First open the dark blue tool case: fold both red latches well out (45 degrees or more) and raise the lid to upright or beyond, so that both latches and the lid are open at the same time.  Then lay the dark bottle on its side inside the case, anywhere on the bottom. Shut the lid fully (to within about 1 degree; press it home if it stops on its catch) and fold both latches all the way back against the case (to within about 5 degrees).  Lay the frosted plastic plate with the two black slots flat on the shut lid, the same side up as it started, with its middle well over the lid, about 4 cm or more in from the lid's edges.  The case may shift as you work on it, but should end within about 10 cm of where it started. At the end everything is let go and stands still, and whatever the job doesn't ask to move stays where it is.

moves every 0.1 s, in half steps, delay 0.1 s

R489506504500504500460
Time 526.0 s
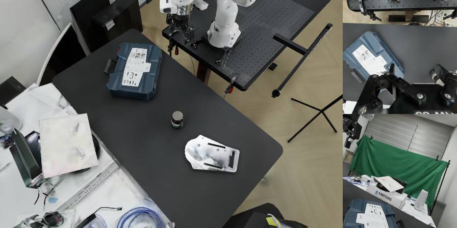C564 R514689439498600508571507430084e598582511

R478512511500506498460
R442528527501516496460
R410544540501524496460
R375562554501532494460
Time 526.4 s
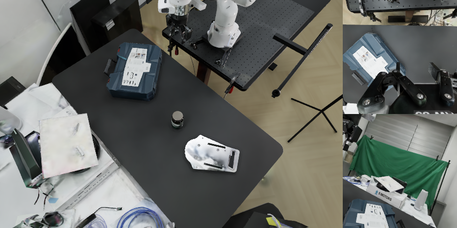C564 R511691441500600508568506427058e595582509

R350576561503536493460
R336584566503538495460
R330590567503538495466
R330592567503538497475
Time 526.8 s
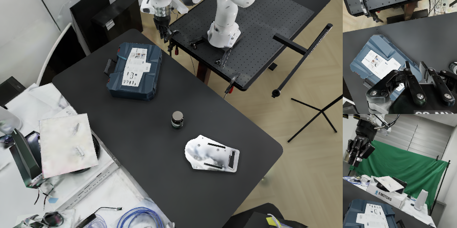C564 R493701451503600506553504415020e582580500

R330590567503538497485
R330588565502538500494
R330586563500538500500
R330586565500538502500
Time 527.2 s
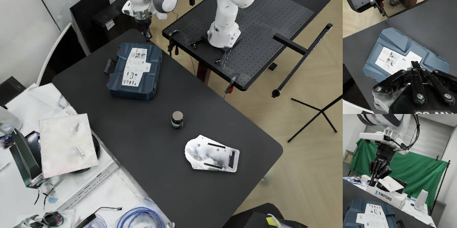C564 R473712461505600507538504407000e564581491

R330586567498538502500
R329588570499536504500
R329590570497536505500
R331594571497534505500
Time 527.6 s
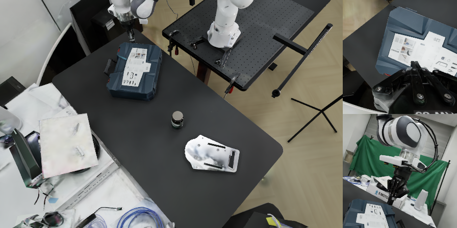C564 R449725473505600505515504401000e541591484

R333598571495534507500
R346600564495532507500
R361598559495530507500
R387588543495524507500
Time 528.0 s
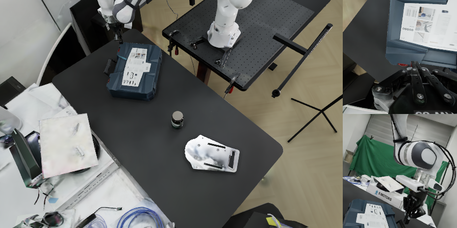C564 R428739485503600502497503400000e524604483

R408574530495520507500
R441566511495514505500
R467560499495510505500
R484548493497508505500
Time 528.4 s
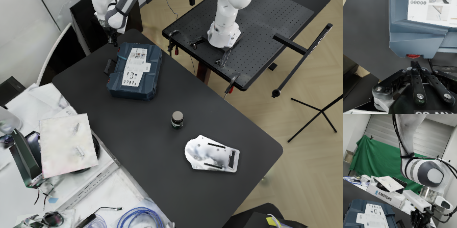C564 R419749491502600501489502401000e514616483

R492536491497506505500
R492518491497504503500
R490506494
R489498496
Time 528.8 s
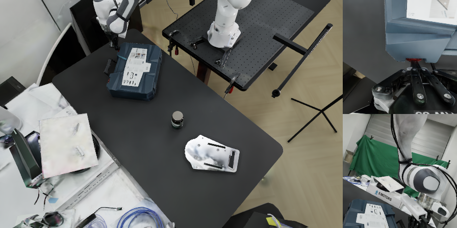C564 R419757490501600501487501401000e512620483

R487496499
R487496499
R489496498
R491498498
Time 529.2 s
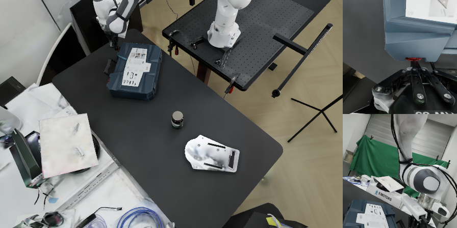C564 R418757490501600500487501401000e512620483

R496500499
hold
hold
hold
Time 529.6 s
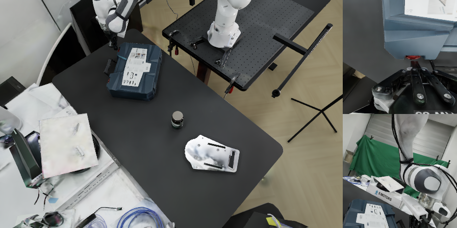C564 R417756490500600499486499401000e511620484

R504502499
R510502498
R516502499
R524500497
R528500498
R530498498
R526494498
R524490499
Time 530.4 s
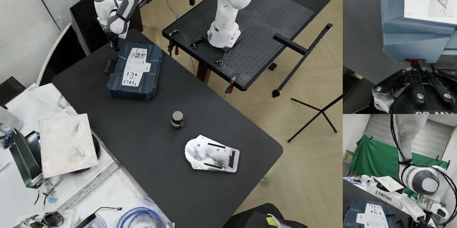C564 R419758489500600499486499401000e511620484

R520490498
R518494498
R516500499
R516508499
R516514499
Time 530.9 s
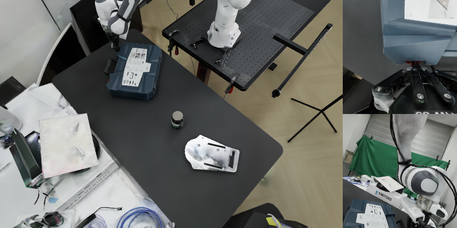C564 R419758489500600499486499401000e511620484

R516520499
R510522500
R504524501
R497524503
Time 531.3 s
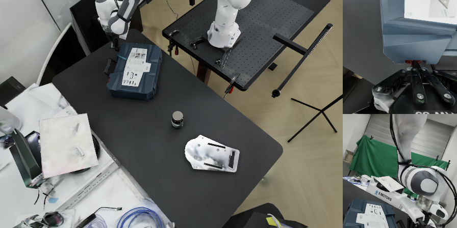C564 R419758489499600499486499401000e511620484

R488526503
R482528504
R480528504
R482530504
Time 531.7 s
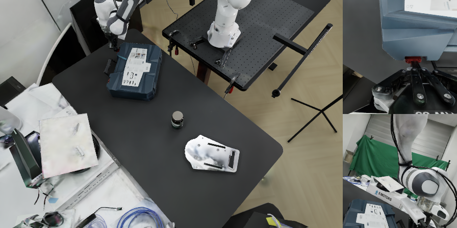C564 R416759490498600500486499401000e510622484

R484532503
R486540503501500494500
R488546503501500494500
R492546502501500494500
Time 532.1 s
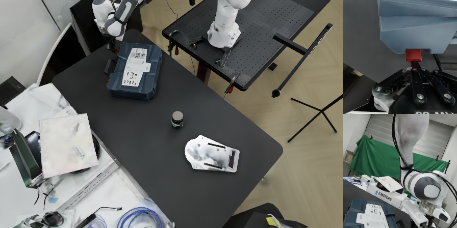C564 R412762490497600500486499401000e508626484

R496546501500500492500
R504536501500500492500
R512526499500500492500
R516516499500500492500
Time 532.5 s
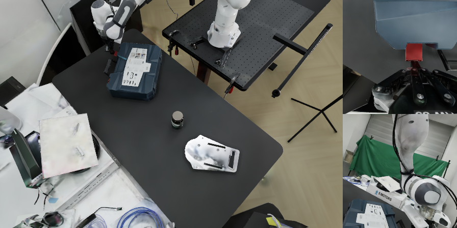C564 R408767491496600500485500401000e506631485

R518510498500500492500
R518494498498500492500
R516480499498500492500
R512450497498500492500
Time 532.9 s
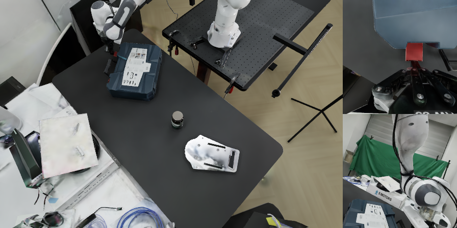C564 R408767491497600500485500401000e505632485

R505418497501500494500
R501406477
R500404461
R503426421
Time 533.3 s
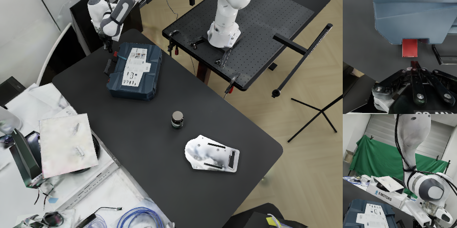C564 R407760489499600498484498401000e507630484

R508450388505498497500
R508468357505498497500
R507478341508496498500
R502480338508498498500
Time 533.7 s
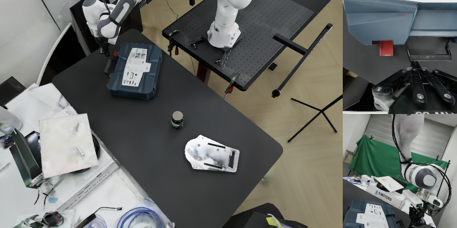C564 R407754474499600497484497401000e509626480

R496482341508498498500
R491486355506498499500
R486490368506498501500
R488500396508498500500
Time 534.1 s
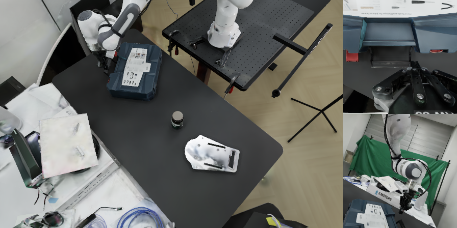C564 R408751444500600497485497401000e511629469

R490510416508498500500
R496524452508500500500
R501536477507500503500
R503536497507498503500
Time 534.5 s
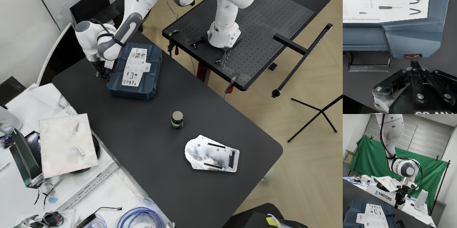C564 R409752430501600497485497401000e511634463

R503528503507498503500
R497514503505498503500
R494502501505498505500
R492496500505498505500
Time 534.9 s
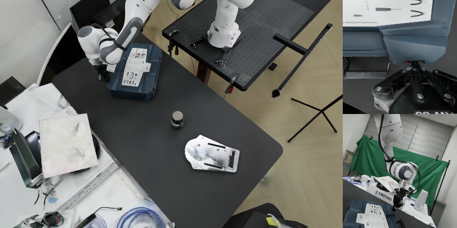C564 R410757430502600498484498401000e511637462

R492494500505498505500
R492494500505498505500
R492494500505498505500
R494496501
R496496501
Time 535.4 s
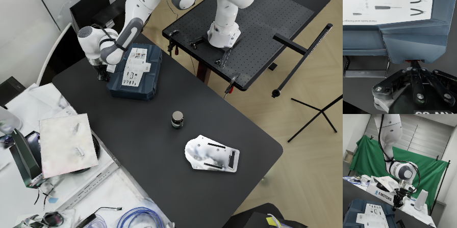C564 R410757430501600499485499401000e511637462

R499498504
R499498504
R499498506
R499498504
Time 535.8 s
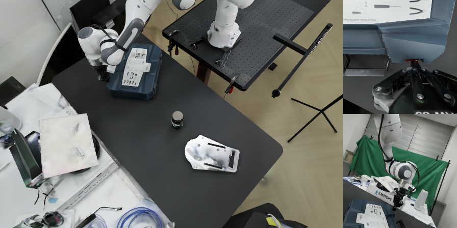C564 R409757430500600500485500401000e511637462

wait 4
R506500499
R508498500
R514498499
R520498500
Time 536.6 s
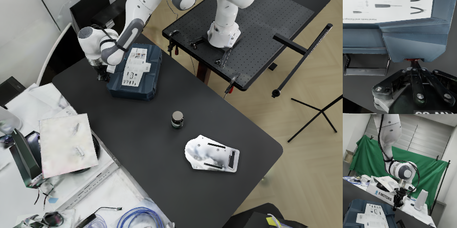C564 R409757430499600500485500401000e511637462

R524496499
R525494501
R523492503
R519490504
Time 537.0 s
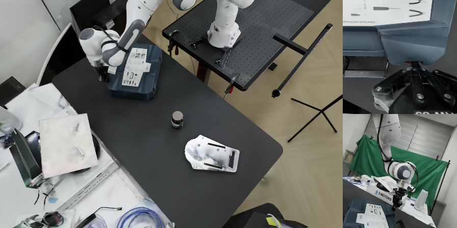C564 R411758429499600501486501401000e512636461

R515494505
R513498505
R511506506
R511512506
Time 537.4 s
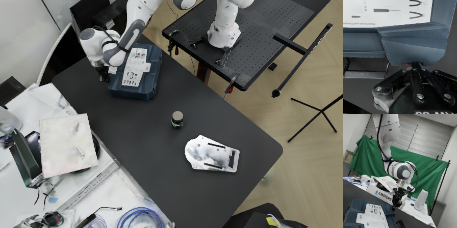C564 R411758429499600501486501401000e512636461

R511518504
R511524504
R503524503
R497524505
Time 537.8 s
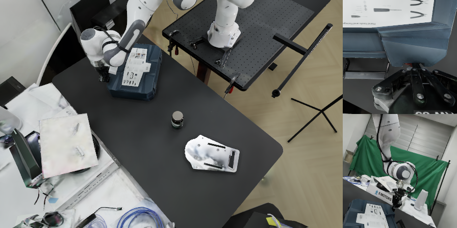C564 R411758429499600501485501401000e512636461

R489526504
R479526507
R473528508
R471530508
R473534508
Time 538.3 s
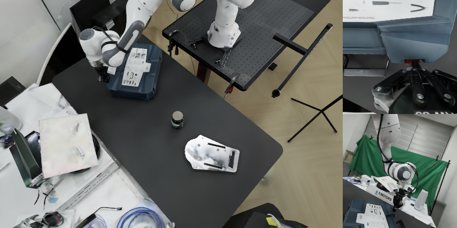C564 R409759430498600501485500401000e511637461

R473536508499500494500
R477546507499500494500
R478554505499500494500
R482556504499498494500
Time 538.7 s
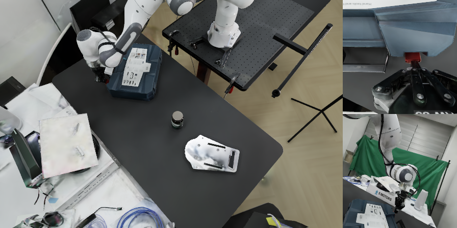C564 R404761431497600501485500401000e509644462

R489556504498498492500
R498546502498498492500
R506538501498500492500
R514528499498500490500
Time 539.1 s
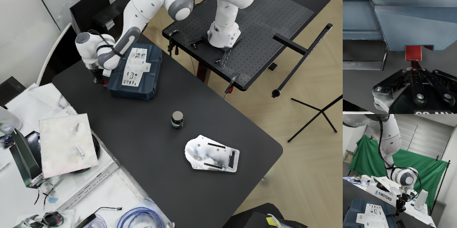C564 R400765431496600501485500401000e507651463

R516522499498500490500
R516508499498500490540
R514494499498500490540
R510462500498500492540
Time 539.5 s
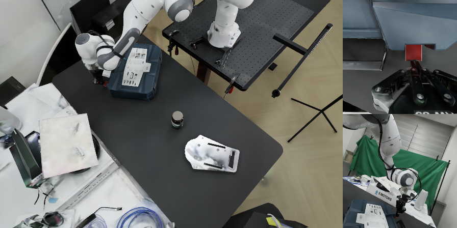C564 R400766431497600501485501401007e507652463

R504434501496500493536
R513416512497500495527
R522406526497500497518
R544422544497500497510
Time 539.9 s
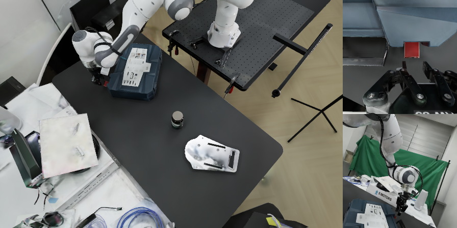C564 R400760431498600501485501401043e507649464

R566440557
R567460553
R561472546
R548480531
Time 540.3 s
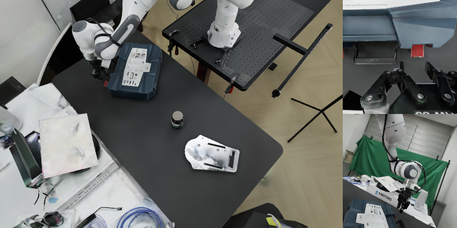C564 R403753436499600501483501401048e509638465

R533484519
R523484509498494500500
R515486505498494500500
R513486501498494502500
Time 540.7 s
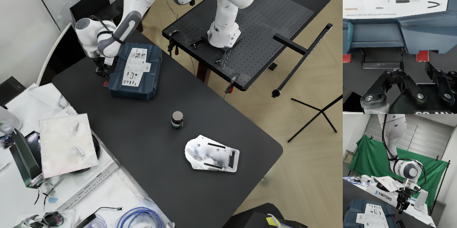C564 R408752440501600501483501401048e511633465

R511486502497494503500
R511488502
R511490502
R509496502
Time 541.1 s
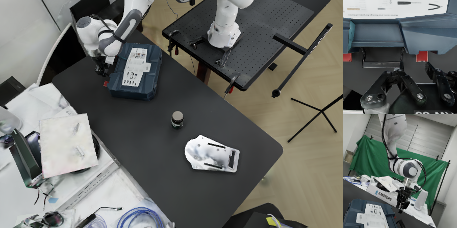C564 R408751440500600500485500401048e512631466

hold
hold
R496504499
R494504499
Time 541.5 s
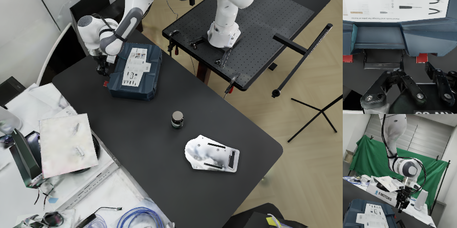C564 R410750440500600500486500401048e512629466

R494502499
R494502499
R494502499
R493502497
R493502497
R495502497
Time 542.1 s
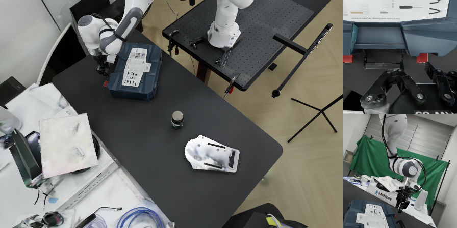C564 R410750440500600500486500401048e512629466

R495502497
R496502499
R496504499
R498504498
R498506500
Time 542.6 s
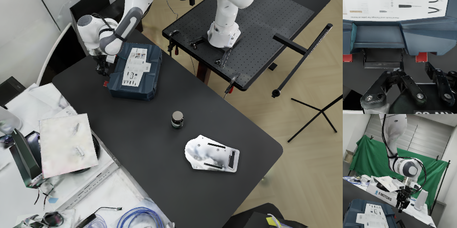C564 R409750440499600500486499401048e512629466

R500504500
hold
hold
hold
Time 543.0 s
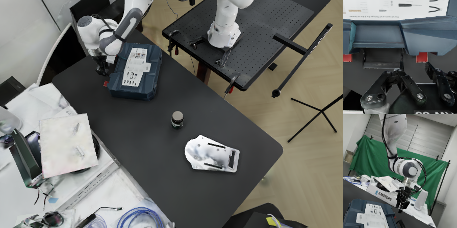C564 R409751440499600500486500401048e512630466

hold
R504512499
R506524499
R510544498
R509560496
R511558494
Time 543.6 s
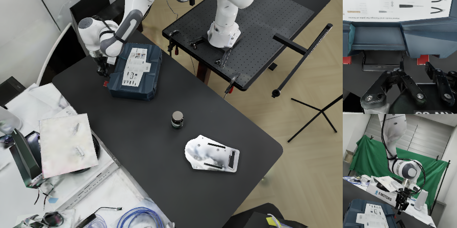C564 R410753440500600500486500401048e512630466

R513552493
R515532493
R519514492
R515500495
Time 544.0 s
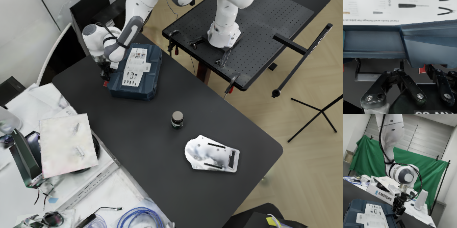C564 R412761439501600500486500401048e510634465

R514496497
R512494499
R512494499
R512494499500502502460
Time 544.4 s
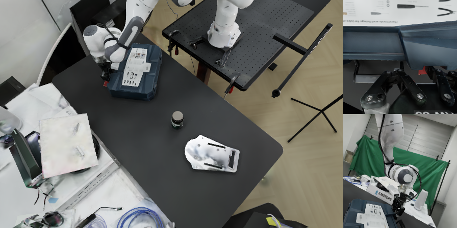C564 R412762439501600500486500401048e510635465

R512494499500502502460
R512492499500502502460
R512490499500502500464
R512490497500500500471
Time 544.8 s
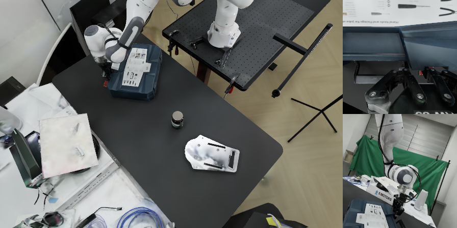C564 R413763439499600500486500401029e511634465

R512490497502500498471
R510490498502500498471
R506490499
R502490502
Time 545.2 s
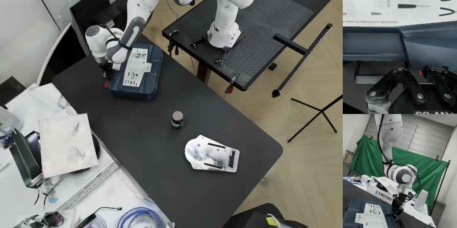C564 R414763439499600500486500401029e511633464

R498490502
R497490503
R497492503
R497492503
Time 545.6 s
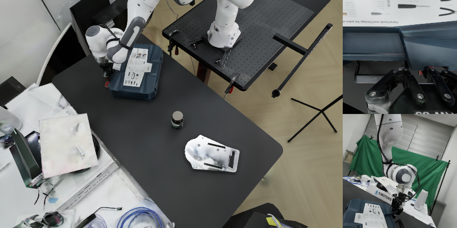C564 R414762438500600500486500401029e511633464

R497494503
R497496503
R496498501
R496502501
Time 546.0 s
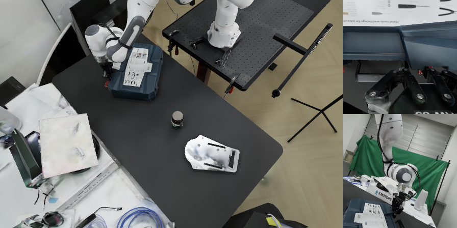C564 R415761439500600500486500401029e512632464

R496504501
R496506501
R496506501
R496506501
R496506501
R496506501
R496506501
R496492499501502506490
R496480499500500510490
R498458498502500520490
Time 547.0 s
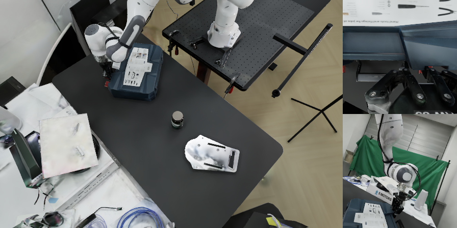C564 R414761439500600500486500401029e512631464

R502436498504498528490
R507412494506498536490
R513398493505496540490
R525396493505494542490
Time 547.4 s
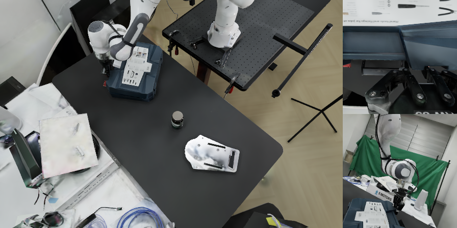C564 R413753439489599503483501401029e517625462

R535398492505492544490
R543396493505492544490
R549396491506492546490
R558398492505492544490
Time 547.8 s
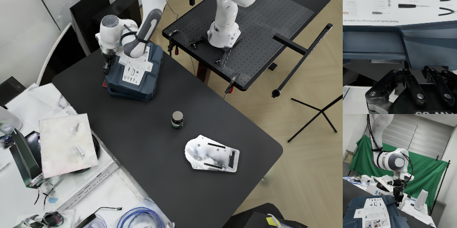C564 R416740438470595507483501402029e528613458

R561402491505492544490
R567408490505492542490
R570412491505492542490
R572420491505492540490
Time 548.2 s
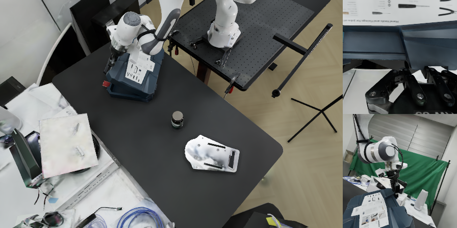C564 R423726437450586510482501402029e544605450

R570428491504492538490
R564440492505492534490
R558452494505492532490
R554458496506494529490
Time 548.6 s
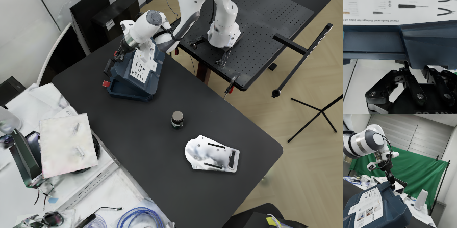C564 R433715435436576511483500401029e562603442

R554462496506494527490
R556464496506494525490
R559464498507494525490
R561466497507494525490
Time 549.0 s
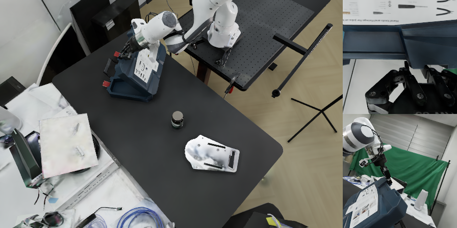C564 R440709434428569512483499401029e576606437

R563466497507494525490
R563468499507494525490
R565470498507496525490
R567472498507496525490
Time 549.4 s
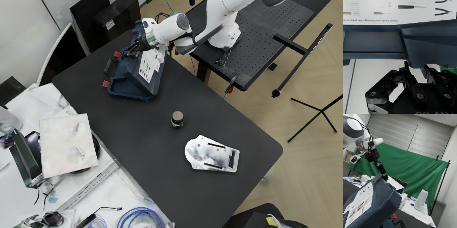C564 R449704432422561512484499401029e591611433

R567474498509494525490
R569478499509494525490
R569480499509494525490
R571484499509496525490
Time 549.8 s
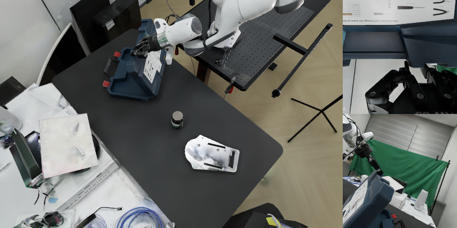C564 R457700431416553513484498401029e606618432

R574488500509496525490
R574492500511496522490
R574496500511496522490
R572500503511496524490
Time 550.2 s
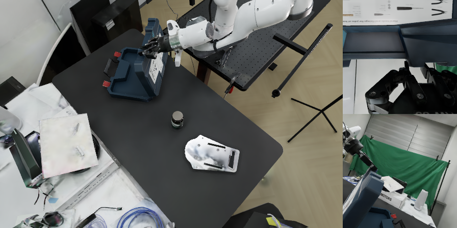C564 R466698429412546513484497401029e620627434

R570504503512498526490
R570510503513498530490
R570512503513498532490
R569516506513498534490
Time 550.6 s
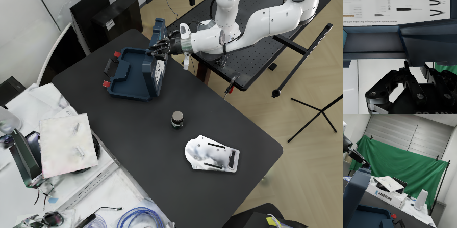C564 R477697427407535513485497401029e639643443

R567520506515498533490
R565522506515498532490
R563524509515500532490
R550524512514500528490
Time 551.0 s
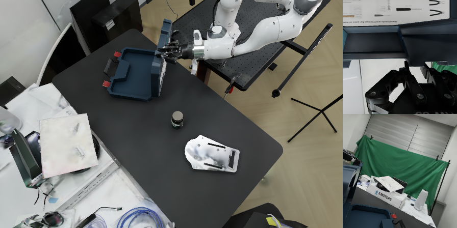C564 R488697425403520514485497401029e653664459

R537522512513500522490
R516520515511500514490
R499516516510502508490
R489514517509502504490
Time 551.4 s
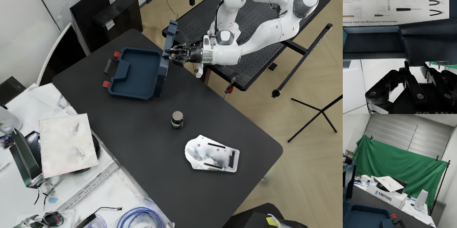C564 R496698425401509513487497401029e658676474

R485514516509502502490e494504483
R485514516509502502490e494502483
R485514516511502502490
R485514516510502500490
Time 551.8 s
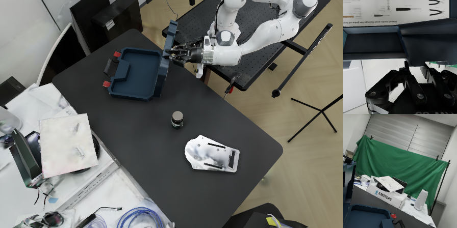C564 R496698425401508513487496401029e658677475

R485514516510502500490
R485514516510502500490
R485514516510502498490
R486514513510502498490
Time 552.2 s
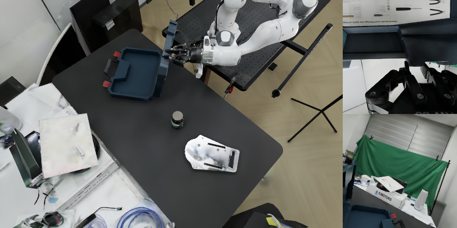C564 R496698425401507513486497401029e658677474

R488514513510502498490
R488514513510502498490
R488516513508502498490
R488516513508502498490
R488516513508502498490
R488516513508502498490
R488516513508502498490
R488516513508502498490
R488516513508502498490
R478508511505502493490
R465502510501500487490
R445496510499500478490
R430492509495500468490
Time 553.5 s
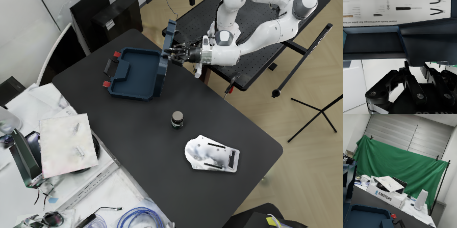C564 R495698425401507513486496401029e657677473

R421494511495500460490
R419498511495498456490
R422502511495498456490
R426506510495496458490
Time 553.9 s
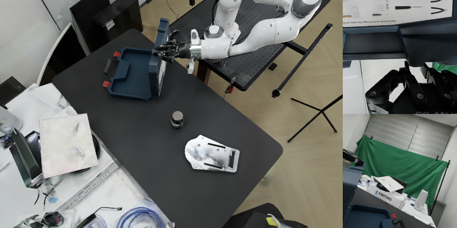C564 R482696427403522514484495401028e648660451

R442508506496496464490
R456508503497496468490
R478506501499496478490
R493506497501494485490
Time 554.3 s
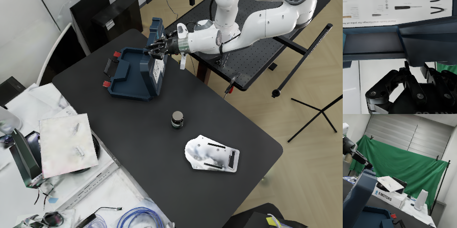C564 R472696429408536514483495402028e634641438

R503504495502494489490
R507504494503494493490
R507504494505494495530
R507504494505494495530
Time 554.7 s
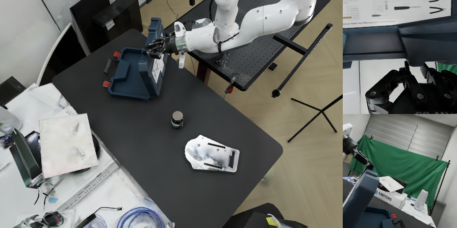C564 R471697429409539514482494402028e630636436

R507504494505494495530
R507500494503494495522
R503496493502494498513
R501492496
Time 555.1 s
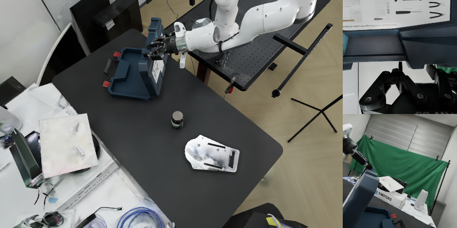C564 R472698429410541513484496401056e630634437

R500492498
R498492498
R498494500
R498496500
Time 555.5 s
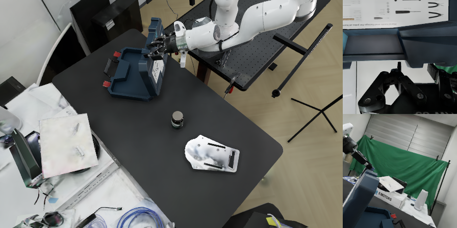C564 R472698429410542512485496401058e629632437

R498496500
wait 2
R504484499
R508472498
R526452496
R544440497
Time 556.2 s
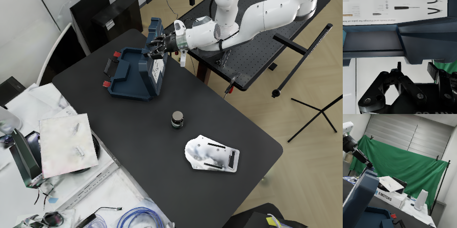C564 R472695428409541511486495401058e630631439

R559454487502502502527
R565474480503502503527
R565506459506502511524
R562526446507504521515
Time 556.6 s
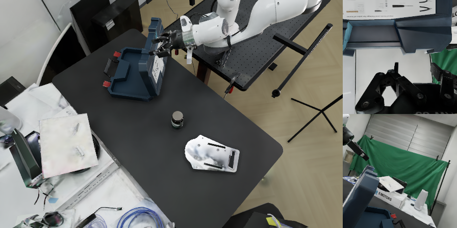C564 R480690425410542510487496401074e639632448

R562556429506502527506
R562578417506500529500
R556604418505494523500
R549620426505488515500e528634514
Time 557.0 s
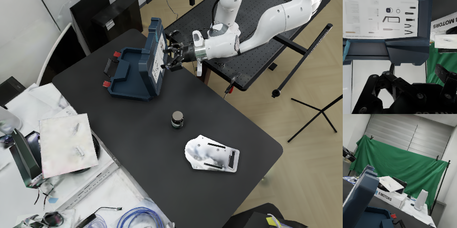C564 R492700414407537508491500400084e649645454

R544630429504484499500
R544638431501480485500
R553630415499478476500
R559628403497480466500
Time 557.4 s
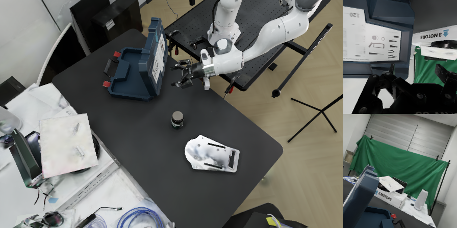C564 R501718402407536499504505400084e651655456

R570616389494486462500
R580606378495490458500
R580596378497494460500
R577590385500496461500
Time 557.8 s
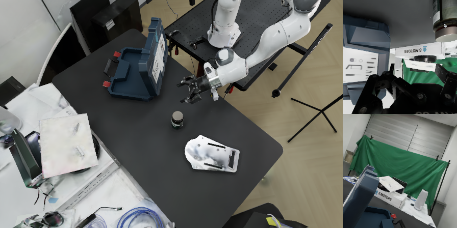C564 R512733385413548488515502401084e648652451

R557592414504498462500
R542594438506500464500
R521584465508502470500
R512570481507504474500
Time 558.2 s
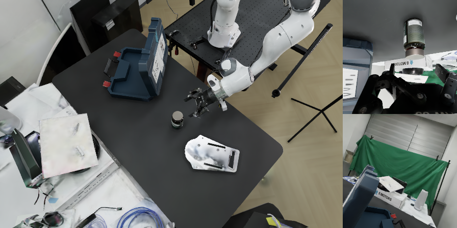C564 R521743370422560484520500402084e642645444

R509550492504504481500
R510538500503502485500
R511530506504502489500
R512528508504502491500
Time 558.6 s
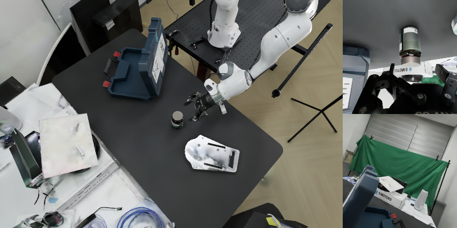C564 R521747368426565485520499402084e636643440

R510528510503502493500
R508528510503502493500
R506524509503504493500
R501514504
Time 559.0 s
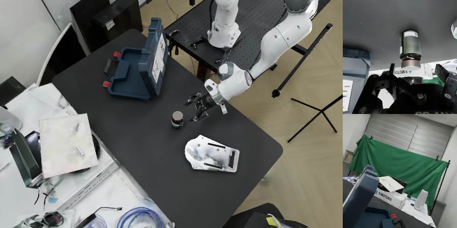C564 R522748368427566485520500402084e636642439

R500506500
hold
hold
hold
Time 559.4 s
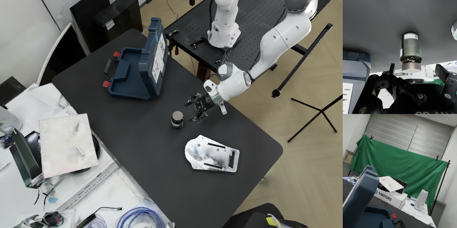C564 R522750368428568486519499402084e634641438

R501502504
hold
hold
hold
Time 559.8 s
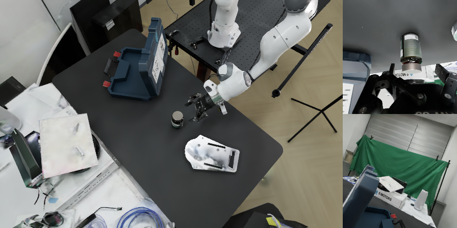C564 R522750369428568487518500402084e634641438

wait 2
R489508496
R478518493
R459536488
R439550484
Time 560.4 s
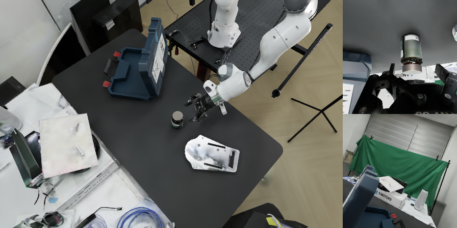C564 R522751369429569487518500402084e633641437

R430556480
R428558479497496507500
R438550479497494507500
R451544482497494507500
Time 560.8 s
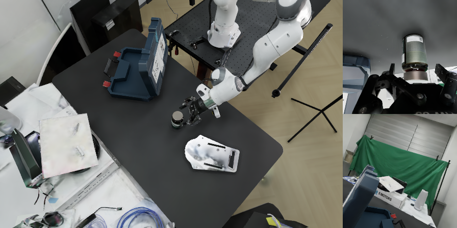C564 R514758368429570489516501401084e627645431

R468530484497494507500
R481518488497494505500
R490512490497496505500
R492508493497496505500
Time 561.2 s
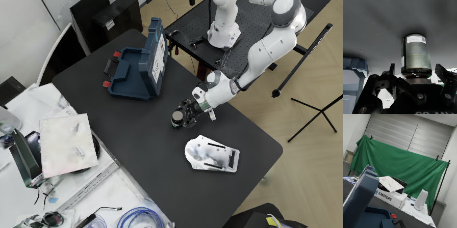C564 R510762367429569488517501401084e623649428

R490508494499496504460
R491508496499496504460
R491508498499498504460
R491506498498498502460
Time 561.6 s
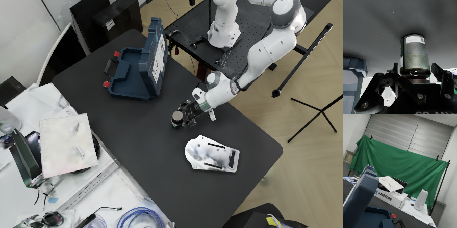C564 R510762366429569487518501402068e623650428

R494504499498500502460
R496504501498500500460
R498504500498502500460
R498504500
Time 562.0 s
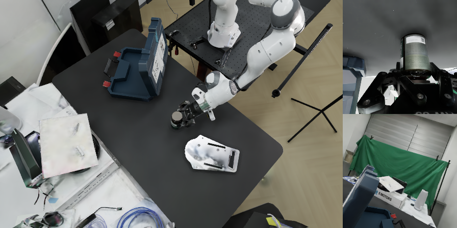C564 R509762366428568486519500402062e623651428

R498504502
R498504502
R498504502
R498504502
R500504502
R500504502
R500504502
R500504502
R500504502
R500504502
R500504502
R500504502
R500504502
R500504502
R500504502
R500504502
R500492502
R500478502
R495454503502502498490
R489430506503504495490
R465418516512510487490
R447416528520514477490
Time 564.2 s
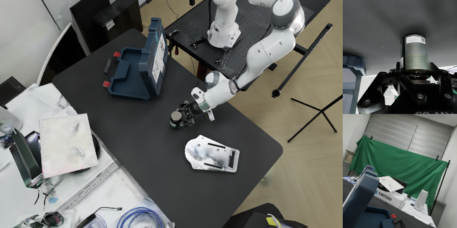C564 R507760365427567487518500402062e622649427

R416410539528522461490
R390404540532526448490
R370394532527528437490
R360388522522526432490
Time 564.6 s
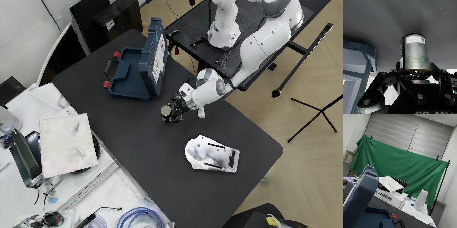C564 R493752372435576506506513401062e608637424

R361388518513524430490
R368396512507522429490
R373408519501520428490
R378418524497520429490
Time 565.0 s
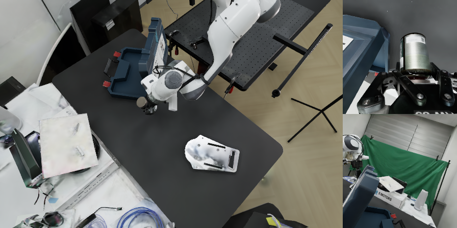C564 R470740378461589521495521402062e578623424

R387434545490520426490
R393446562486520427490e298550568
R415470588483516432490
R432492609482514434490
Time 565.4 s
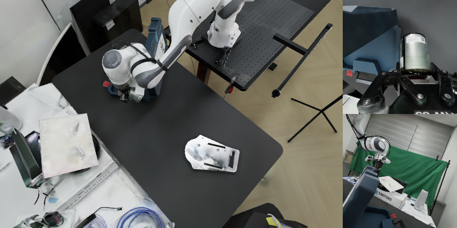C564 R448729391502598521487521403062e545624434

R467514624479512443490
R495528626478510447490
R523536624478510454490
R541538622477510458490
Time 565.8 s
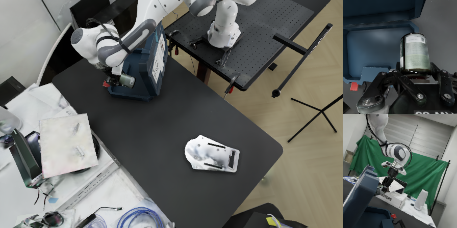C564 R439734416532594510481517403062e525630446

R554540619473510461490
R567542621471512461490
R573542609469514462490
R572540597467516462490e458502572
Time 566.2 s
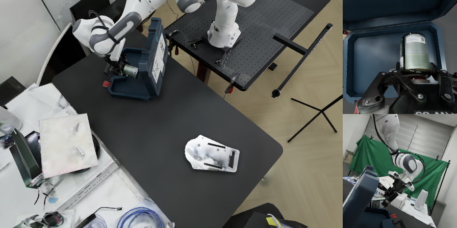C564 R443744439549587498476511404062e516632456

R562532570470516466490e461508566
R553524548471514471490
R539526518479508478490
R530532498484504485490
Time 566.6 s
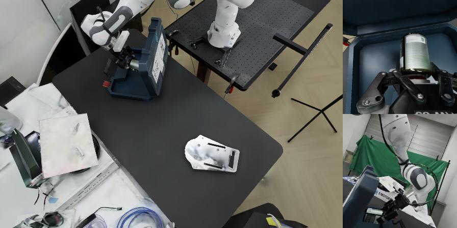C564 R450754455560578482467504406062e509636466

R522532479490498490490
R514532470492496493490
R506526472493496497490
R501520475494496499490
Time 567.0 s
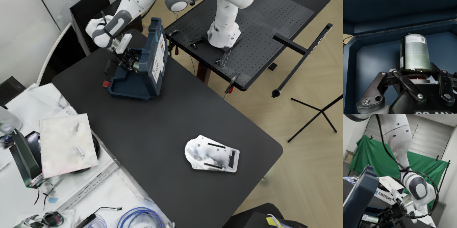C564 R453762456564574479465503406062e507641469

R498516480494496499490
R498514482494496499490
R496510482492498500490
R496508482492498500490
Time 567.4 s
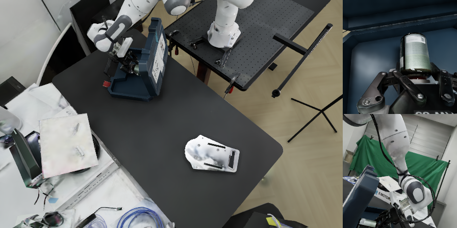C564 R453768456564574479466503406062e506646468

R496498482492498500490
R498496482494498499490
R500496482494498501490
R500496482494498501490
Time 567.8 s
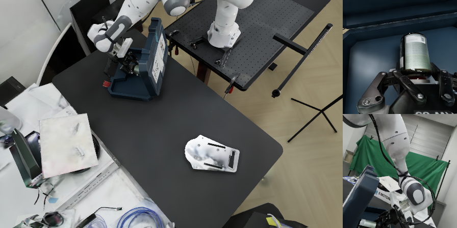C564 R453769456564574478466502406062e505647469

R500496482494498501490
R500496482494496501490
R501496484
R501496487
R503496493
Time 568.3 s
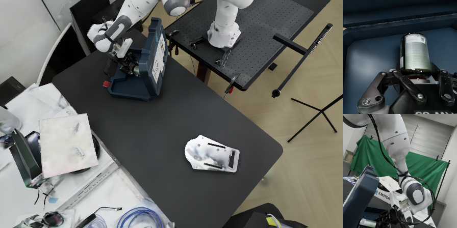C564 R453769454564574477466500406062e505647469

R503496497
R504496499
R502496502
R503496503
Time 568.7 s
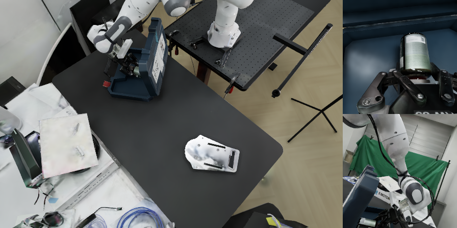C564 R453769453564574477467499406062e506647468

R501496506
R501496506
R501496506
R501496506
R503496503
R502496502
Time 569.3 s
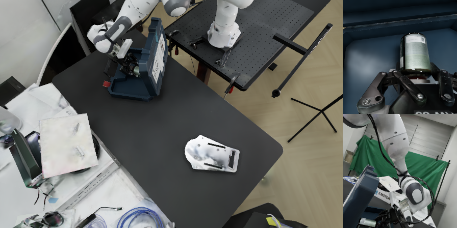C564 R453769453564574477467500406062e506647468

R504498499
R504498499
R504498499
hold
hold
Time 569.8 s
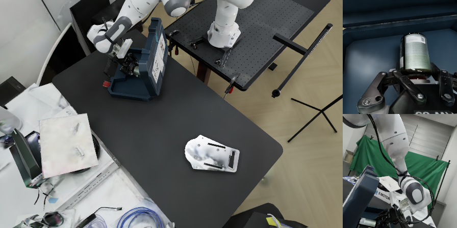C564 R453769453564574478467500406062e506647468

hold
R500498500500502498522
R500498500500502500522
R500500500500502500522
R498500500500502500515
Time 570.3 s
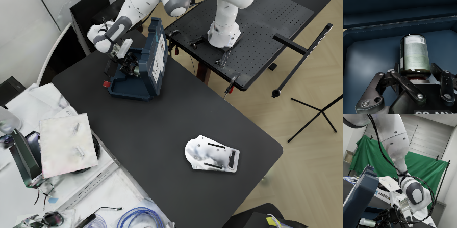C564 R453768453564573478467500406073e506647468

R498500498500502500507
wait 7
R490490502
R482478504
R467450509
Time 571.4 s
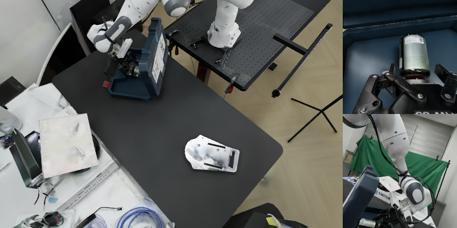C564 R453768453564573477467500406084e506647468

R456426516
R458414513502498502500
R464412512505498505500
R487400499513496514500
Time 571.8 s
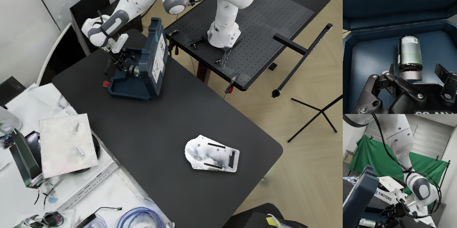C564 R447759454563574476465499406084e506644470

R509388486521494520500
R526362468530492534464
R537340455535490548464
R548324447535488560466e682274452
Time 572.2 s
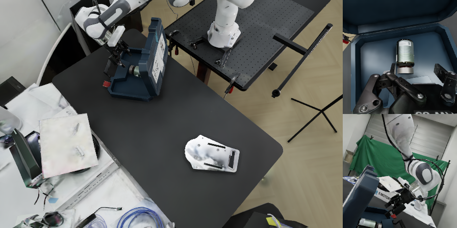C564 R442743452554583483466503406077e513630466

R558318445533486567477e704276487
R569322450528486574486
R577328459525484576495
R592344464519482580500
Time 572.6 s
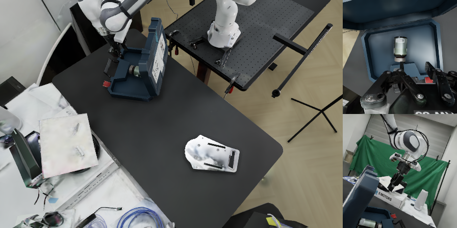C564 R443715443521598505470511405048e537603461

R600366468514482575500
R594414469503482553500
R600442470498482547500
R579464479496484538500
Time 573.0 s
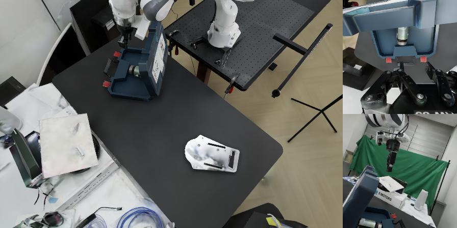C564 R452694438483597519471514405048e560585477

R584462474498482547500
R573468470496482540500
R595478457494480548500
R610492452494478557500
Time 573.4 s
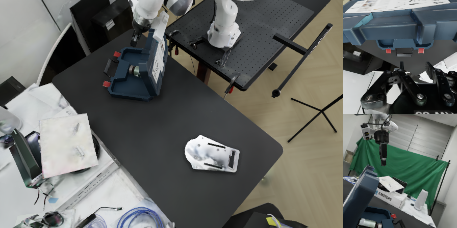C564 R460689437464591521473511404048e566581494

R613510453494480559500
R612526457495480552500
R583526470496484538500
R555518482498488527500
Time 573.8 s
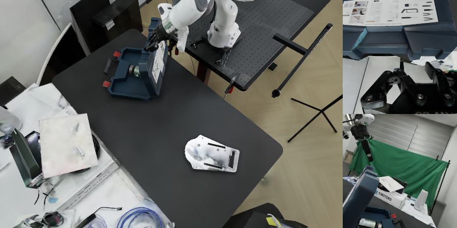C564 R477691429436575516479502402048e572580504

R527504492499492516500
R510494498500494510500
R502490500501494506500
R500490500503494503500
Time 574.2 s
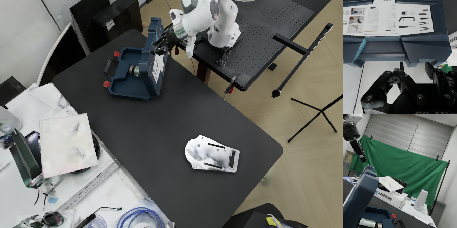C564 R482693428430570514480499402048e574580504

R500492500503494503500
R502492498503492503500
R502494500502494502500
R502496500
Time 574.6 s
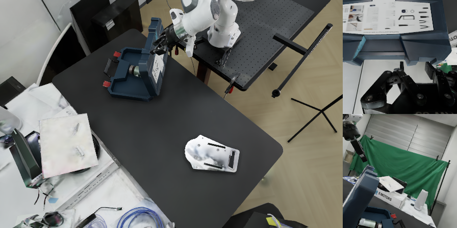C564 R482693428429569513481499402048e574580504

hold
hold
hold
hold
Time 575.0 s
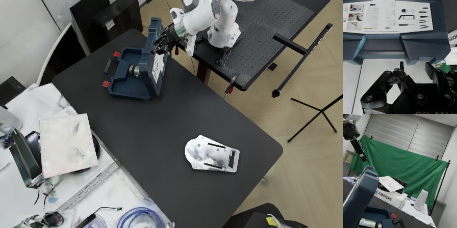C564 R482692428429569512482499402048e575580505

hold
hold
hold
R488506501
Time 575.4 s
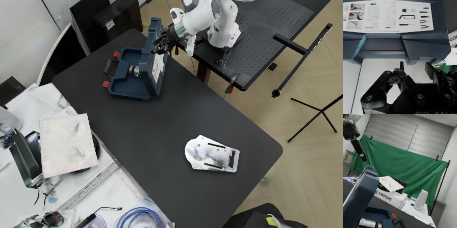C564 R482692428429569512483500401048e575580505

R474510504
R454518504
R437526503
R436532499500498498500
R440536495
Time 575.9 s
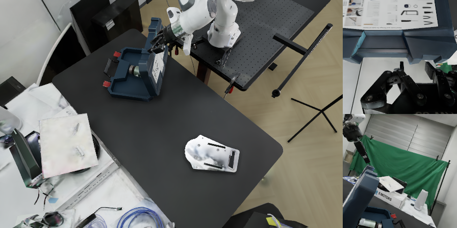C564 R477693430429569512483499401048e574580504

R457538491
R472538486
R483532485
R486522485
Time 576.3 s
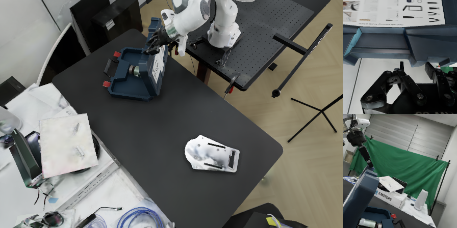C564 R473697431429570512484501401048e572580499

R487516486
R487510486
R487510486496502499460
R487510486496502499460
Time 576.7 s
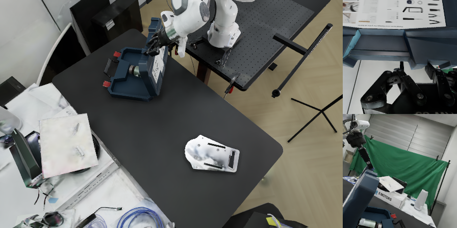C564 R473698431429570512484502401047e571580497

R489510488498502500460
R493510495500502500465
R496510501500502500471
R502510500500502500471
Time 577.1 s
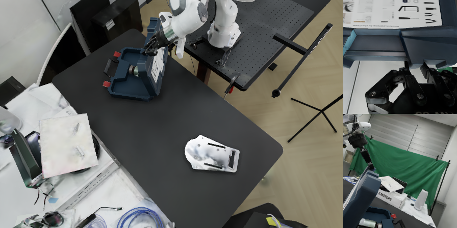C564 R471698429429570511484500401029e570580496

R506508499500500498471
R510508498
R510508498
R510508498
R510508498
R510508498
R510508498
R510508498
R510508498
R510508498
R510508498
R510508498
R510508498
R510508498
R510508498
R510508498
R510508498
R510508498
R498508500
R486506501
R468504505
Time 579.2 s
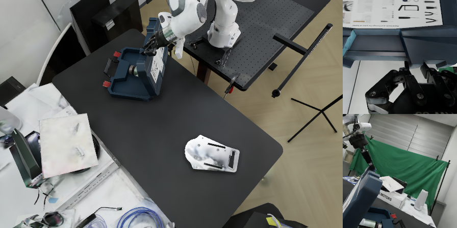C564 R470698429429569512483500401029e570580495

R452504506
R442504508501498496490
R437504510501498494490
R433506510500498492490
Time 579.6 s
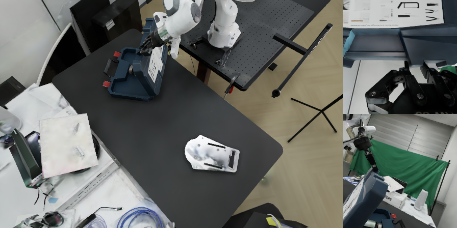C564 R464699430430570512482499402029e567581491

R431506511500498490490
R431508511501498487490
R429510511501498487490
R431512511502498489490
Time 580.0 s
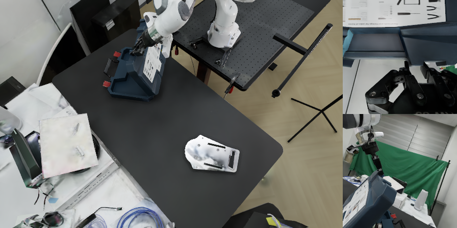C564 R455702432433574511482499402029e564582485

R431514511500496490490
R431518511500496490490
R433520510500496490490
R433522510500498490490
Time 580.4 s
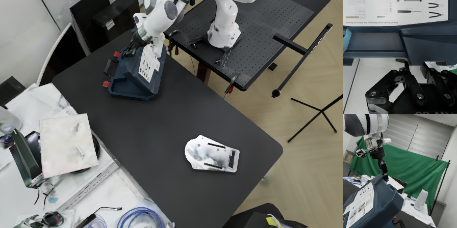C564 R447705433437577510483499402028e559585478

R435524510500498490490
R437528510499498488490
R437530510499498486490
R437536510498496480490
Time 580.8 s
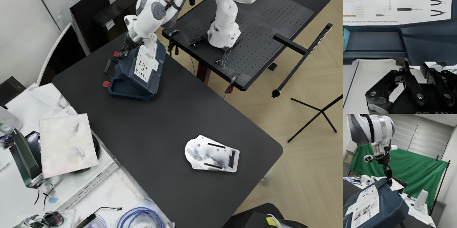C564 R438711435442581510482500402028e552589471

R435542510497496476490
R433550510496496470490
R433554510495496466490
R435560510494496464490
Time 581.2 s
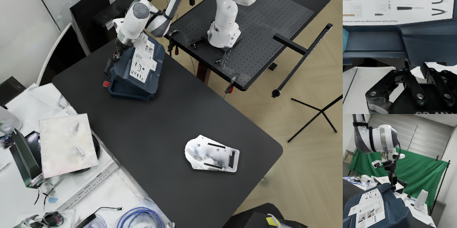C564 R429719436452587508482500402028e543595469

R439562509494496462490
R444564508494496462490
R448564507495496460490
R453566508493496460490
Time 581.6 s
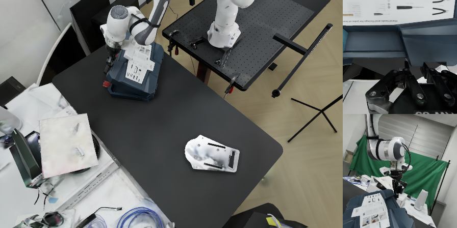C564 R421730438468595506482500402028e529603471

R457566507493496459490
R462568506493496459490
R466568505493496457490
R474562504491496459490
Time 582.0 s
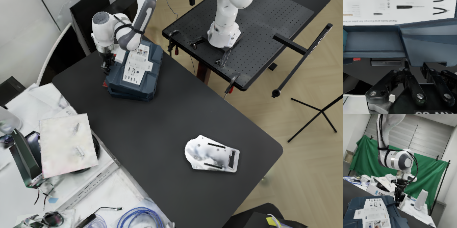C564 R415743439485599504481501402028e518616472

R480554500490496461490
R487542497491494467490
R490530494490494472490
R494516493490494473490
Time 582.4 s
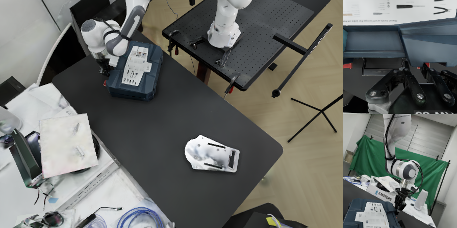C564 R412755440501600502481503402028e509630474

R498512492491496475490
R498508492489496478490
R500502492489496480490
R500500500500500500490
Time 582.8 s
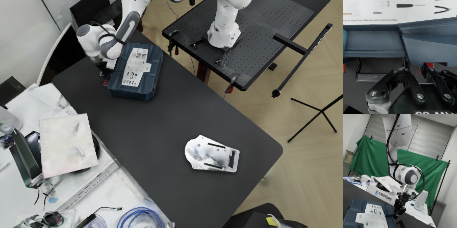C564 R412762440509600502481504402027e506639474

hold
hold
hold
R500500500500500500521
R500500500500500500521
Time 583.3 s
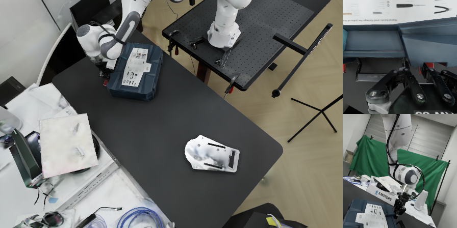C564 R412762440509600502481504402027e506639474

R500500500500500500521
R496492499500498500513
R491476496
R489468494
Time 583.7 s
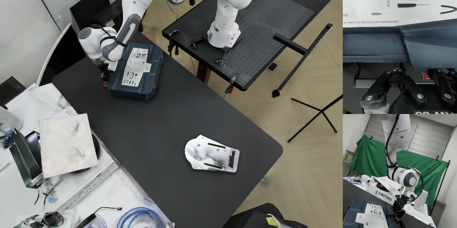C564 R413766441510599502481504402048e505641474

R493470495
R500478498
R507486503
R509492504
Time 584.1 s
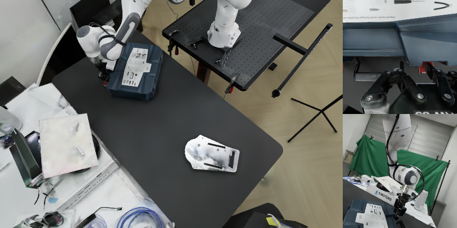C564 R411762440508600502481503402048e505640473

R509498504
R507500503
R501490504
R495480503
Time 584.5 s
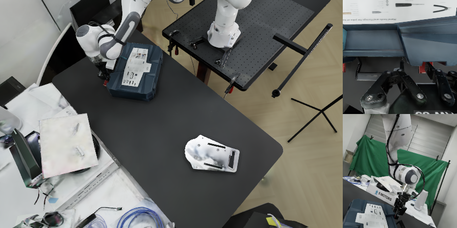C564 R411761440509600502481504402048e506639473

R482462502498500502500
R469450500499500506500
R444462486500498518500
R423480474500498531500
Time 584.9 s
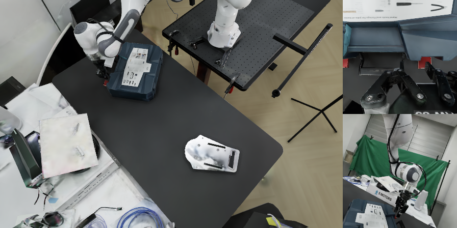C564 R409757440507600503481504402048e506638473

R412514464500498539460
R409542458501498541460
R429576466501500533460
R444598475501502524465
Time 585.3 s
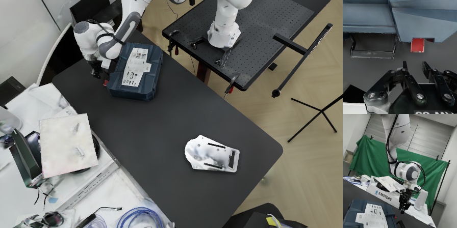C564 R399755436491600503484501401031e506640471

R458606487499504516474
R465604491498504511484
R468582493498504509493
R470562492498504509500
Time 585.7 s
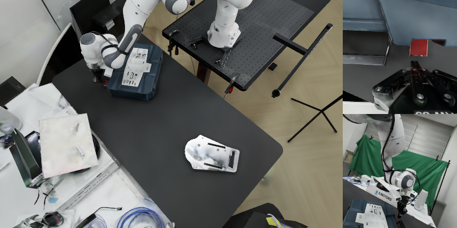C564 R396768435487599504485502401000e505649468

R471538490496504509500
R473522489496504509500
R485514489495506507500
R497512488497506507500
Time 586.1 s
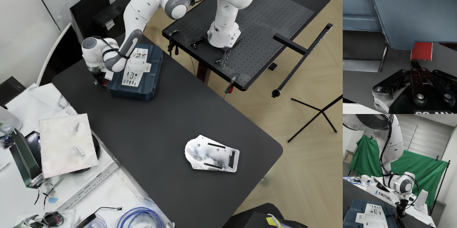C564 R395773435485599504485502401000e505655468

R512512487497506507500
R524512487497504505500
R533510491497504505500
R534504495498506502500
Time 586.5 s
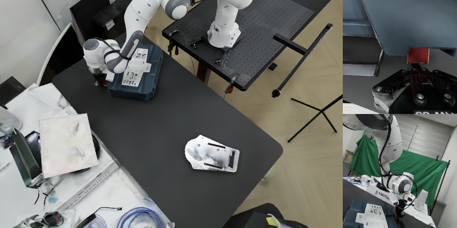C564 R396774433484599503485501401000e505654467

R526498498498506502500
R523498501
R522494499
R522490499
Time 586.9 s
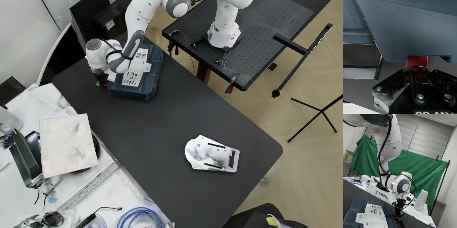C564 R398773433483598503485500401000e506651467

R526482498
R530474498500506498500
R534468497497506497500
R536464496497506497500
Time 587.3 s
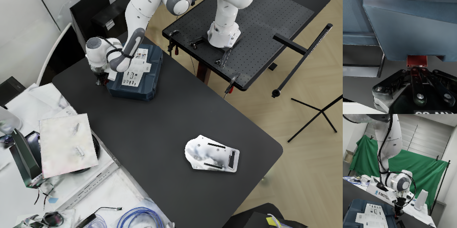C564 R400771433483599503485501401000e506647467

R542462495497506495500
R548460494496506493500
R553466491496506491500
R557472490496506489500
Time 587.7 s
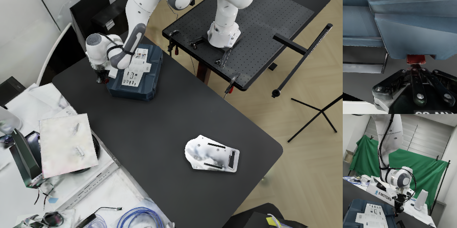C564 R402766433484599503485501401000e507641467

R557480488496506491500
R553488489494506491500
R541494489494506493500
R531498491495506495500
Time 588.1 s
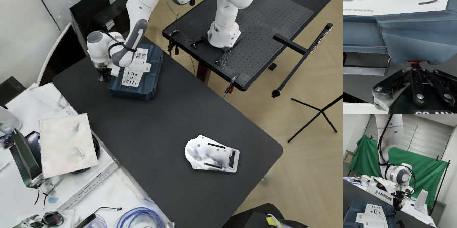C564 R407762432487599504485502401000e509635467

R525500491495506497500
R525504491495506495500
R517492492495506495500
R509480492495506497500
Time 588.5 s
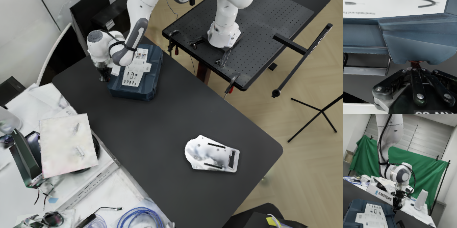C564 R408761432488599503485502401000e510634467

R494458501495506495500
R480438511497504495500
R475446544494504493500
R474462577494502491500
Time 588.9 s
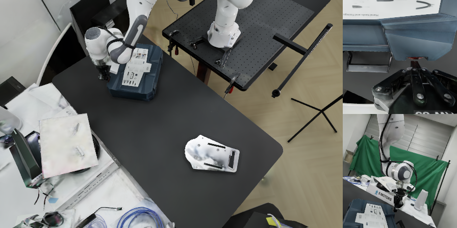C564 R408756433490599504483502401000e510632468

R480486623493500487500
R484504655492500483500
R492514672490500482500
R494514673489500480500e475508600
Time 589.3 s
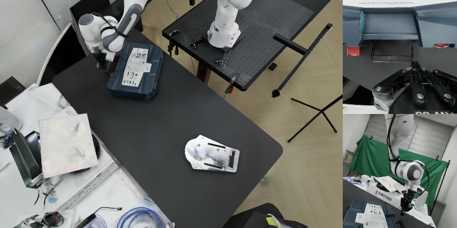C564 R405753452497600504482503402000e509629476

R496512662490498482500
R494510653490498482500
R486508626491498486500
R481510602492498490500
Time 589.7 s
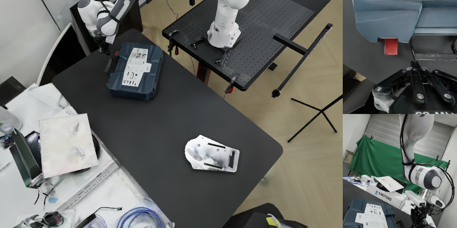C564 R407754481508600502481503402000e506629489

R477514564490498494500
R475520538491498498500
R476520511494498499500
R475518497494498501500
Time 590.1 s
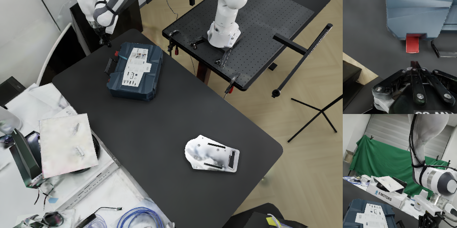C564 R408754494513599500482503402000e505631495

R476514491494498501500
R476512491494498501500
R476512495
R477512497
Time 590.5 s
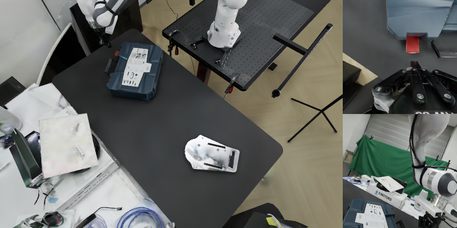C564 R407754493513599500483502402000e504632496

R479512498
R482508500
R488502501
R492496500
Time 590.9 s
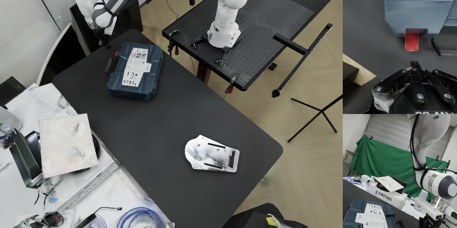C564 R405756493513599498483500401000e503635496

R498494498
R502494498
R503496497
R506498499
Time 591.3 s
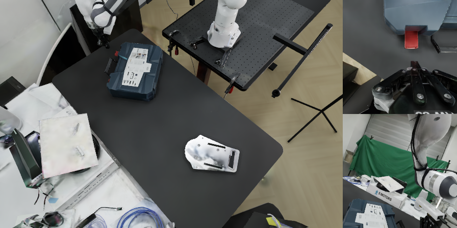C564 R404756493512599497483500401000e503636497

R504498501
R504498501
R504498501
R504498501
R504498501
R504498501
R504512501
R504524501
R504550501
R500576502
R497592503
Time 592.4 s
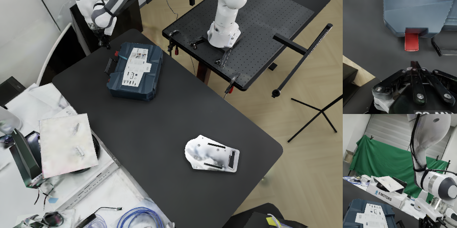C564 R406759493514599497483500401000e503637497

R490600502501502506500
R482584504501502506500
R478564503502502508500
R474536504502502508500
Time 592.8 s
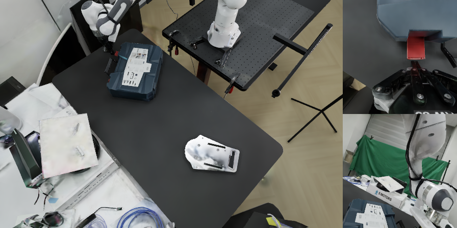C564 R408771493515599497483500401000e501643497

R474518504501502506500
R484508501501502506500
R494506499
R508508498
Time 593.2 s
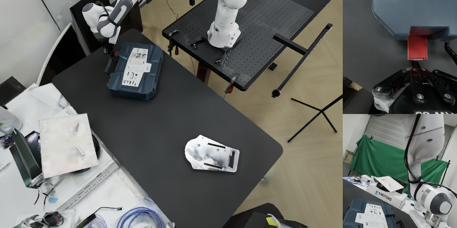C564 R408773493514599497483500401000e501645497

R522508495
R529504494
R531498493
R523490493
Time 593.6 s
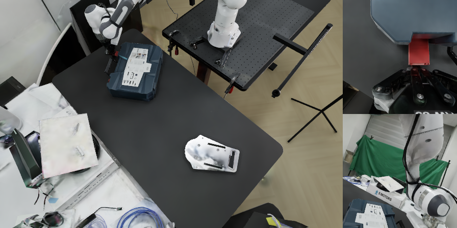C564 R410776493513599497483500401000e501644497

R515488495
R517482494
R519478494
R521470491503502503500
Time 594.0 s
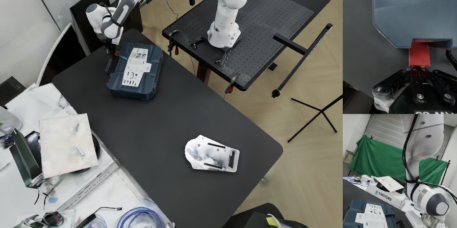C564 R411774493512599497483499401000e502641497

R523464491503502505500
R527460490504502507500
R529456492504502509500
R535454492504502511500
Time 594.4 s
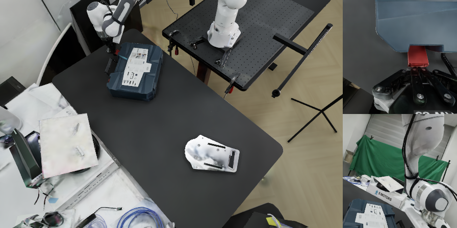C564 R413770492511599497483499401000e503636496

R540452493505504513500
R544456495505504513500
R546460496505504513500
R545470499505504513500
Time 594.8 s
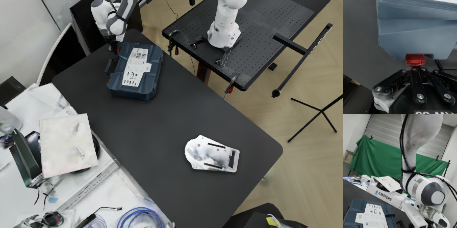C564 R416765491505600498484499401000e506628496

R543476499506502511500
R531482501506502507500
R525486501505502505500
R522490499
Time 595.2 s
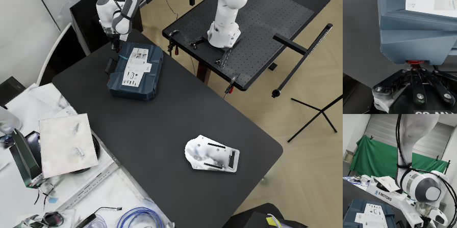C564 R419763490500600498484498401000e509622495

R520494500
R513482501
R504470501
R489444496
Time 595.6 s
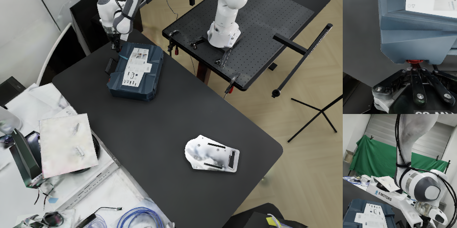C564 R420762490499600498483498401000e510620495

R474422493
R470414457504502501500
R469414423505502505500
R475420383506502507500
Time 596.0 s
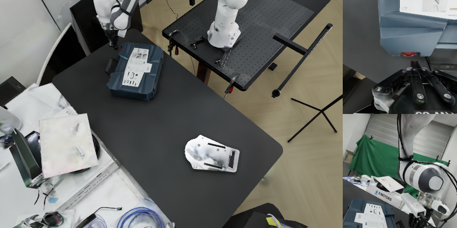C564 R418753487499600498483498402000e513616493

R479428357506502509500
R484438368506500509500
R485446391506500509500
R483460432506502507500
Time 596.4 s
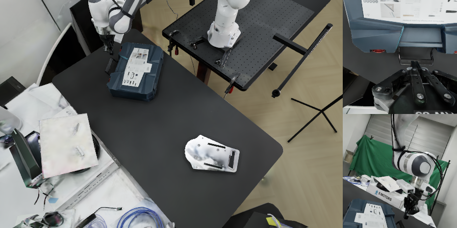C564 R416742465495600499483498401000e516612486

R482470465505502505500
R482482492505502503500
R482490504504502501500
R483492508504502501500
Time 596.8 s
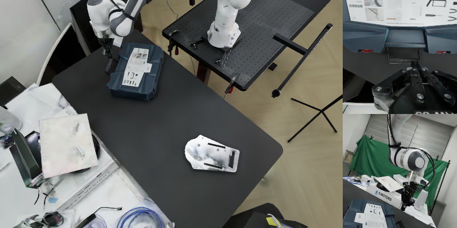C564 R416738457493600499483498401000e518611482

R483494506
R482494504
R482494504
R484496503
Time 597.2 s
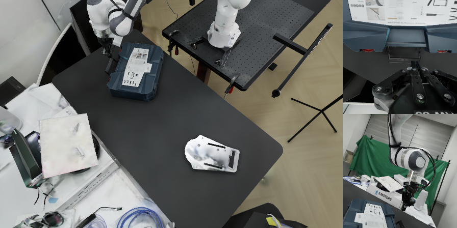C564 R416738458493600500483499401000e518611482

R488500501
R492504500
R496506499
R498508498
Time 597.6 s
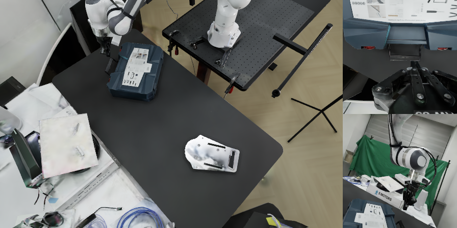C564 R414737458493600501482500402000e518611482

R498508498
R498504498
hold
hold
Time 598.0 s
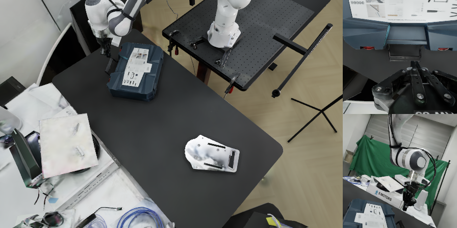C564 R414738458493600501483500402000e518611482

hold
hold
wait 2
R507500492502494500540
R513502485504488499540
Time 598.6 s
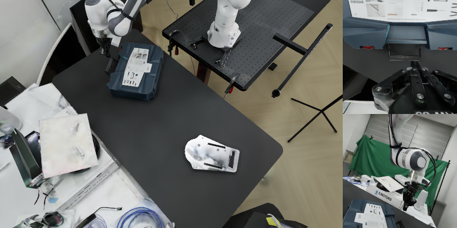C564 R414738458493600501483500402001e518612481

R530506461505468497540
R547510441509452494540
R566514418510432492540
R579516403512420489540
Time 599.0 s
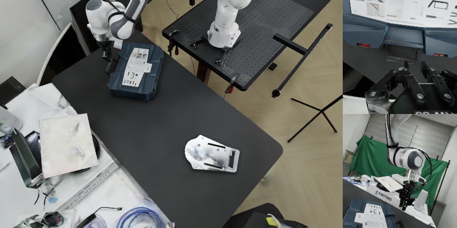C564 R417738452493600504497504400034e518612479

R586516397512414491540
R588512397510410492537
R587510401509408494528
R586508404509408496519
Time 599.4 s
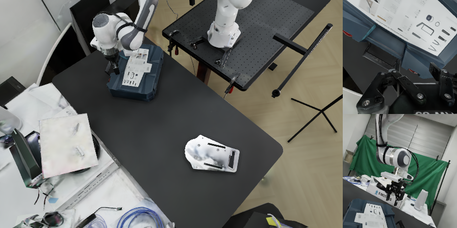C564 R428742435494599509539510408069e520612474

R584506404508408498510
R585504402506406501500
R585504400505406503500
R585502400503406503500
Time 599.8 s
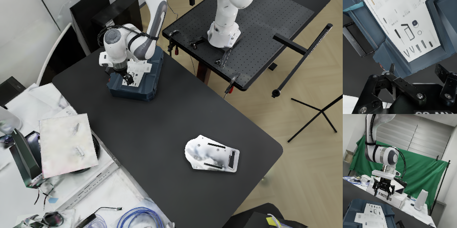C564 R439745419491599512575514436084e522612469

R587502399503406503500
R587500399503406503500
R587500399503406505500
R586502397503406505500
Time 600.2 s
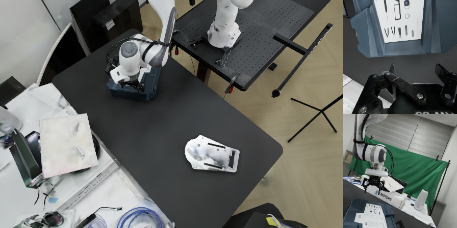C564 R450747403484598509596518477084e525611464

R586504397503406505500
R588506395503406503500
R587508393503406503500
R587512391503406503500e514510470
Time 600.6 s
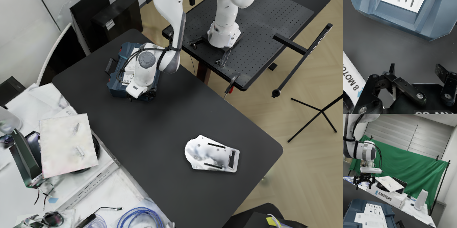C564 R463748387478597504595521522084e527612459

R589514391501406504500
R590514388501406504500
R590514386501406504500
R587512383502406502500
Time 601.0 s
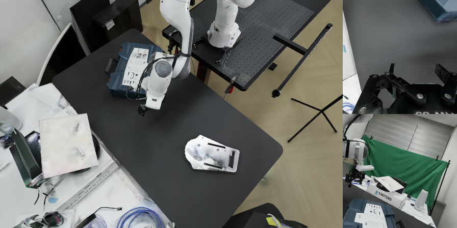C564 R476750371475597496574521563084e530614454

R587512381500406502500
R586514379500406502500
R588516379501406504500
R592516378499406504500
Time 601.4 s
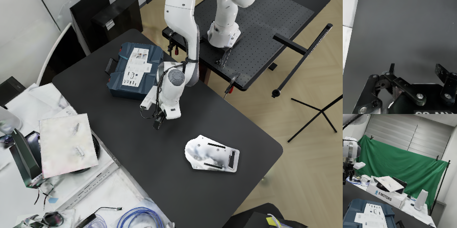C564 R490752355477597488538520591084e530618450

R594516377499406504500
R594516377499406504500
R595516379499408504500
R595516381499408506500
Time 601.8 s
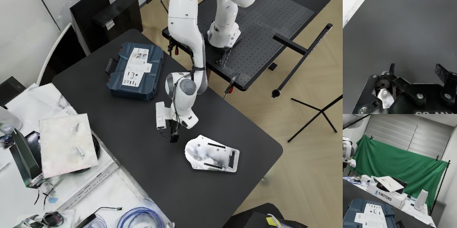C564 R504755339482596480492519598084e530625444

R595516381498408509500
R595516381496408509500
R593518384496408511500
R593518384495408513500
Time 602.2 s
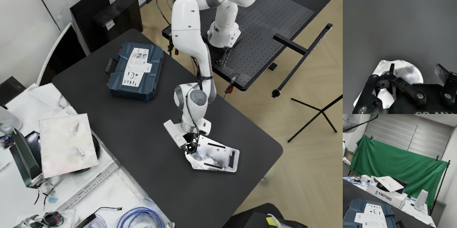C564 R519758324488596474448516584084e530634438

R592518386493410516500
R590520386492410518500
R585518392490416521500
R580518395490420521500
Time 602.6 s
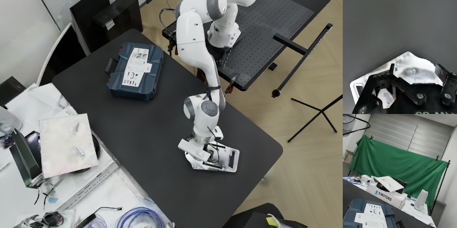C564 R534762310492595468415510552084e534645432

R566514408490430519500
R554510419491440516500
R535502437492456512500
R522496452491470508500
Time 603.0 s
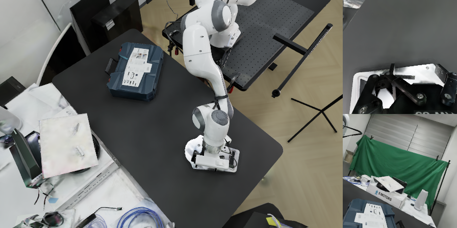C564 R544765299494593464402502520084e539654427

R511492465493482504500
R507488474494488501500
R506484478496492499500
R506482482495494497500
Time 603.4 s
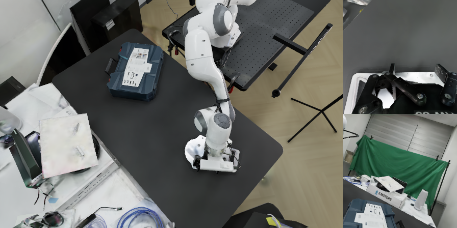C564 R546767296494592462401498512084e541658425

R507482484495494497500
R509484486495496497500
R508486488497496497500
R505492493
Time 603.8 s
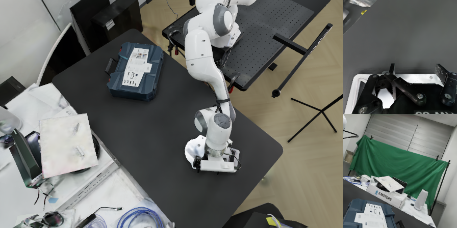C564 R546765294494592461401498510084e542658425

R502498498
hold
hold
hold
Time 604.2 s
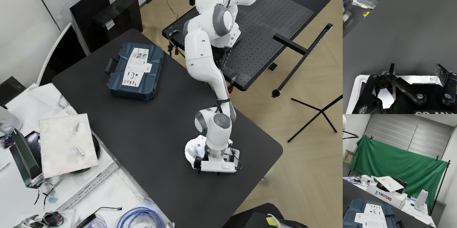C564 R546765294495592460400499509084e542659425

hold
R504498499
R504498499
hold
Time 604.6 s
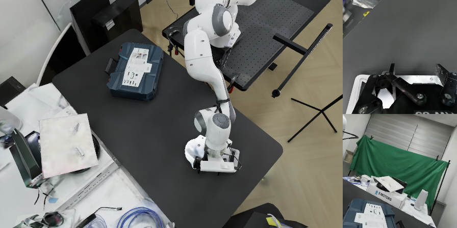C564 R546765294496592460400500509084e541659425

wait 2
R504512499
R505524497
R509544496
R511560494
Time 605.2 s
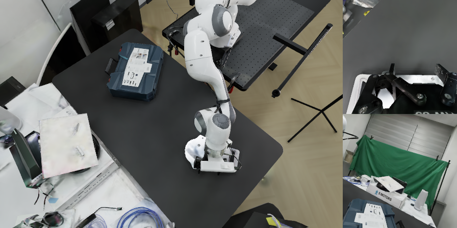C564 R547766294496592461400500509084e541659425

R507564494
R503560497
R497542505
R495524513
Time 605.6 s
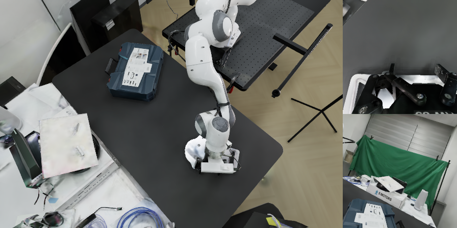C564 R549775296498593462400502509084e543665424

R495508526499502504500
R498500539501504506500
R502496559505506505500
R502492575509508504500
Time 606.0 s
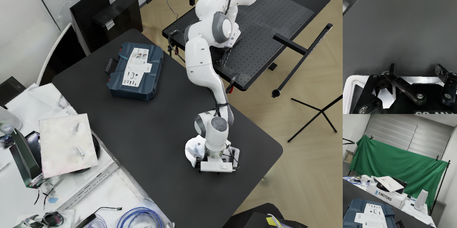C564 R550778298498592462400502509084e542666425

R501488588511510504500
R500486594511510504500
R499486598513510503500
R501486600513510503500
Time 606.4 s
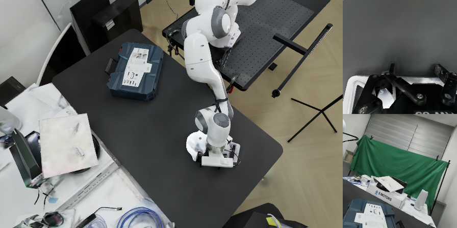C564 R552779306498594466401502512084e540660426

R502486602513510505500
R504486602513510505500
R506486601513508505500
R506486601513508505500
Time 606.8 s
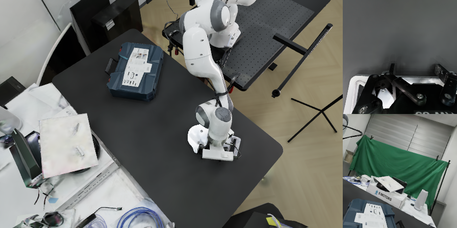C564 R554779316498596472401503516084e537652428

R505486599513506505500
R505486599513504505500
R505486599513504505500
R503486600514504507500
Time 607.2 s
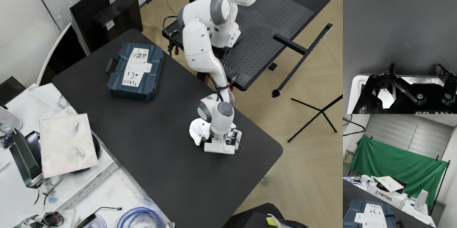C564 R558779327500597477402504517084e536646430

R503486600514504507500
R503486600514504507500
R503484600514504507500
R503484598514504507500
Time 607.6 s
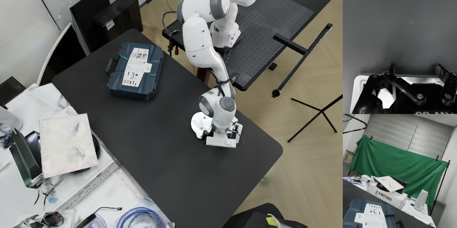C564 R562780337501599483402504517084e535641432

R503484598514504507500
R503486598514504507500
R505486597513504505500
R505484597513504505500
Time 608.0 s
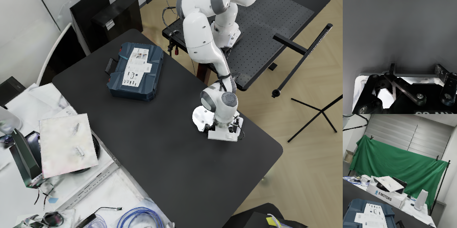C564 R565780348501599489402503517084e534637434

R504484595513504505500
R506482595513504505500
R506482595513504505500
R508482594513504505500
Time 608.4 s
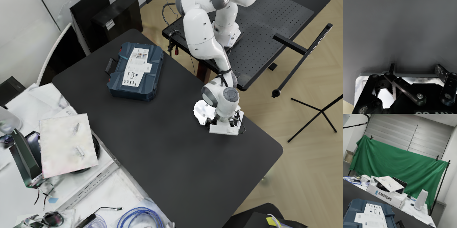C564 R568780358502600494401503517084e534633436

R506482583511504506500
R501480571510506506500
R495480550507506505500
R490480537505506505500
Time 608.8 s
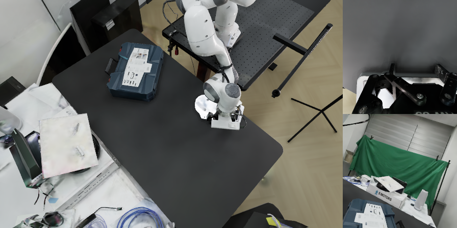C564 R571780367502600499401502517084e534630437

R487482527503504505500
R487484523503504505500
R487484523503504505500
R488484521503504505500
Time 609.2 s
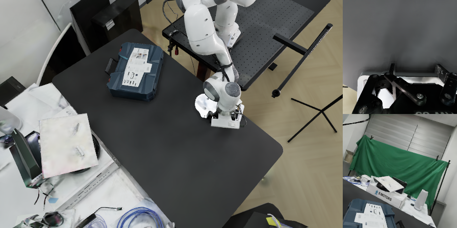C564 R571780368502600500401502517084e534629438

R490486519501504506500
R493488514
R495494507
R497498503
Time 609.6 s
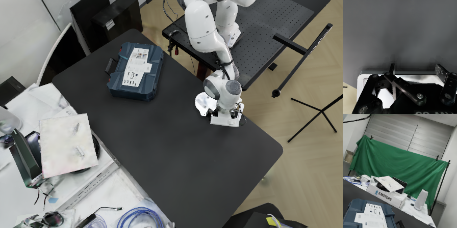C564 R570778371500600501402500519084e534627439

hold
R499504496
R499506496
R499506496
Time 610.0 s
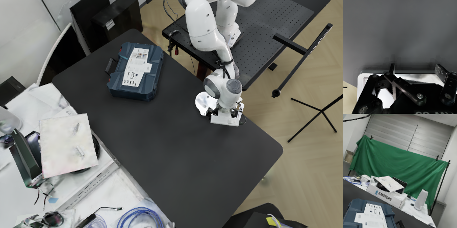C564 R569777372500600501402499519084e535626439

R499506496
R499506496
R501506496
R501506496
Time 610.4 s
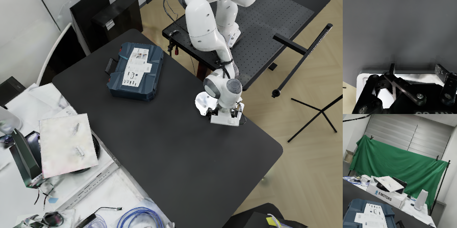C564 R569777372499600501402499519084e535626439

R503504495
R503504495
R504504499
R505504505
R504504509
R507504515
R507502513
R508502510
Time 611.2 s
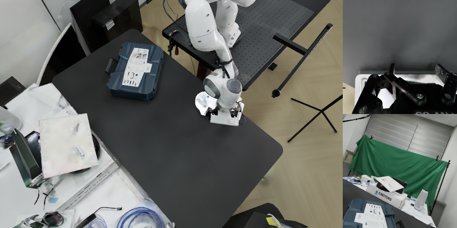C564 R569778372499600501402498519084e535626439

R508500507
R507500505
R507498505
R507498505
R505498505
R503498503
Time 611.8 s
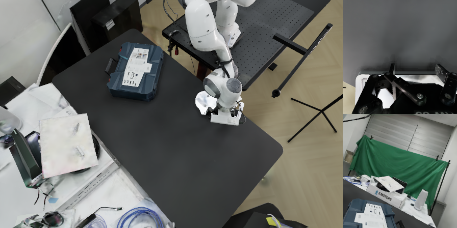C564 R569778373499600501402499519084e535626439

hold
hold
hold
hold
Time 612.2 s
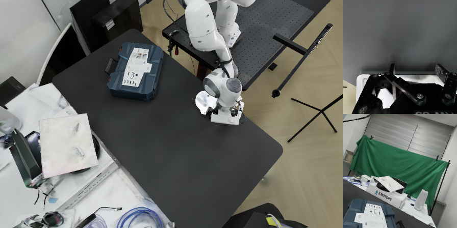C564 R570778373500600500402500519084e535626439

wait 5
R497484497
R499472494
R499446488500500500486
R503424485502500498486
R520426496499494496488
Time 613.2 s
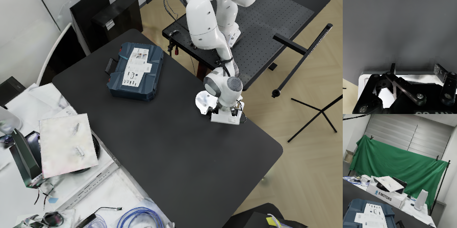C564 R570774371499600499402500519077e535623440

R531436512495490497500
R567452535487480499500
R600460546481474498500
R629468546470468504500
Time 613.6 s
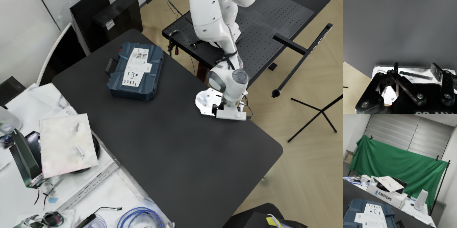C564 R576766371501600493401502514070e538617443

R642474541464466514500
R645490528456464526500
R646500513452466535500
R639516499448468542500
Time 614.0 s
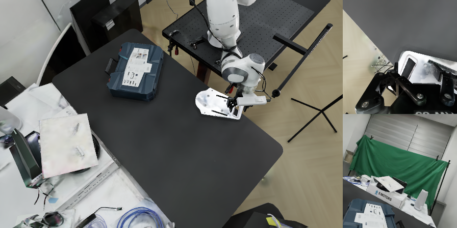C564 R597764379498597475400496494070e551612439

R632530488447472546500
R627548489447476548500
R622570494452480551500
R597586512461488557500e663626420
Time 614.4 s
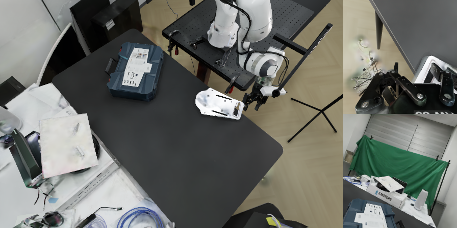C564 R616767381480584449407468483070e572614431

R575596523470498562500e671648430
R533586532486512567500
R504572538497522570500
R474548538507528572500
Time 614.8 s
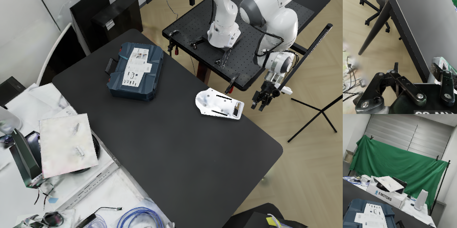C564 R626775385462566435420441487070e594626424

R455530538516532572500
R441514539523534571500
R435502541527536570500
R441498539528532563500
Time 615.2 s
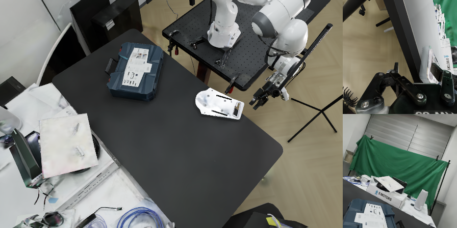C564 R620776392431546444447416495070e609640423

R449498538527530558500
R464504534524524544500
R474508530520518535500
R485510526515512523500
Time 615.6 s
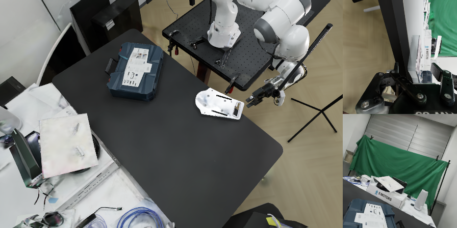C564 R613773395416532456467406494070e613647423

R492512520514510515500
R496510519513508512500
R498510517511508512500
R498510517510508510500
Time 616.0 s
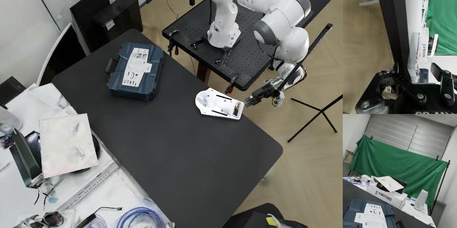C564 R612774396414529458471405493070e614649423

R498510519510508510500
R499510516510506508500
R501508512507504505500
R501506506
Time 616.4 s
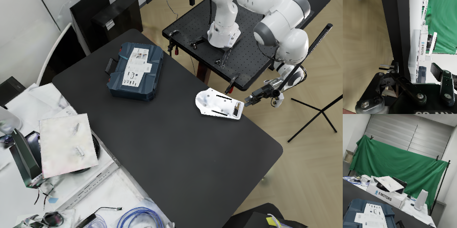C564 R611774397412528462474404490070e614651423

hold
Re505496503
R502496500e505492503
R502496500
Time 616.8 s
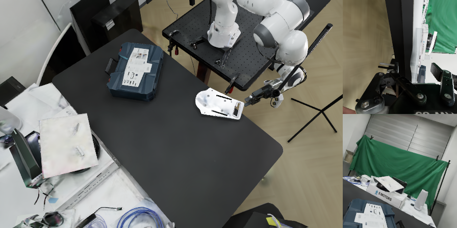C564 R611775398411527463475404489070e615653423

R502496498
R500496498
R500496498
R500496498
R500496498
R498498498
R498498498
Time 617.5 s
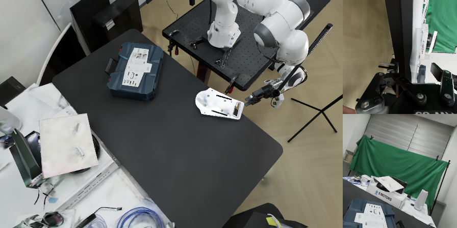C564 R612775398411527463475404489070e615652423

R496498499
R496500501
hold
hold
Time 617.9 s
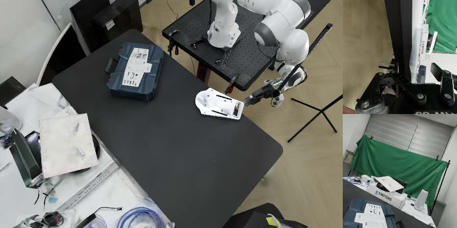C564 R612775398411528463475404489070e615652423

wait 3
R487500495497500503500
R473500489497500507500
R457502483495500507500
R450502478497500505500
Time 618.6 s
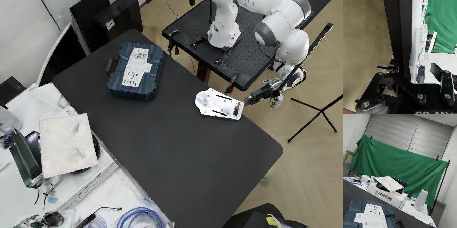C564 R609775397411526463476403489070e615652423

R455504479
R461506480
R474506485
R485506489
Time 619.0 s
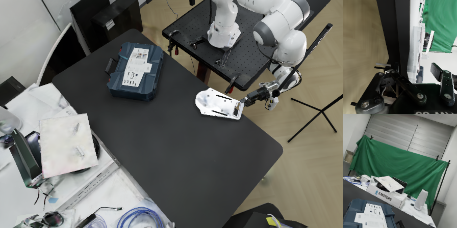C564 R603775395410523464479403490070e614652423

R494506493
R499506494
R499506496500496498460
R499506496500496498460
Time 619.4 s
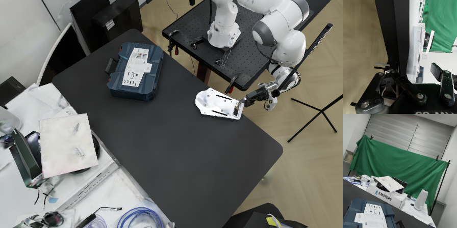C564 R602775395410523464479403491070e613651422

R498506498500498498460
R498504500500500498460
R498504500500502498460
R500504502500502498462
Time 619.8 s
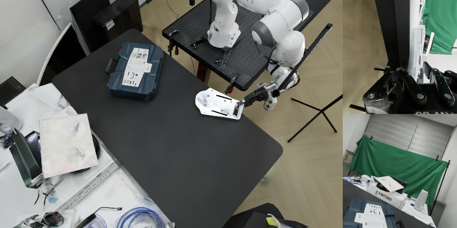C564 R601775394411523462479403490034e613651422

R501504504500502498470
R503504503500500500470
R503504503500500500470
R503504503
R503504503
R503504503
R503506503
R501494504
R500484502498500502490
R500468502497502507490
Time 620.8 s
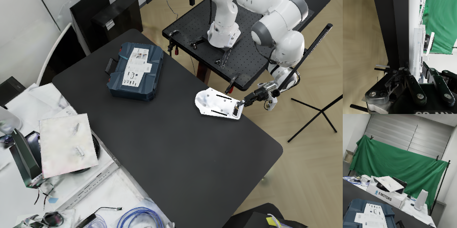C564 R601775394411524462479403490030e612651422

R498454500496502509490
R495438497494502511490
R490424494493502514490
R486412491493502516474
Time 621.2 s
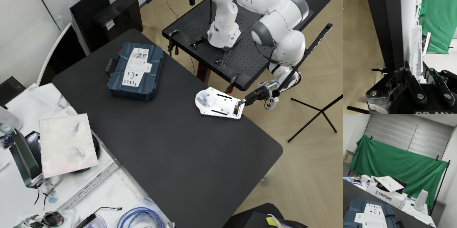C564 R602771394410519461482402492026e612650422

R483404489492502518475
R484414491494502518477e518448519
R484418493496502517477
R489432494497500515477
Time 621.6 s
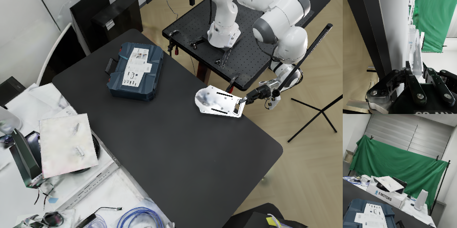C564 R601763393409515461486401495023e612647422

R490442494497500515490
R491450496499500513490
R493456495499500513490
R493456495499500513490
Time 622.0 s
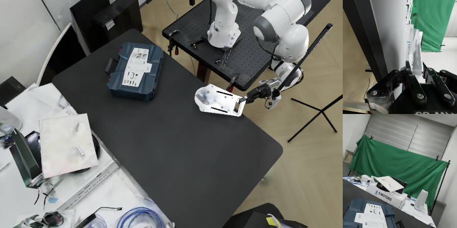C564 R600761393409514462487401496023e612645423

R492456493499500513490
R496462493498498511490
R501472494500498508490
R502484498
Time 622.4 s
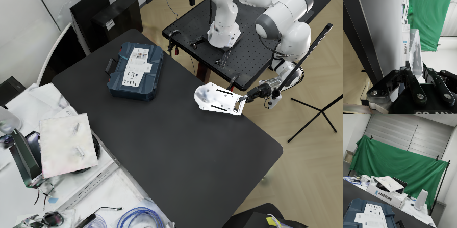C564 R599757392408509462491400497023e614643424

R500496500
R496504501
R496506501
R496506501
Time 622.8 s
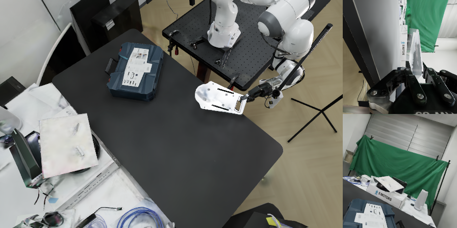C564 R600755392408508461493400497023e615642425

R500506500
R500506500
R500506500
R500506500
R500506500
R500506500
R492498493500500500490
R484488485499500504490
R466466466494500511490
R450444449492500518490
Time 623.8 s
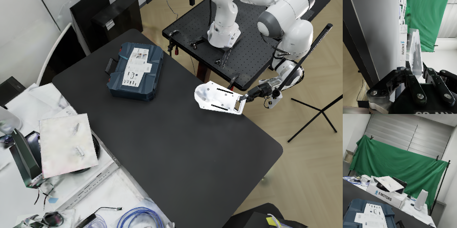C564 R598754391408506461494400497023e614642425

R433434427490498521490
R419430411490498521490
R411438401492498518490
R404448396493498516490
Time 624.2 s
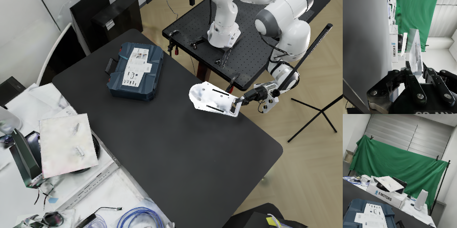C564 R588747382408495462505400501023e611640424

R413460412494500511490
R424470431497500507490
R426482463500502500490
R424486488501506494490
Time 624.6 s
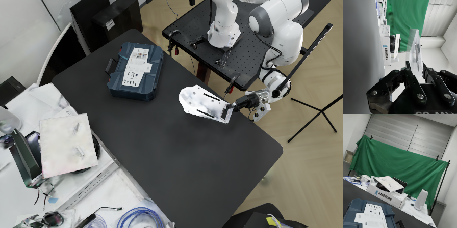C564 R573741371408487464512401504023e605639422

R396488519504512489490
R368486543503518487490e442436508
R347486570503524487490e435430512
R339486590501528485490
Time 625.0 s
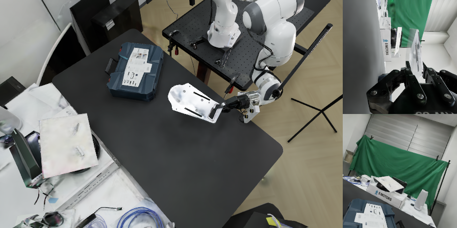C564 R560741372405489470511401502023e599636421

R343488606499530486490
R349490615499530484490
R354490618497530486490
R356490619495530487490
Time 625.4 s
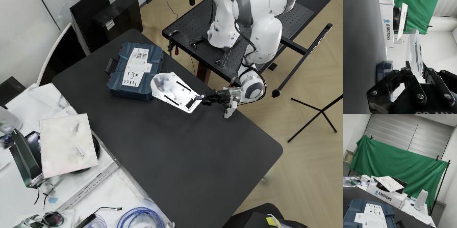C564 R532740387401494487506400497023e587629422

R358492619494532489490
R357496617494532489490
R360502610492530491490
R364508601492526493490
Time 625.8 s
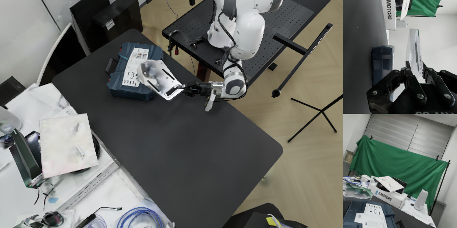C564 R509741405400497505503400496023e575625423

R382512581491520496490
R399516565491514498490
R419526542491508498490
R432536525493502497490
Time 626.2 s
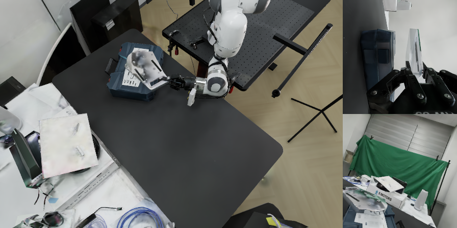C564 R490741419402498518501400497023e565625425

R449538509493498497490
R459538501494496499490
R474536495494496499490
R486534491494496499490
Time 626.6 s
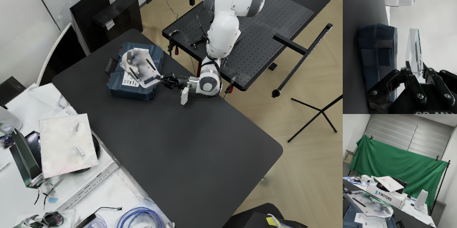C564 R483745422402499520501400497023e561627425

R492536491494496499490
R494538491494496499490
R494538491494498499490
R494538491
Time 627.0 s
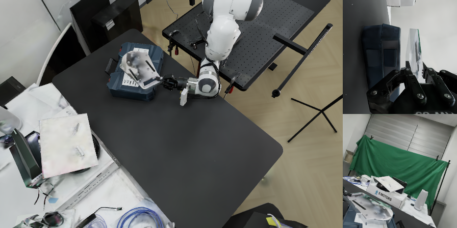C564 R482747422402499519501400498023e560630424

R494530491
R494522491
R494516493
R494512493494498499490
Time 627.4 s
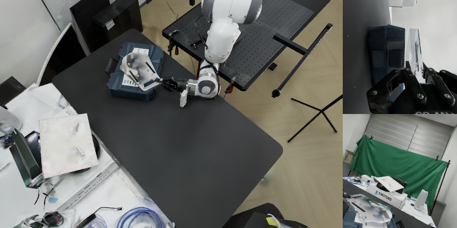C564 R482751422402499519501400498023e560633423

R495512495
R495512495
R495512497
R495508497
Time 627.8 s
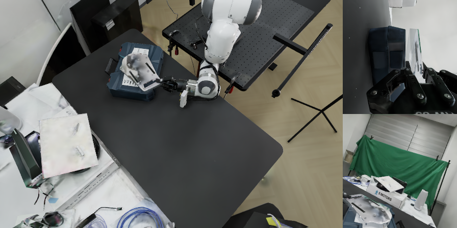C564 R482751422402499519501400499023e560633423

R496506499
hold
hold
hold
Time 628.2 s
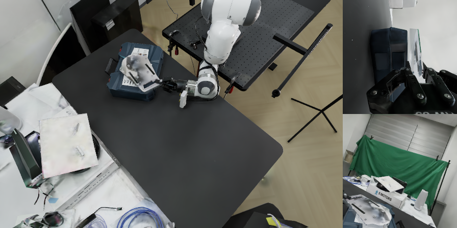C564 R482752421402500518500400500023e559634422

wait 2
R500498500502500500527
R500498500502500500527
R500498500502500500527
R502498500502500500519
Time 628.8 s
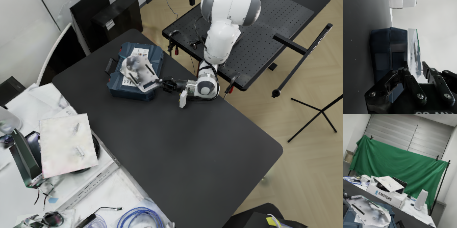C564 R481752421402500519501400500031e559634422

R504500499502500500510
hold
hold
hold
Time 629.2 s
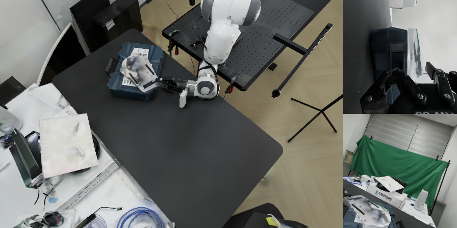C564 R481752421402499519501400500050e559634422

hold
hold
hold
hold
hold
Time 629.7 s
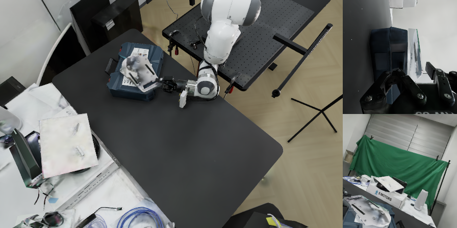C564 R481752421402500518500400500050e559634422

R514498497
R524498497
R551496491
R574494490
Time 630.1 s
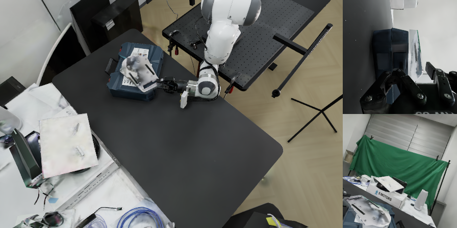C564 R482753421402500518500400500050e559634422

R580484491500500498500
R578474493499500494500
R549442502496502480500
R522412507493504467500
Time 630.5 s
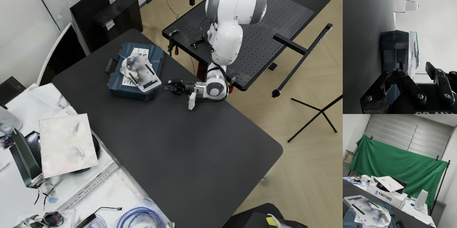C564 R494753417401503517497400500050e564631423

R499380513489504451500
R488358519486506437500
R485360524487504439500
R489368527488502445500
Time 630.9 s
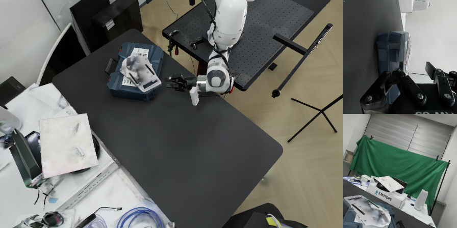C564 R495742415405524518476403503050e564611435

R498400527489498459500
R507432525492496471500
R512466520496498482500
R512488516498498490500
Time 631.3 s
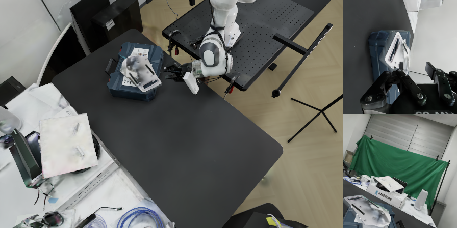C564 R493726417411543517457410508050e564592457

R509500512499500494500
R506504511
R504502507
R503502505
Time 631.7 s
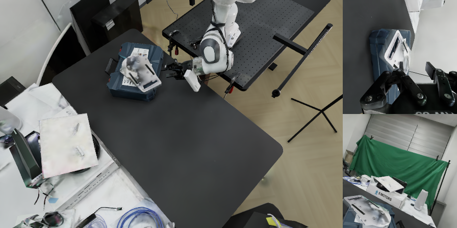C564 R494726418412545516456411507050e565590460

R501500506
R499498506
R501496504
R500496502
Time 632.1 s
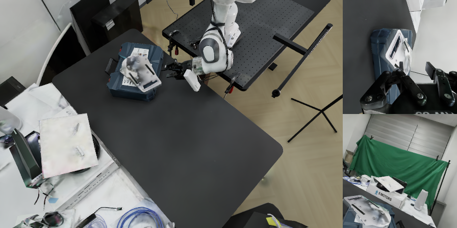C564 R494726419413546516454411508050e565590460

hold
hold
hold
hold
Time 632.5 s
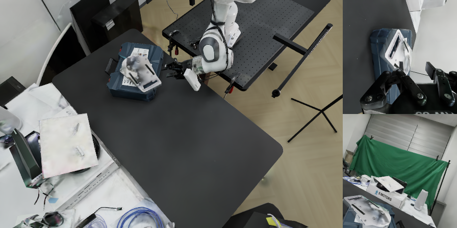C564 R494726419413546516454411509050e565589461

hold
hold
hold
hold
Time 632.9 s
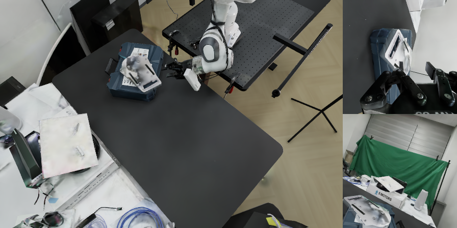C564 R494726419413546516454411508050e565589461

hold
hold
hold
hold
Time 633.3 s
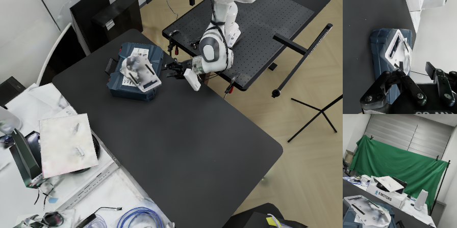C564 R494726419413546516454411508050e565589461

hold
hold
hold
hold
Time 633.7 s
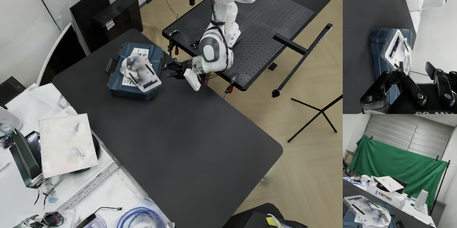C564 R494726419413546516454411508050e565589461

done
